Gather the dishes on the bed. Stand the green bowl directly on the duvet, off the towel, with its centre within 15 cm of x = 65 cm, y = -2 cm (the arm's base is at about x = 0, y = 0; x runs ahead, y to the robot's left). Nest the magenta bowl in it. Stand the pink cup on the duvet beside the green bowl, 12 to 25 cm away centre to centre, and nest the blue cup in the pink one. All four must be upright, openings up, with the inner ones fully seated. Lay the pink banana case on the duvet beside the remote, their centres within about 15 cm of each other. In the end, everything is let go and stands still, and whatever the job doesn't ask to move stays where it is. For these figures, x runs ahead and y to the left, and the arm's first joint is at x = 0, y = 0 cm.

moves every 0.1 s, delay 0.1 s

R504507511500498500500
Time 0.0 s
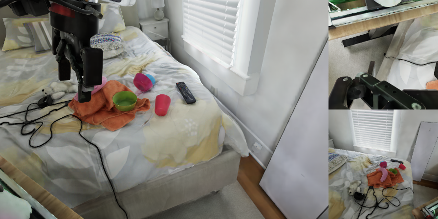C535 R449543335467594491434484574089e383442270

R508513523499496499500
R513524541498492499500
R517531555497490499500
R521536565497488500500
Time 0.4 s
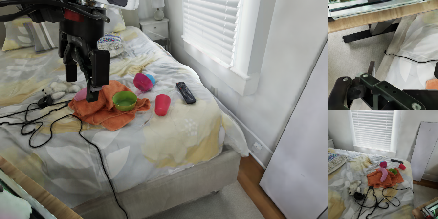C535 R451547340470595490431486571089e388440274

R524538570496488501500
R526540571496487501500
R527541572496487501500
R528541572496487501500
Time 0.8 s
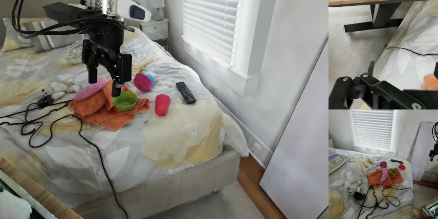C535 R456558359474595484423490562089e402435292

R527541573496487501500
R527541573497488501500
R527541574497488501500
R527541574497488501500
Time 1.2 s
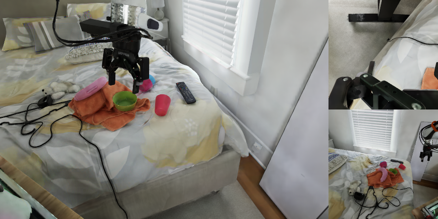C535 R463569378478595477415493553089e415438315

R527541574497487501500
R527542574498487500500
R528542573497487500500
R528542572497487499500
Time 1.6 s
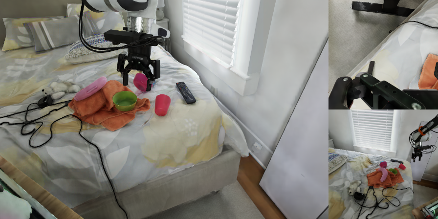C535 R469580398481595473410494543089e425448335

R529541571496486499500
R529540569495486499500
R529540569495486499500
R530540570495486499500
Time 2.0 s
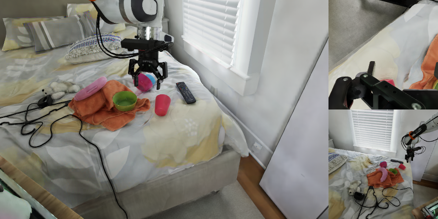C535 R475592417487594470405496531089e431464351

R530540570495486499500
R528538565495487499500
R526535559496488499500
R522528546496491499500
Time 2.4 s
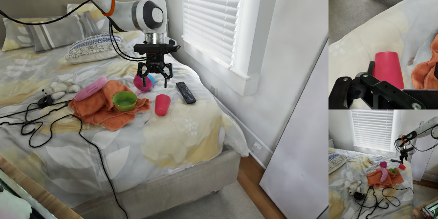C535 R481602436491594466402498520089e435485364

R518521536497493499500
R514512523498495499500
R511505514499497499500
R508501507
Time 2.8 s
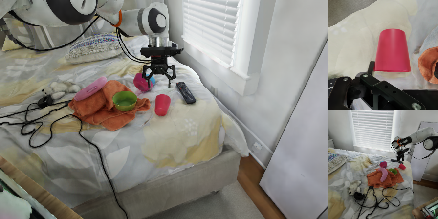C535 R485609445494593463401499514089e437505370

R506498503
R505497501
R504497499
R503499499
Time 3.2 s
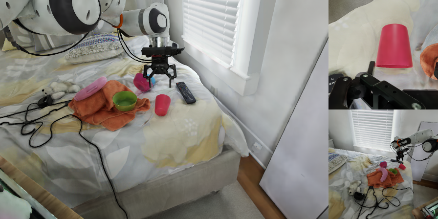C535 R486609447494593463401499513089e437509370

R502501499
R501501499
hold
hold
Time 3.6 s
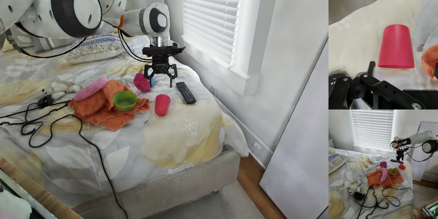C535 R487609447495593462401500512089e437511370

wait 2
R500510498501501500500
R500522497503501500500
R501535495504502500500
R501544494505503499500
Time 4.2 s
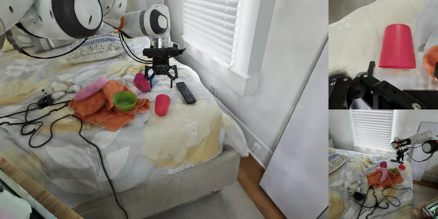C535 R487611446495593463401500512089e438511370

R499543493504504500500
R497539493504504500500
R496532493503504500500
R495527494503504500500
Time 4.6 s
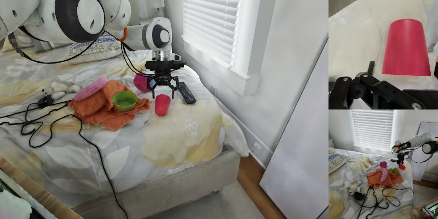C535 R488623444495594465401500513089e439513370

R495522495502504500500
R495518496502504500500
R495512498502504499500
R496507500502504499500
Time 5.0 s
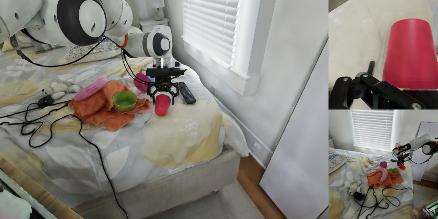C535 R488630442495594466401499513089e439515369

R496504500502504499500
R496502501502504499500
R496502501502504500460
R496502500502504500460
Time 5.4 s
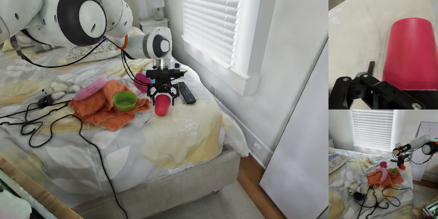C535 R488631442495594466401500513088e439515369

R496501499501503500460
R497499499501502500460
R497499498501501501460
R497499498500501501460
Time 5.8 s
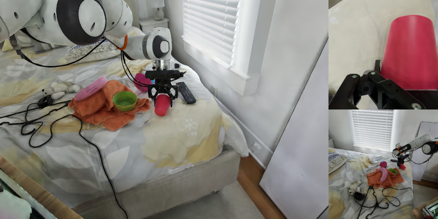C535 R488631442496594468401500515075e439514369

R497499499500501501460
hold
hold
hold
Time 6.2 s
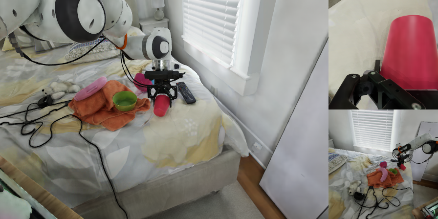C535 R487631442494594468401499516075e439512369

hold
R501487501505498500490
R501476501509496501490
R501463500515494503490
R500453495518491504490
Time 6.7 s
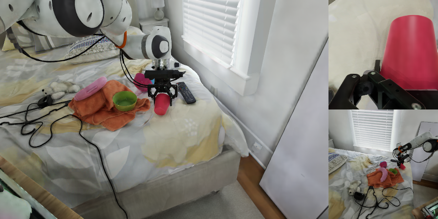C535 R487629444496596474401500516075e440507368

R503456491522489505490
R505462486525488506490
R508475484526487506490
R511485483527486505490
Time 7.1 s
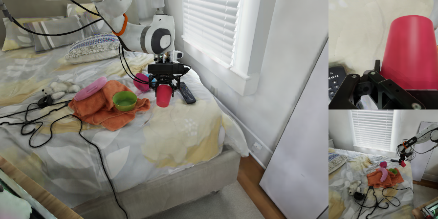C535 R490618446493600497400493507075e444490361

R514491485527486504490
R515494489528486504490
R517494492529486503490
R520494495529486503490
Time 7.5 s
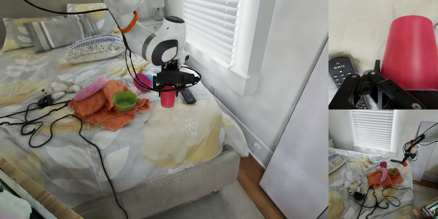C535 R494616442487596523401488494075e454482348

R522494497530487503490
R525497501530487503490
R527500503531488503490
R529502505532489502490
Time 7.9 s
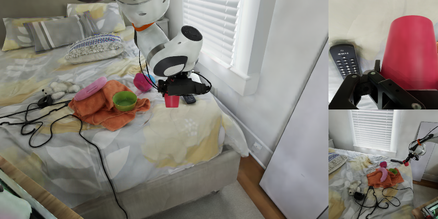C535 R498612439478586546403487478075e468485331

R530503507533490503490
R532503508534490503490
R533503509532491503490
R534503509530492503490
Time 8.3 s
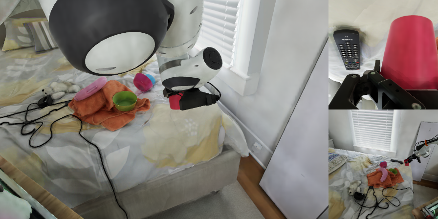C535 R502611438469569565407492464075e479498314

R531505508524494502490
R527506507519496501490
R522508506512498500490
R518508505508498499490
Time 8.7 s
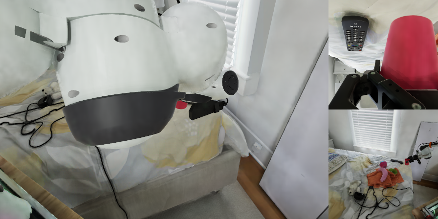C535 R507610439462552576409497458075e482511305

R516508503505499498490
R515508501503499498490
R515509499502499498490
R515510498
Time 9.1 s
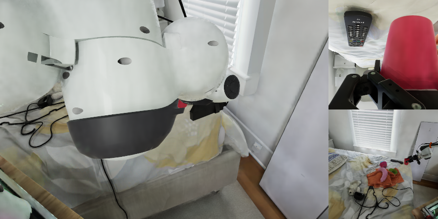C535 R507610441462549578410498457075e483515304

R515510498
R513508498
R510505499
R505502500
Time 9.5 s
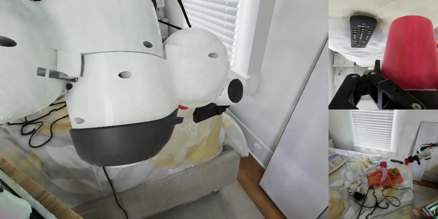C535 R510612440462548579410500456075e483518304

hold
hold
hold
hold
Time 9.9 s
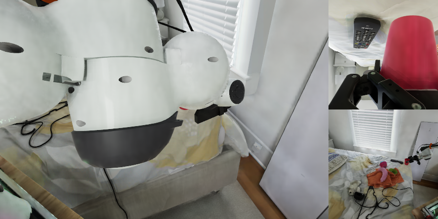C535 R511612440462548579410500457075e482519305

R500499498
R500499497
R500499497
R500499497
R500499497
R500499497
R500500497
R499500498
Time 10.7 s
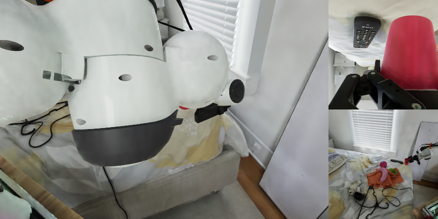C535 R511612441462548579410501456075e482519305

R498501498
R498501498
R498500499
hold
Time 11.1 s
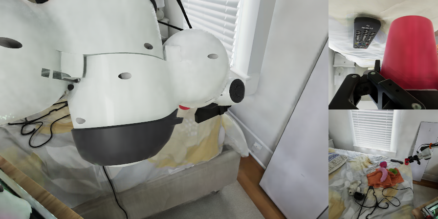C535 R511612440462549579410501456075e482518305

hold
hold
hold
hold
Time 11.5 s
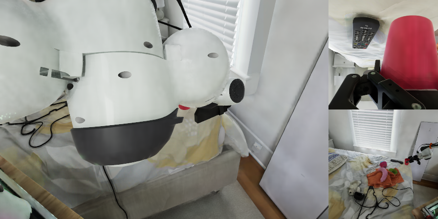C535 R511612440462549578410500456075e482518305

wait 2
R501506502501500498490
R501510503501500496490
R501512503501500495490
R501514504502500495490
R500515505502500495490
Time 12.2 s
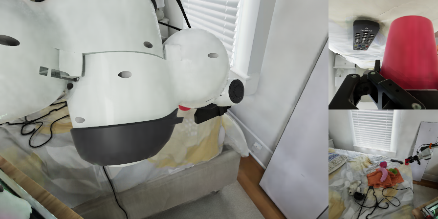C535 R511613439463550578410500457075e482518305

R501515506502499496490e499509509
R501514507503499497490e499509510
R501514508503500497490
R503513508503500497490
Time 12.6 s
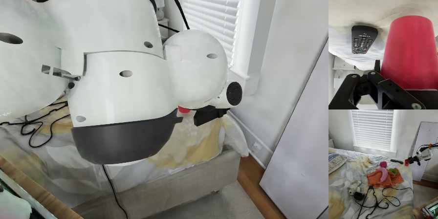C535 R510616439463551578410502456075e482518305

R504511508503500497514
R505508508503500498514
R505507509503500498514
R505506509503500498509
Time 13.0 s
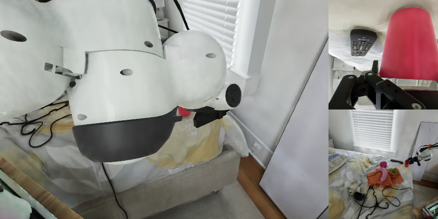C535 R510618439463551578410502456084e482518306

R504506509503500498500
R503506509503500499500
R503506508503500499500
R502505506
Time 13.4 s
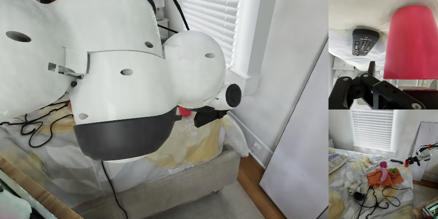C535 R511618440464551578410504456089e482519307

R501503503
hold
R501498500
R500496500
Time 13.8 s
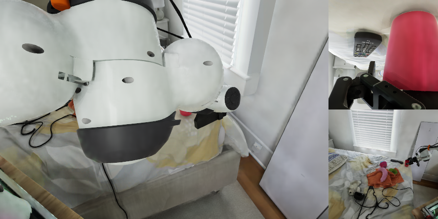C535 R511620441464550579410505456089e482521308

R499497500
R498497500
R498497500
R498497500
R499497500
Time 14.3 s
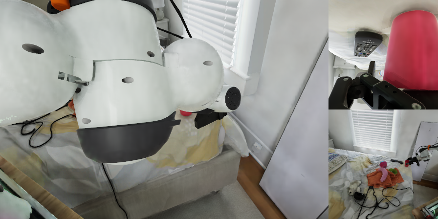C535 R511620441464550579410505456089e482521308

R499498499
hold
hold
hold
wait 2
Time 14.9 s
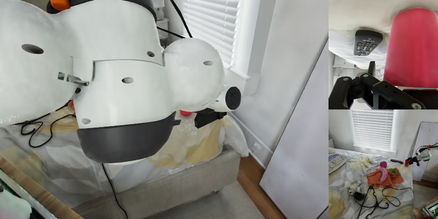C535 R511619441464549579410505456089e482521308

hold
hold
hold
hold
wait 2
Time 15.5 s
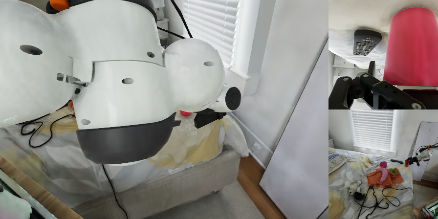C535 R511619441464549579410505456089e482521307

hold
R502496492
R503492483
R508484472499501499500
R512477463497500499500
R510471468489502495500
R505468477480503493500
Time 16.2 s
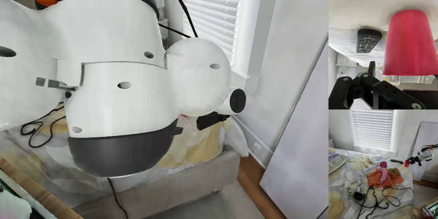C535 R514616435465548580409505458089e482517303

R497469491472505491500
R492473500466506488500
R492476505463507486500
R495476507463509485500
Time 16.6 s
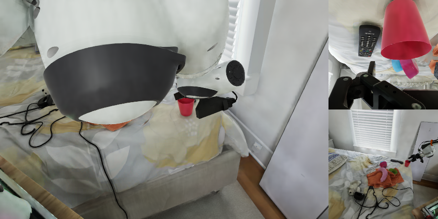C535 R513608433471565570408500461089e480500307

R495473512464512485500
R493471516466514485500
R483473529473519488460
R472476541479522490460
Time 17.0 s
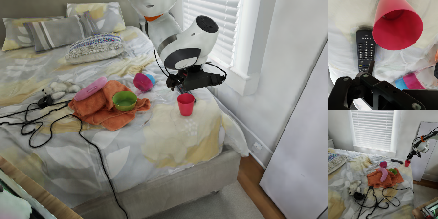C535 R508603439484587547404498471087e466480330

R464483550488524493460
R461491555494525495460
R461495558499525496460
R461498560500525497463
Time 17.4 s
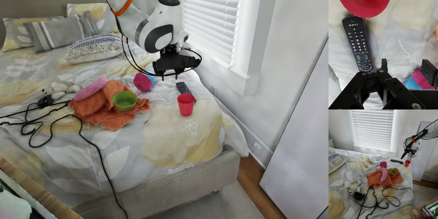C535 R495598453497593536400499494052e449473347

R461498563501525497473
R460498567502525497482
R458500571503525497492
R457502573503525497500
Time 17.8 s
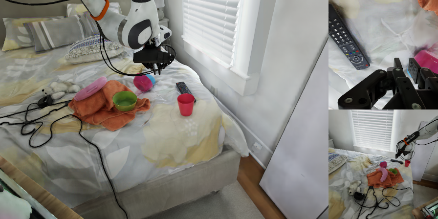C535 R481597469506593535402499519020e434475359

R457503574503524497500
R456504574503524497500
R459504569503522497500
R463504564502519497500
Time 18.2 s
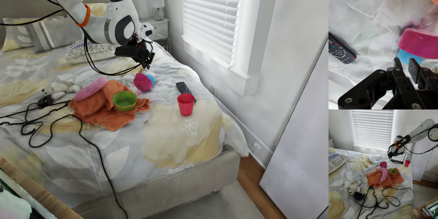C535 R467596486515593534410499544020e419482369

R472505552502514497500
R481505541502510497500
R490505529501506497500
R496504520501503498500
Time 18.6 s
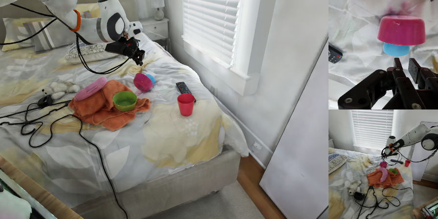C535 R459596498521592533418499557020e411492374

R497503514
R496502511
R494502509
R493502509
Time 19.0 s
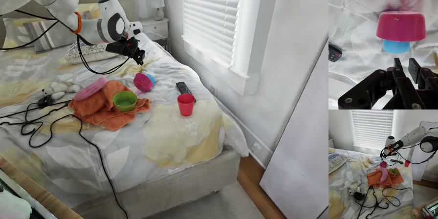C535 R459597500523592533419499558020e410495375

R494502508
R495502506
R498501503
hold
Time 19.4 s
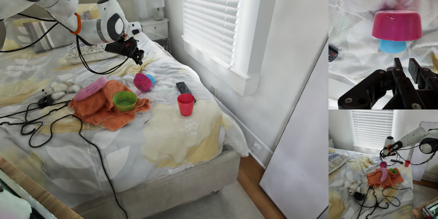C535 R458597502523592533419499558020e410497376

hold
R502499499
R501499498
hold
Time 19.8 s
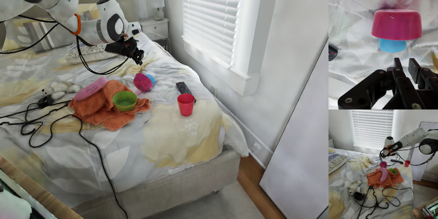C535 R458597503523591533419500558020e410498376

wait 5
R502511502500500499500
R505523506501501499500
R508534510502501498500
R511540515503500498500
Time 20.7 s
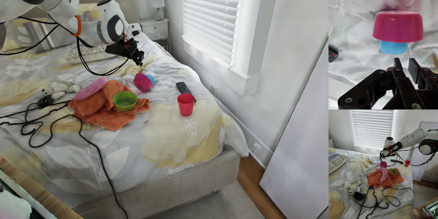C535 R458600502524592532419500558020e410500377

R512539519504500498500
R513535522504499498500
R507524515504499499500
R500515507504499499500
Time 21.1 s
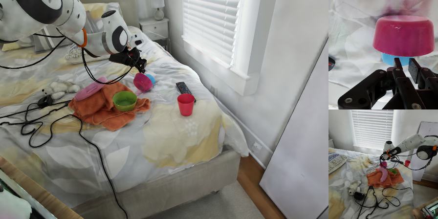C535 R460611504525591532419501559020e412510378

R493507498503500500500
R489501493503500500500
R486501487503499501500
R485500482502499502500
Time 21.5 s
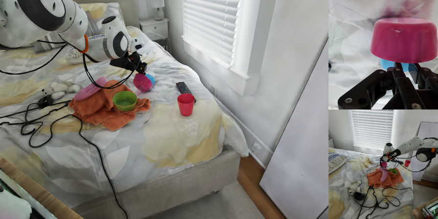C535 R459615504526590534419501558020e411513378

R484499478503499503500
R483499477503498505500
R481500476504497506500
R481501475503496507500
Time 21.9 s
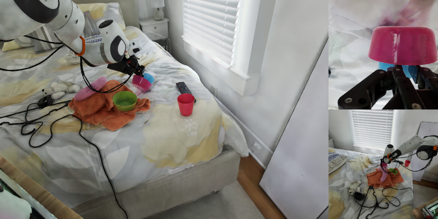C535 R456617500525590537419498558020e410508378

R481502475504495507500
R482502476504495508500
R484502477504495508500
R485503478504495507500
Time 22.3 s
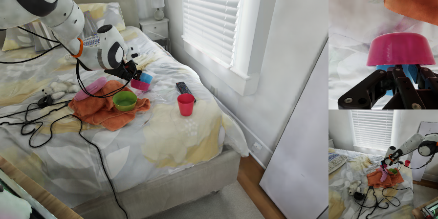C535 R452620495519590540417492556020e411503377

R486503480504495507500
R486504481505496506500
R487505482505496506500
R489505483505496506500
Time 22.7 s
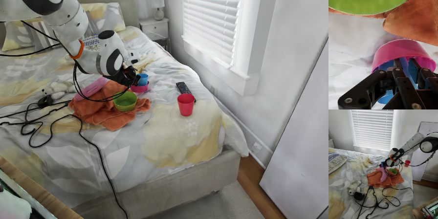C535 R448623491512589544416486553020e415500376

R491504485504496505500
R493502487504497504500
R496498491503498503500
R497496493502498501500
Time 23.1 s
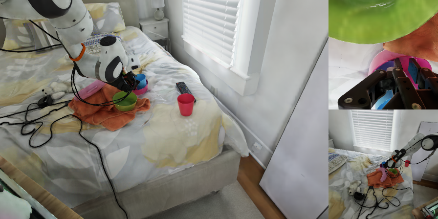C535 R445627488507588546416480550020e420500375

R498485490
R498476485
R499465483498496500500
R501456483495494500500
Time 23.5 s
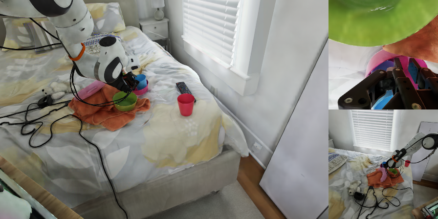C535 R445625487506588547415480549020e421498374

R506455492489490499540
R510457499484487498540
R514460506482484497540
R516464514481483496540
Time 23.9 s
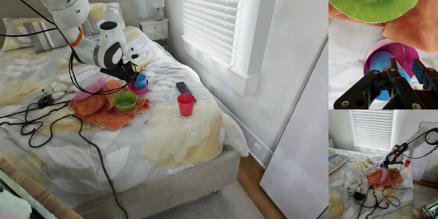C535 R446615485502593538411485544036e421489372

R516470518482483495540
R515474521483484495539
R512484521488486496530
R510493521492489497521
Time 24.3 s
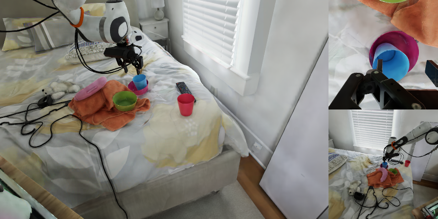C535 R449603487501598518406495533072e420489372

R507502518496492498512
R505506514499494499500
R504506511500495499500
R503504509501496499500
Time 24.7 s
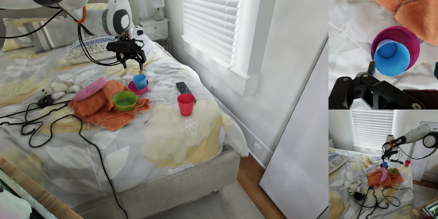C535 R451602490502599512404498528089e421495373

R503502508501497499500
R502501507501497499500
R501501505
R500501503
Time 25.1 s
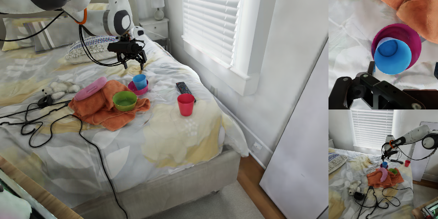C535 R452602491502599513403499526089e421497374

hold
hold
hold
hold
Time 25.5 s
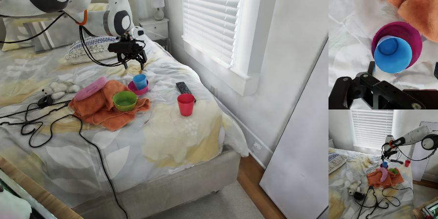C535 R452603492503599513403500525089e420499374

hold
R502508501500501499500
R506517503500502497500
R508526505500502496500
R510532508501503495500
R509532510501503496500
R508530511502503496500
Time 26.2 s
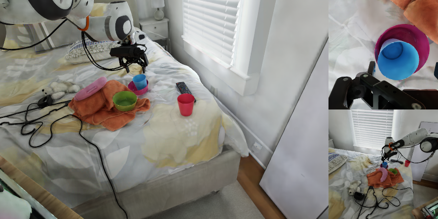C535 R454609492505599512403502524089e420503375

R507526511502503497500
R506523510502503498500
R506518509502503498500
R506515508502504498500
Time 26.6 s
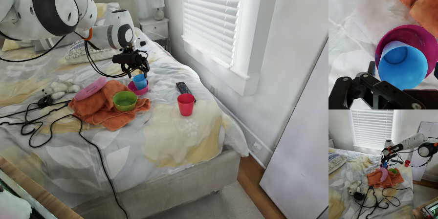C535 R454617493507599512403504524089e420512376

R506509506501504498500
R505505504501504499500
R505501503501503499500
R505500502501503499500
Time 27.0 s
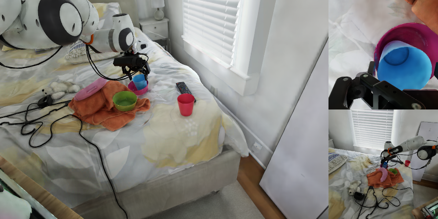C535 R455620495507599513403504524089e420517377

R505500501500503499460
R505500500500503499460
R505501500500503499460
R504501499500502499460
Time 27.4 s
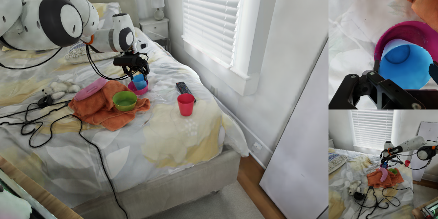C535 R455620495508599513403504526076e420518377

R503502499500502499460
R502502499500501500460
R502502499
R501502499
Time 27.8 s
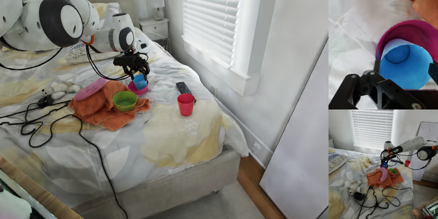C535 R456620495509599513404505527076e420518377

R501502499
R500502499
R500490499
R499478499
R499464498
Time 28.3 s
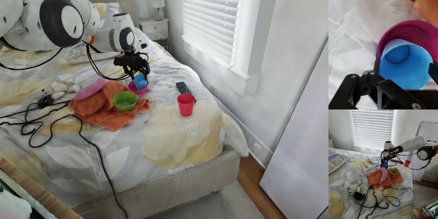C535 R456619495509599513404505527076e421518376

R497450498
R498443491
R500441483
R512450465496500503490
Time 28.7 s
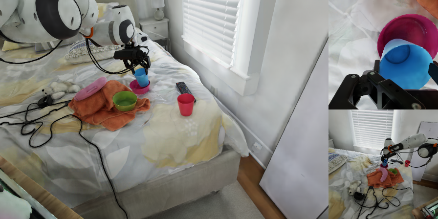C535 R458610497510598515404505528076e421512376

R523460450495499505490
R532469437494498506490
R536475432495497507490
R534476431496496507490
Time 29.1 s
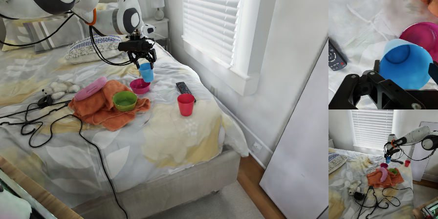C535 R469601487509599511405505530076e425498373

R531476433497496507490
R528475435498496507490
R527475437499497508490
R527475439499497508490
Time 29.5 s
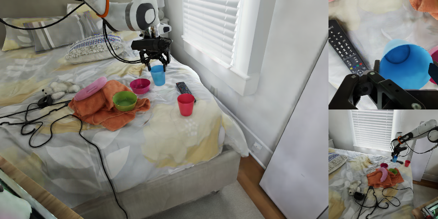C535 R485597470505600506404503529076e433487366

R528476439500497508490
R528478439500497508490
R527480439500497508490
R527484440500497507490
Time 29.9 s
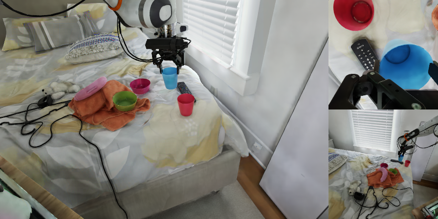C535 R500594453501600503404500528076e440480359

R526488441501497506490
R521491448502498505490
R516492455502498504490
R507491468503498503490
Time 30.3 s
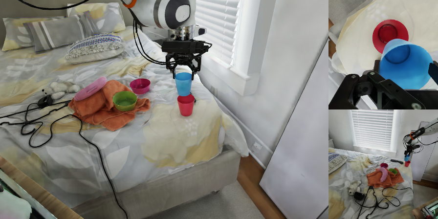C535 R513594436499600501404498528076e445476353

R501490479504498503490
R493489490504498502490
R489489496504498502490
R487488500504498502490
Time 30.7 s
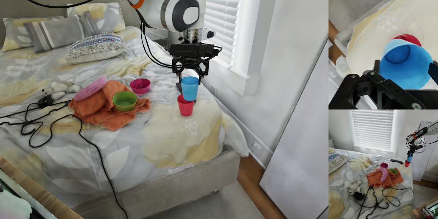C535 R518594429498600500404498528076e448475350

R488488500504498502490
R488488500504498502490
R489488499504498502490
R490490498503499502490
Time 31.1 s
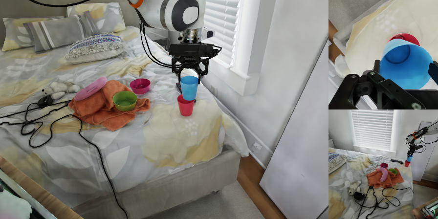C535 R517594430497600502404497527076e447474349

R491494496
R493500496
R496503497
R498505499
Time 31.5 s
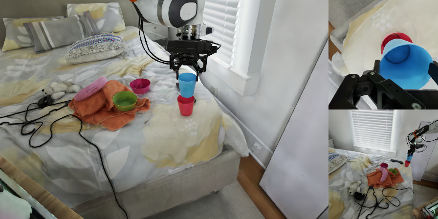C535 R515590429496600504404495526076e446471348

R500504500
R502502502
R502501502
R502500503
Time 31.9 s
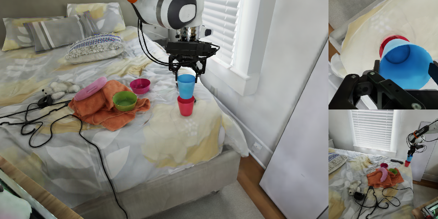C535 R514591428495600504404495526076e446470348

R502500503
R502500502
R502500502
R502501502
R502501502
R502501502
R501502501
R501502501
R501503500
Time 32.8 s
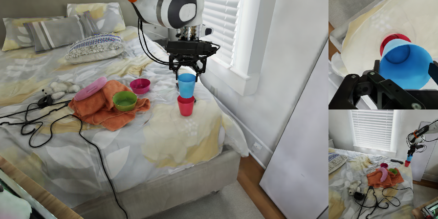C535 R514591429496600504404495526076e446470348

R501502500
hold
hold
hold
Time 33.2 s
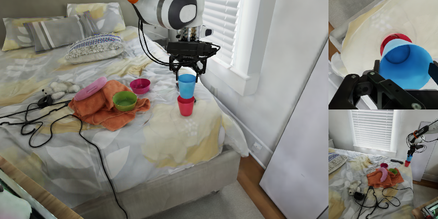C535 R515592429496600504404495526076e446471348

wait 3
R497509500501500497490
R495517502502500495490
R496529504502500495490
R498537505502500496490
R501529503501501496490
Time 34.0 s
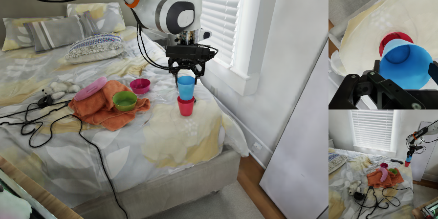C535 R514596431497600505403496525076e446473349

R504528503501501497490
R506524504501501497490
R507521506501501497490
R507516506
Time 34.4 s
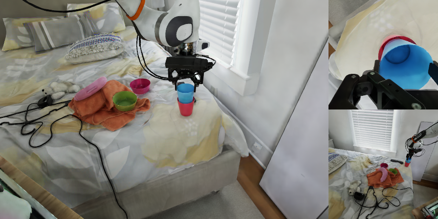C535 R513605431498600505403497525076e447477351

R506514506
R506513506
R506512506
R505512506
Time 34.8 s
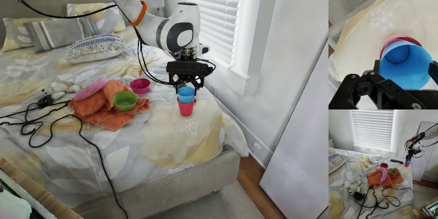C535 R514609431498600505403497525076e449480353

R505510505
R504510505
R504509505
R504509505
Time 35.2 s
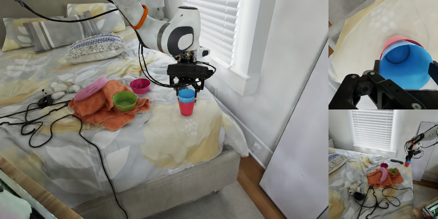C535 R514612432498600505403497525076e449482354

R504507504501501498514
R504505504501501498513
R503503504501501498513
R503501503501501498508
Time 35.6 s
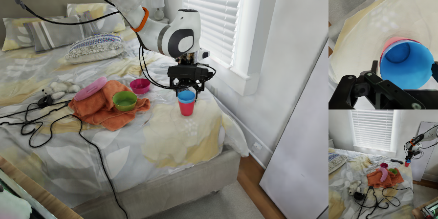C535 R515613432498600505403497525085e450484354

R503501503
R502501503
R502502502
R501502501
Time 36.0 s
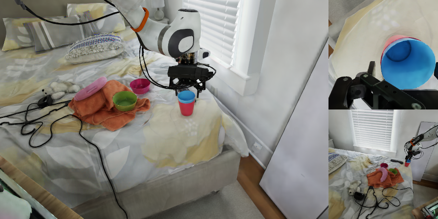C535 R515613433499600506403498526089e450484354

hold
hold
hold
hold
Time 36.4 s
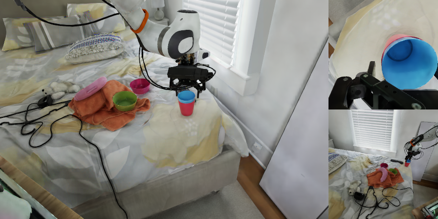C535 R516614433500600506404498526089e450484354

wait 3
R499487499
R499475498
R495461497500501501500
R490450496500501502500
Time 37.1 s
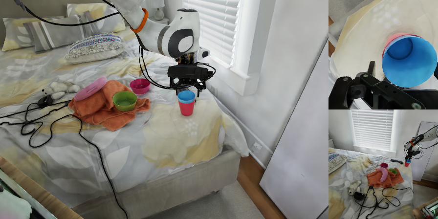C535 R516612434501600507403499526089e449483354

R467462496500504509460
R445477497501507514460
R427495499502509519460
R418506501503510521464
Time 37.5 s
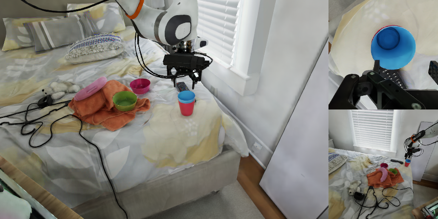C535 R510603436496600509405494530071e447477352

R417510501504511522474
R418510501504511522483
R421508502504512522493
R423507503505512521500
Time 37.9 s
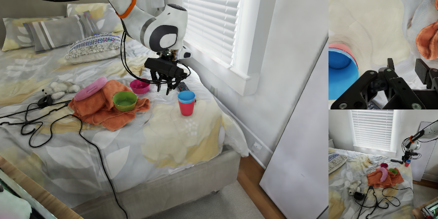C535 R486608440477596513412473538040e447476351

R432505503505511518500
R440504503504510516500
R456502501503508512500
R468501500503507509500
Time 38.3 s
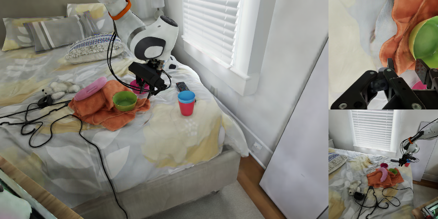C535 R466612442462590519422457545040e447476351

R482499499502505506500
R491498498502504504500
R496497498501503503500
R498497498501502502500
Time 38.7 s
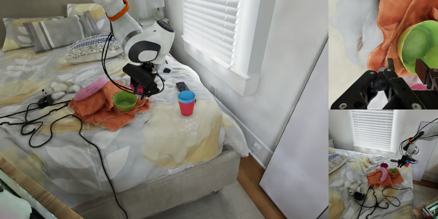C535 R460612442458588521425453547040e448475350

R498497498501502502500
R497497498501502502500
R498497498
R498497498
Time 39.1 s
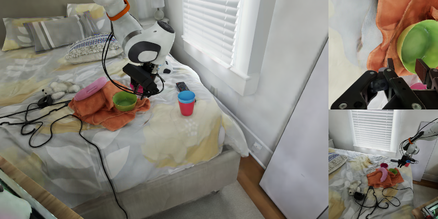C535 R460612442457588522427452548040e448475350

R499497498
R500497499
R500497499
R500497499
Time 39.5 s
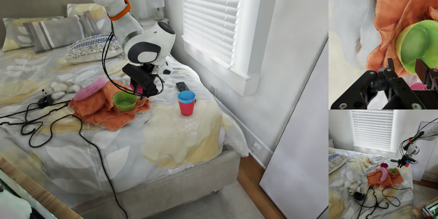C535 R459612442457587523428451549040e448475350

R500498499
hold
hold
hold
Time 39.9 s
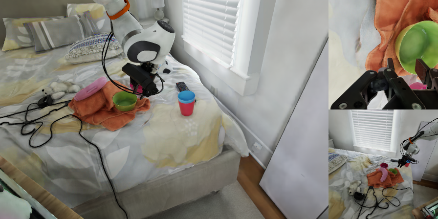C535 R459611442457587523427451548040e448474349

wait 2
R496509503500500498500
R492517506500500495500
R487526508500500494500
R482532511500499493500
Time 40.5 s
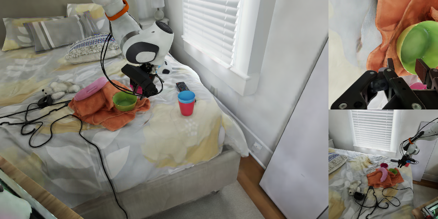C535 R459613442459588524426453548040e447475350

R483534512499500494500
R487534511499500496500
R492532510
R496530509
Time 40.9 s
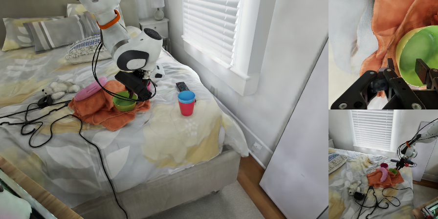C535 R453620444463590524423456547040e445478354

R499526510
R499523511
R501518511
R501514511
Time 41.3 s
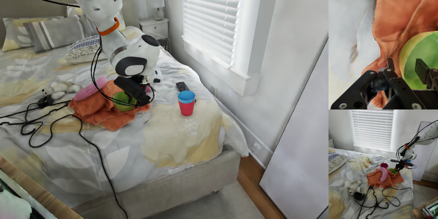C535 R451625444464590523423457547040e446481356

R502511510499501499460
R503510509499501499460
R503510509499501499463
R503510508499501500473
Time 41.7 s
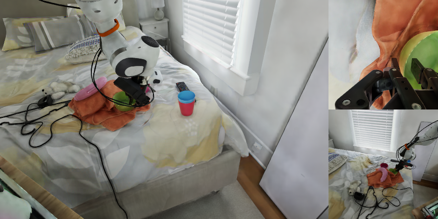C535 R451626445464590524423457547023e446482356

R502509507499501500482
R501507505499501500492
R501505502
R500505500
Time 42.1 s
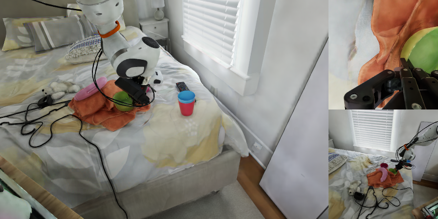C535 R452627447464590524423457548002e446483357

R500505498
R500505498
R499504497
R499504497
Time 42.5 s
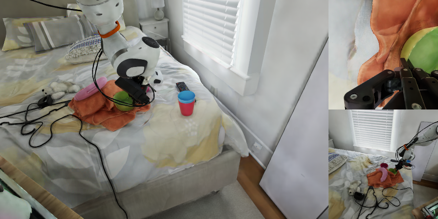C535 R452627447465590524424457548002e445484358

R499504497
R501493496
R502481495
R506467491
R510452487499499499498
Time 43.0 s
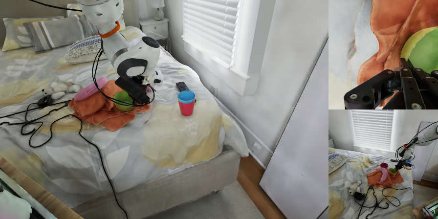C535 R452627448465590524423457548002e445483357

R522450474497499498498
R532453461496499497498
R540467448495499496498
R545479440494499495498
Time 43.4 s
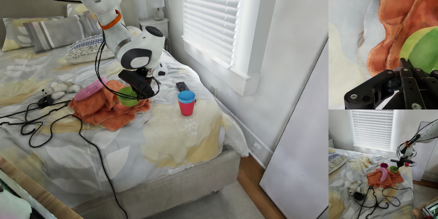C535 R460618445468592523422461549002e445478354

R546487437494499495498
R544491438495498495498
R542491441496498496498
R541491444497497497498
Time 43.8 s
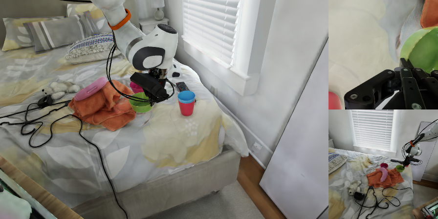C535 R477619430474595518421469553002e447474350

R536491450498497498498
R530491456499496500498
R519490466500496501498
R510490474501496502498
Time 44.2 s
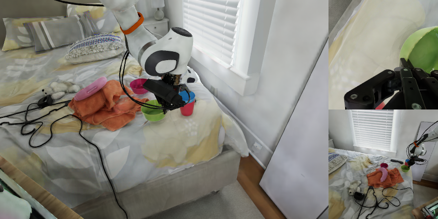C535 R491621417478596515420474554002e451474346

R501489484501496502498
R496489489501496502498
R493488492501496502498
R493488493501497501498
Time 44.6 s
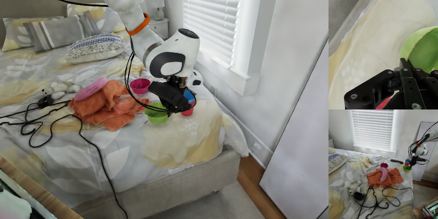C535 R494621414478596514420474554002e453474344

R493488493501497501498
R493488493501497501498
R493488494501497501498
R494489494
R496491496
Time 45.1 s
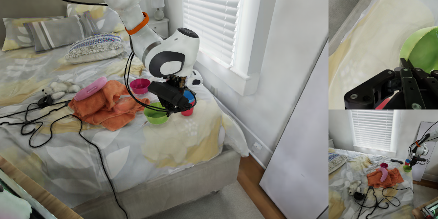C535 R493620413477596514419473552002e452473344

R497494498
R498498500
R499501502
R500503502
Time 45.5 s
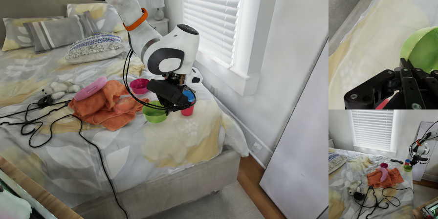C535 R492617411476596514418473551002e452471342

R501503503
R502503502
R502503502
R502503502
R502503502
R502503502
R502503502
R502508502501501502498
R503512503502500503498
R503515503503500504498
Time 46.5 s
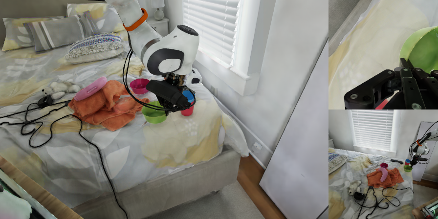C535 R492618411476596514419472551002e452471342

R503514503503500504498
R502511504502500504498
R501509505502500503498
R500508506
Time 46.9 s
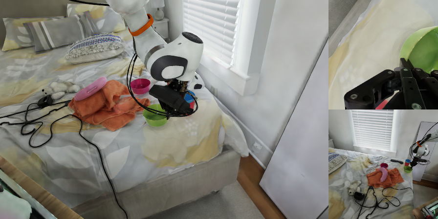C535 R493622411473595516420469551002e455474342

R499509505
R499508505
R500505504501500501524
R500503504501500501524
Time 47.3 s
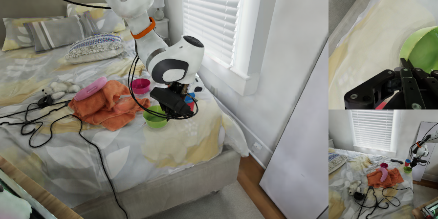C535 R492624411472595516420468550003e456476342

R501501504501500500522
R501500504501500500513
R500500504
R500501503
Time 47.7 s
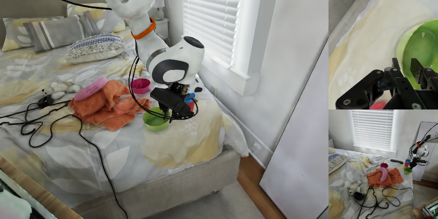C535 R492625411472595516420468550026e456477342

R500501502
hold
hold
hold
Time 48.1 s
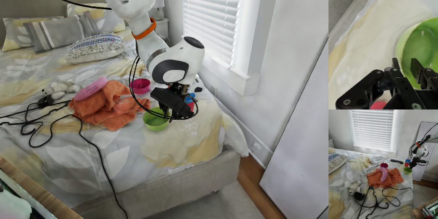C535 R492625412472594517420467550026e456477342

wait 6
R503488498
R507476496
R511461494
R513449491
R504451506499502501514
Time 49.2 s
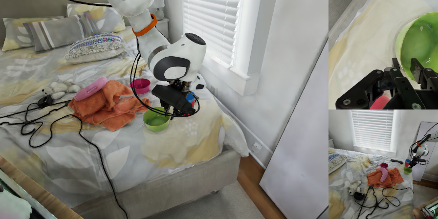C535 R495621413472594518420467550026e456475342

R494459523498504500514
R481475543497506500511
R471488558497508500500
R467497566496508499500
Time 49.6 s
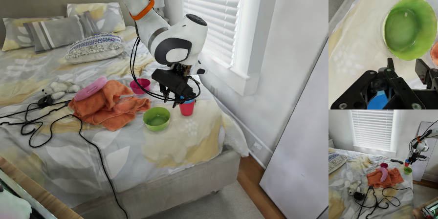C535 R494610421473594520421467551040e452471342

R469502569496509499500
R474506570497510498500
R479509568497510498500
R483510568496510497500
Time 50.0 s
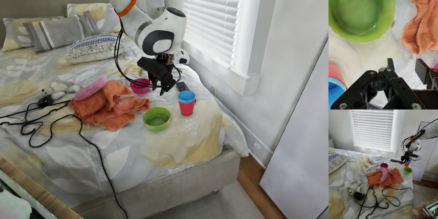C535 R481608443474594521425466557040e446475351

R484510569496510497500
R484509570496510497500
R483509570496509497500
R486509564496509497500
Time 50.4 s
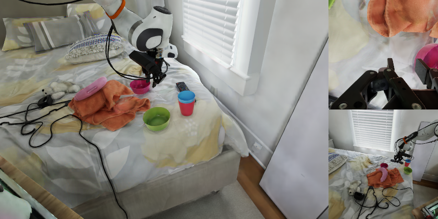C535 R473608464476594523430467563040e441484360

R489509558495508496500
R496509543496507496500
R501509532496506497500
R506508517496504497500
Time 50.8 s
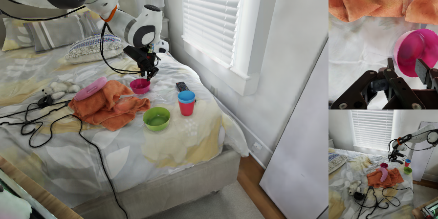C535 R466609481478595524433468567040e436495368

R510506507496503497500
R511505501496503497500
R510504498496503497500
R509503497496502497500
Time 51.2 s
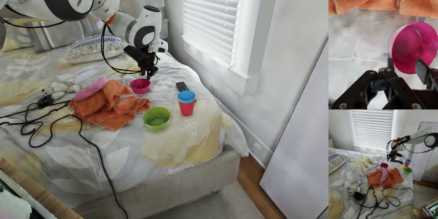C535 R466610485478595524434468568040e435500370

R507503496496502497500
R506502497497502498500
R503502498
R501501499
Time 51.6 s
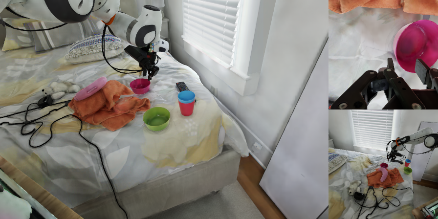C535 R467611485481596522435471570040e435501370

R500501499
hold
hold
hold
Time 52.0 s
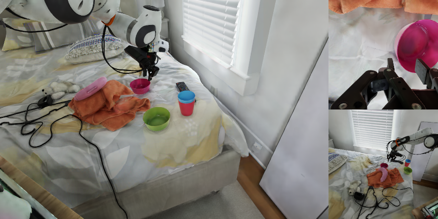C535 R468611484481596521435472571040e435502370

R498509501500500499500
R497519502500500498500
R495528504500500497500
R495534507500500496500
R496534510501500496500
R498531511502500496500
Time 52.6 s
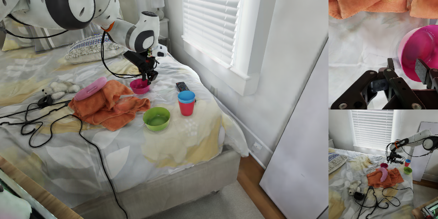C535 R465618484483597518434475571040e434506371

R500526512502500497500
R502523512503501498500
R503518511503501499500
R503515510
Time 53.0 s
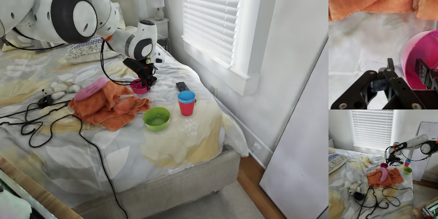C535 R464626485484597518433476570040e432514373

R503510508
R502505507
R502502506502501499460
R501500505501501499460
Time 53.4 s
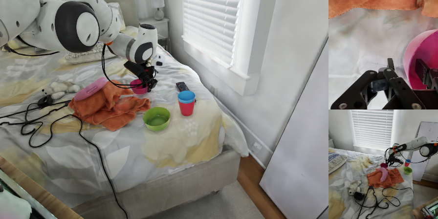C535 R464629486485597519433476570039e432518373

R501500504501500499463
R501500503501500499473
R501501501501500500482
R501501500501500500492
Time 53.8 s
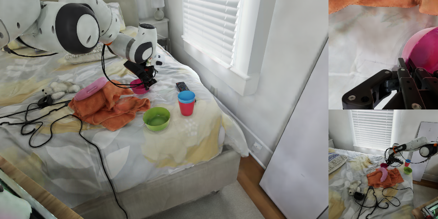C535 R464629487485597520433475570005e432519373

R501502499
R501502499
R501502499
R501503499
R501503498
R500503498
R500503498
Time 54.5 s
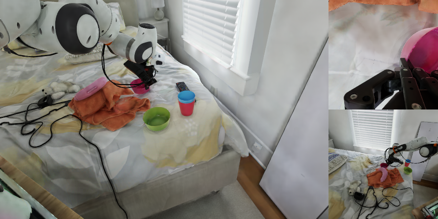C535 R465629488486597520433475570002e432519373

R500490497
R501477495
R501461493
R500445490
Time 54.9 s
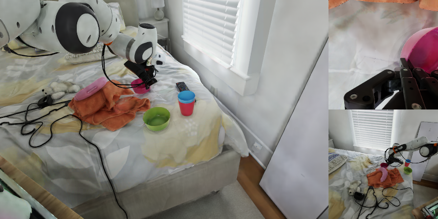C535 R466628488486597522434475570002e432517373

R500436480
R501433470
R504445450498497501498
R506459432499496501498
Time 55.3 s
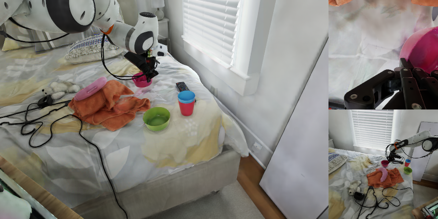C535 R469616486488597522434475571002e434505371

R507472419499495501498
R506479413500495502498
R504480412500495502498
R503478413501495501498
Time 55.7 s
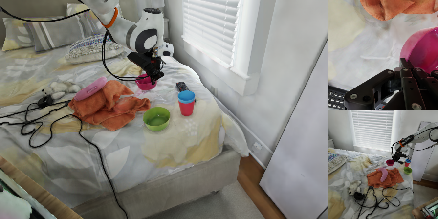C535 R477612467489597522432477570002e438487364

R503477416502494501498
R503476418502494501498
R504476419502495501498
R506476421502495501498
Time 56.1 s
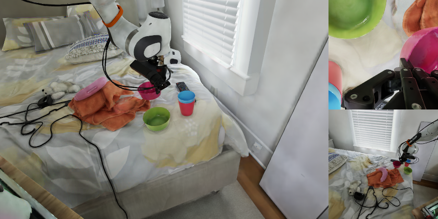C535 R483612444489597522430477567002e442475354

R506478423503495500498
R507480425503496500498
R505483434503496500498
R504486442502497501498
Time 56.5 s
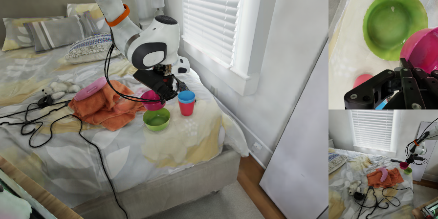C535 R489611421489597523428477565002e446467343

R500486459502497501498
R498486473
R495485488
R493484498
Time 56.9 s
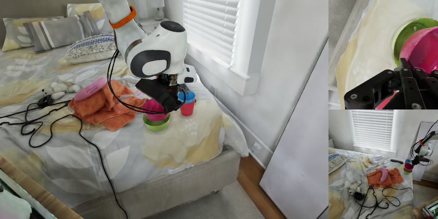C535 R492612407488597522427477564002e449463336

R493483503
R494483504
R495483504
R496485502
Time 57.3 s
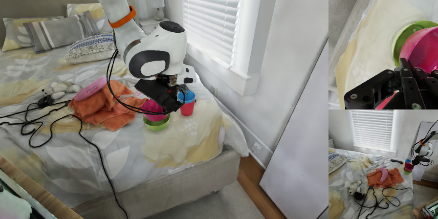C535 R491612407488597523427476564002e449462335

R497489500
R497494498
R498499498
R498502499
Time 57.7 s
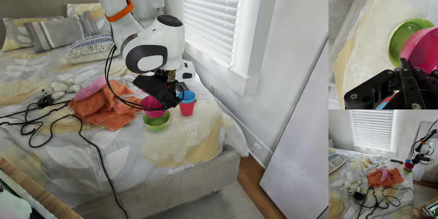C535 R490608407489596524426475563002e447460334

R499503500
R500502501
R501502502
R501502502
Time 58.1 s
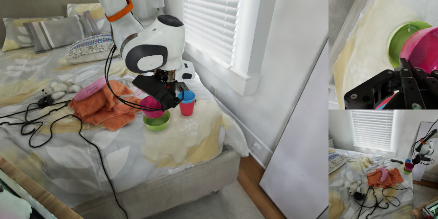C535 R490608406488596524426475563002e447460334

R501502502
R501502502
R501502502
R502502502
R502510503501500501498
R503518504502500503498
R505524505503500503498
R507527506503500502498
R508526507
R508519508
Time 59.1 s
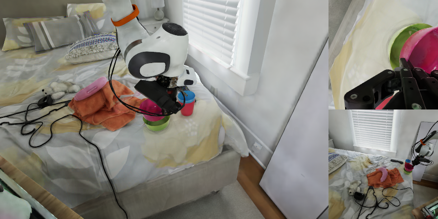C535 R489613406484595525427471562002e451463334

R507516508
R507513508
R507512507
R507512506
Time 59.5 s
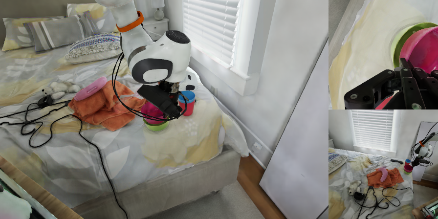C535 R490617408483595526427470562002e454467335

R506513505
R506513504
R505512504
R505509504501500499524
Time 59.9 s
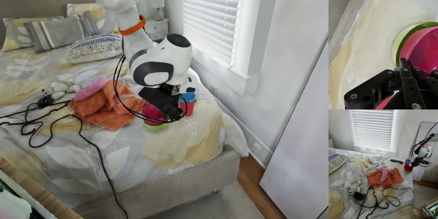C535 R491620408483595526427470562002e455469336

R505506504501500499524
R505504503501500498522
R504503502500500498513
R503503502
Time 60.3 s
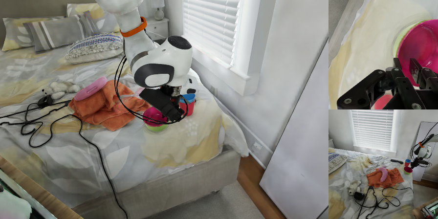C535 R491621409483595526427470562024e456470337

R503504502
R503503501
R501503501
hold
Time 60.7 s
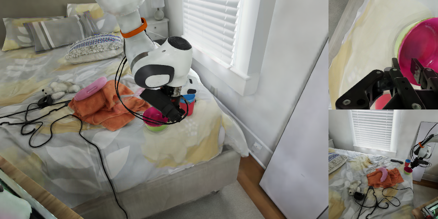C535 R492621409484595527427470562026e456470337

hold
hold
R501499499
R502499498
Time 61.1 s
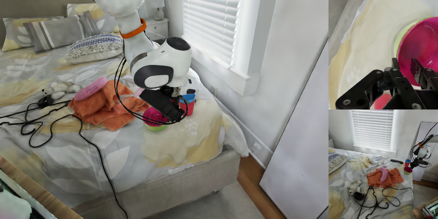C535 R491622410484595527427471561026e456471337

R502500498
R501500498
hold
hold
hold
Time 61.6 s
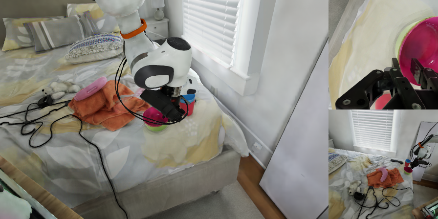C535 R492622409485595526427471561026e455470337

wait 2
R502487496
R504476493
R503461492
R499450490
R479449499
R460453508
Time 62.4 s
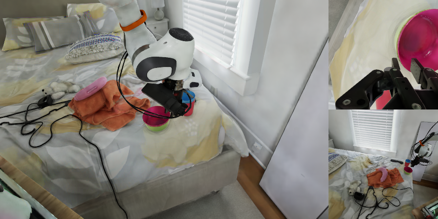C535 R495614410486595527426472561026e453466336

R441460518
R430466526
R426469529
R429470529
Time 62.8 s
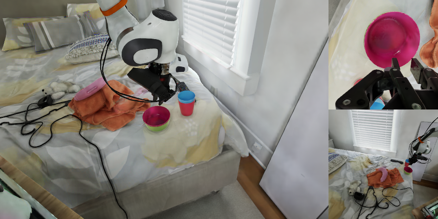C535 R481604418485595527426471560026e444459336

R433471528
R436472527500503499500
R436475527500503496500
R436477528499503494500
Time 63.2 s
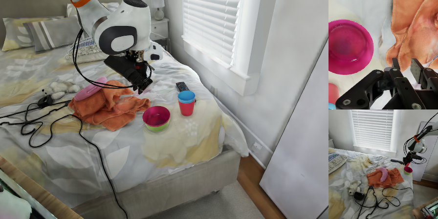C535 R461596429484595526426471560026e433455339

R436481527498503491540
R437483527498503488540
R438486527497504485540
R438488528497504483536
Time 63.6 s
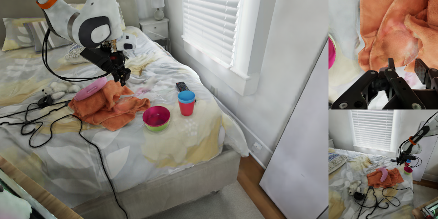C535 R441592440493597524424479561043e420452344

R439491530497504481527
R440493533497504480518
R442497534496505479509
R444502536495505478500
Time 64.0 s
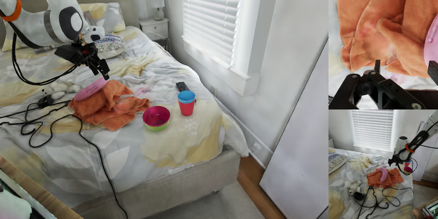C535 R420588449512597521422496563074e401453348

R452505536496505479500
R459507535496504480500
R473508528497504484500
R485508522498503488500
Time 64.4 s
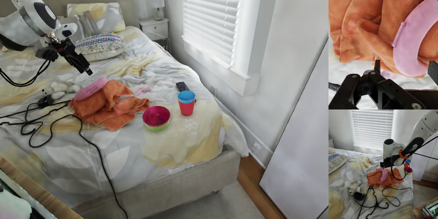C535 R402587458531593517425513565074e385458351

R497508515499503492500
R504507508499502495500
R506506503498502497500
R505505500
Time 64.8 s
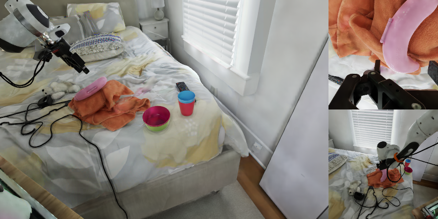C535 R399588462538591517427519566074e379463354

R503504499
R501505499
R501505499
R500504499
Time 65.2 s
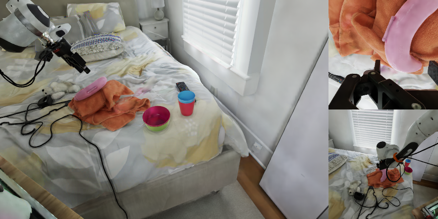C535 R400588463540590515428521566074e379463355

R499503499
R499501500
R498500500
hold
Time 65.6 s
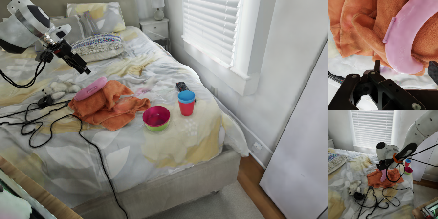C535 R400589462541590514428522566074e378464355

hold
hold
hold
hold
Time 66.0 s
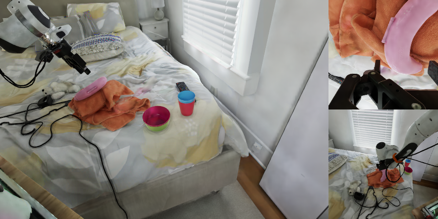C535 R400589463540590514428521566074e379464356

hold
R504510499503500501500
R507521499505500501500
R511533500507501501500
R514543500508501501500
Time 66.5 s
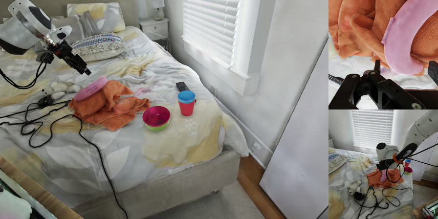C535 R400591463540590516429520567074e379465356

R515543501507500501500
R515539503506500500500
R514531506505499500500
R514526508504499500500
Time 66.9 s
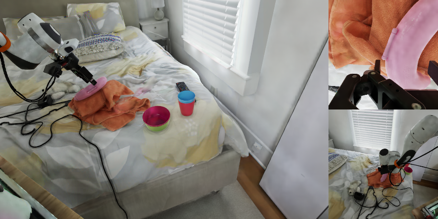C535 R404604462539590519429516569074e378470360

R512519509503499500500
R511515511503499499500
R507510510503499499500
R504506509503499500500
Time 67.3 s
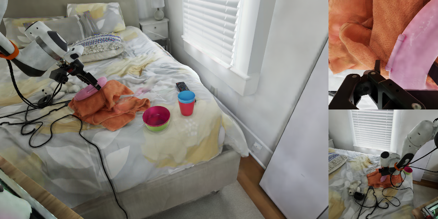C535 R407610463539590520429515569074e378474363

R502503508503499500460
R503501507503499500460
R503501506502499500460
R506502502501500499460
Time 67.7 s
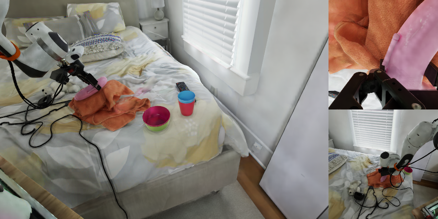C535 R406610464538590522429514569058e378476364

R507504500501500499460
R507504499501500499460
R506503499500500499460
R505503498500501499460
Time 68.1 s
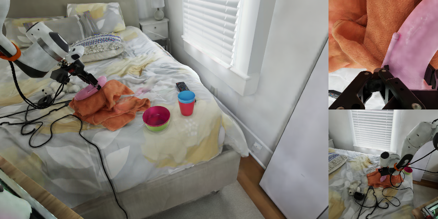C535 R406610465538589523428513569051e378476364

R505503497
R504503497
R504502497
R504502497
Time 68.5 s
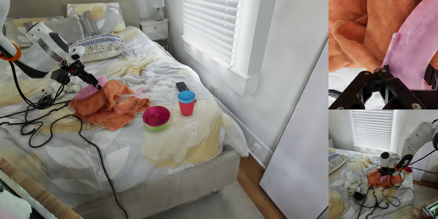C535 R407610465539589523429513569051e377476364

R504490497
R504479497
R511468498499498501490
R516458498498495502490
R529463498497487506490
R538471498496480509490
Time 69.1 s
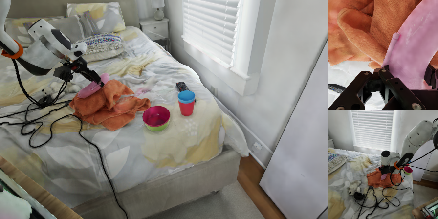C535 R412606467539589524428514568051e380474364

R545481498496476513490
R547487499496474514490
R545489501497473515490
R543489504498472514490
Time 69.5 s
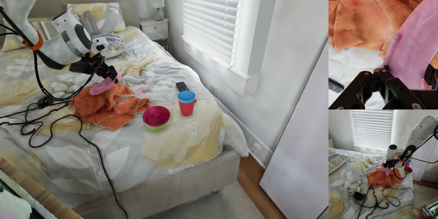C535 R430604467526593526415509552051e399471364

R543490506499472513490
R543489511500472513490
R543489516500472512490
R544491519499471512490
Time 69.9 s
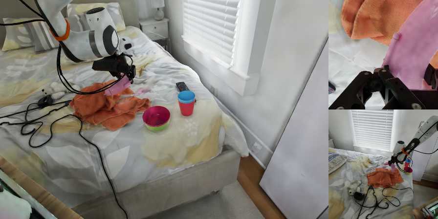C535 R447605465508596527404500529051e425472361

R547495521499472512490
R550499524500472513490
R553506525501475512490
R556513527502478512490
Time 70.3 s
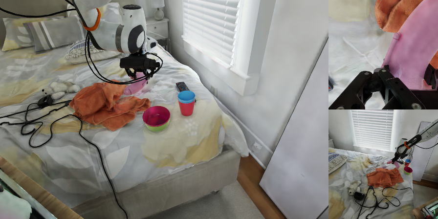C535 R465607465492597522401490505051e445481356

R554522528503483509490
R552528529503488507490
R544529529504492505490
R537526529504495504490
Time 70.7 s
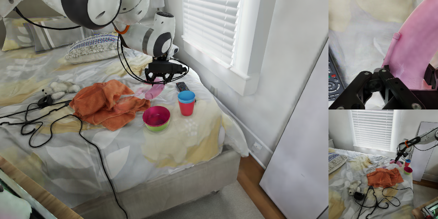C535 R484617466482597518402484491051e454499356

R527515527505496503490
R518505526505497502490
R508494524504497502490
R502486521504497502490
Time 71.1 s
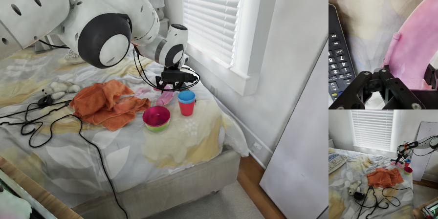C535 R493628468481596519402482490051e455516359

R498481519504497502490
R496480517504497502490
R495480515503496502490
R495480514503496502490
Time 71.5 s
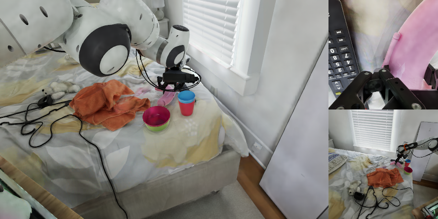C535 R494628470481596520402482490051e454520360

R495483512502497502490
R497489508
R499496503
hold
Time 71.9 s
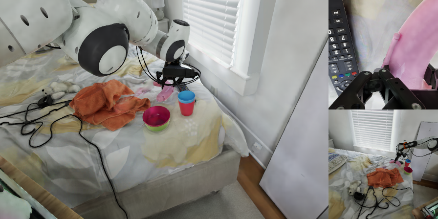C535 R493623473478595521403481487051e452520361

R500503498
R500503498
hold
hold
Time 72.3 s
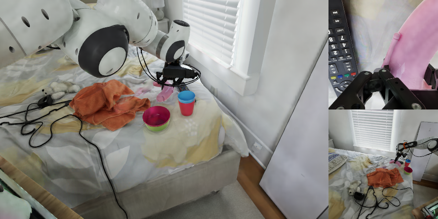C535 R493624473478595521403480486051e452521361

R501498500
R501498500
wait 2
R501506499
R501511499
R501514499
R501516500
R501516501
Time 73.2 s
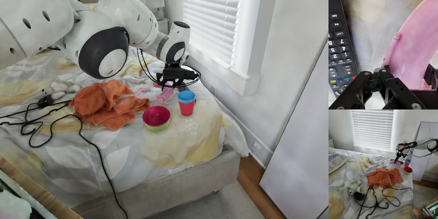C535 R493626472478595521403480487051e452522361

R501514502e495513502
R500513503e494512503
R500510504
R501510503
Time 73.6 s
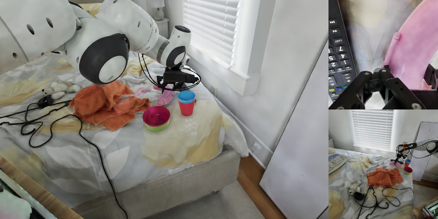C535 R493629472477595521403479487051e452525361

R502511502e494511503
R502510501e495508503
R502508501500500498522e496506502
R501505500500499498522e497503502
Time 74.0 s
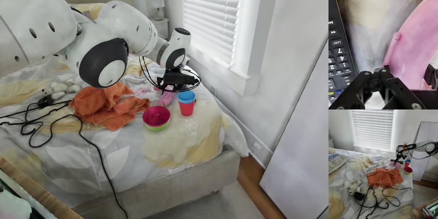C535 R493631473477595522403479487051e451528361

R501503501500499498522
R502503501500500498515
R502503501500500498506
R502503501
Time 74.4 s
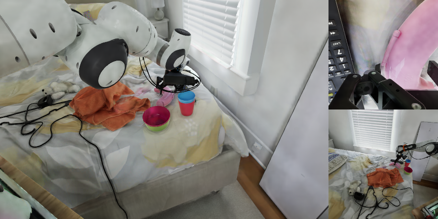C535 R493632473477595522403480487073e450528361

R501502501
hold
hold
hold
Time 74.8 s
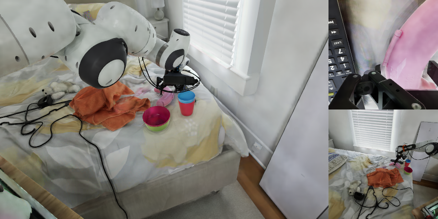C535 R493632473478595522403481486073e450528362

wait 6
R503489497
R505477494
R506462490
R505450484
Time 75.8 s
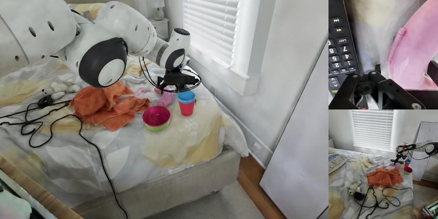C535 R495630473480595523402482487073e451526361

R493440476498499501516
R481435468497499502516
R467432459497499502514
R457430452496499502500
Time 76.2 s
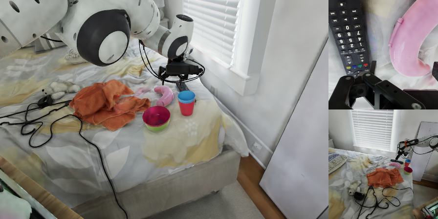C535 R498616472481595525402484486087e455512358

R453436448495500502500
R451444445494500502500
R458458451495500501500
R466468458496500501500
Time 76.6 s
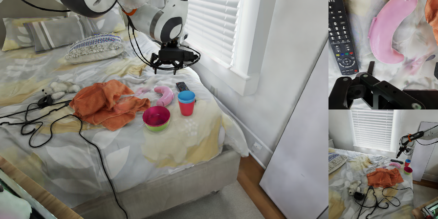C535 R490599465479595525403482485089e456490351

R475480468496501500500
R481488476497501500500
R485492483
R487493487
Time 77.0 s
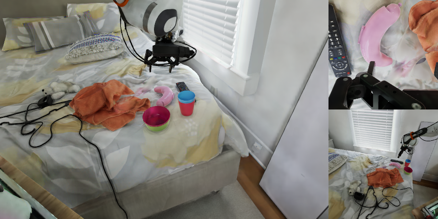C535 R486594459479595523403482485089e455480347

R488493489
R489492490
R489493491
R491496492
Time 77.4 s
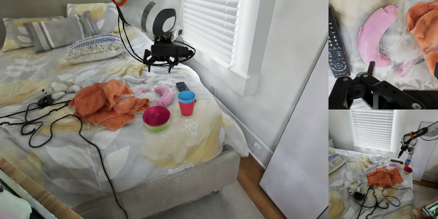C535 R485593458479595523403482486089e454478346

R493500493
R497503496
R500503499
R502503501
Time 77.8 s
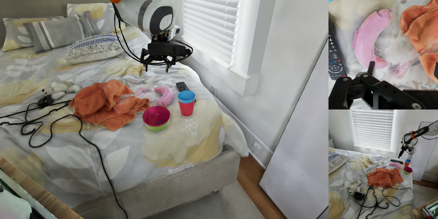C535 R482591455479595521403481487089e454475344

R502501503
R502501503
R502501503
R502501503
R502501503
R502501503
R501501503
R501501503
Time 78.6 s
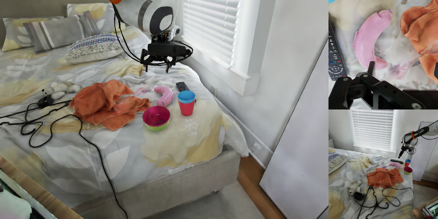C535 R483592455479595521403482486089e454475344

R501502502
R500502502
R500502502
R500502501
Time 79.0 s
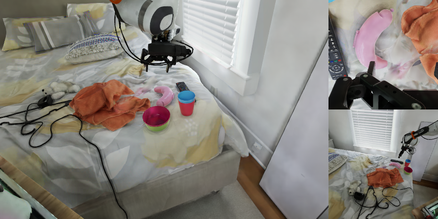C535 R483592456479595522403482486089e454475344

hold
hold
hold
hold
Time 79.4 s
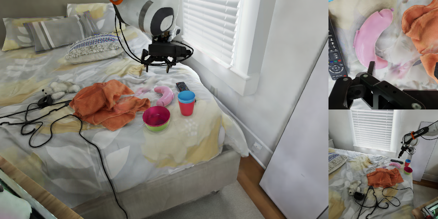C535 R483592456479595522403482486089e454476345

hold
hold
hold
hold
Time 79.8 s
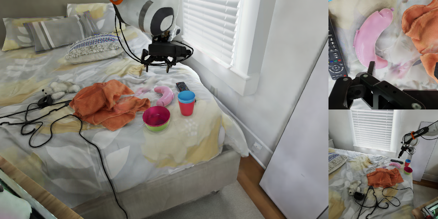C535 R483592456479595522403482486089e454476345

hold
hold
hold
hold
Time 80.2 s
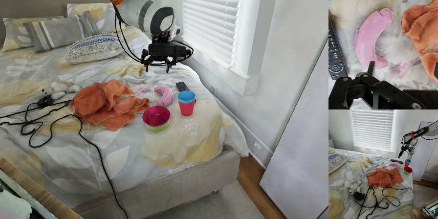C535 R483592456479595522403482486089e454476345

hold
hold
hold
hold
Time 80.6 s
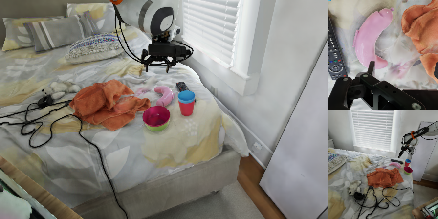C535 R483592456479595522403482486089e454476345

done
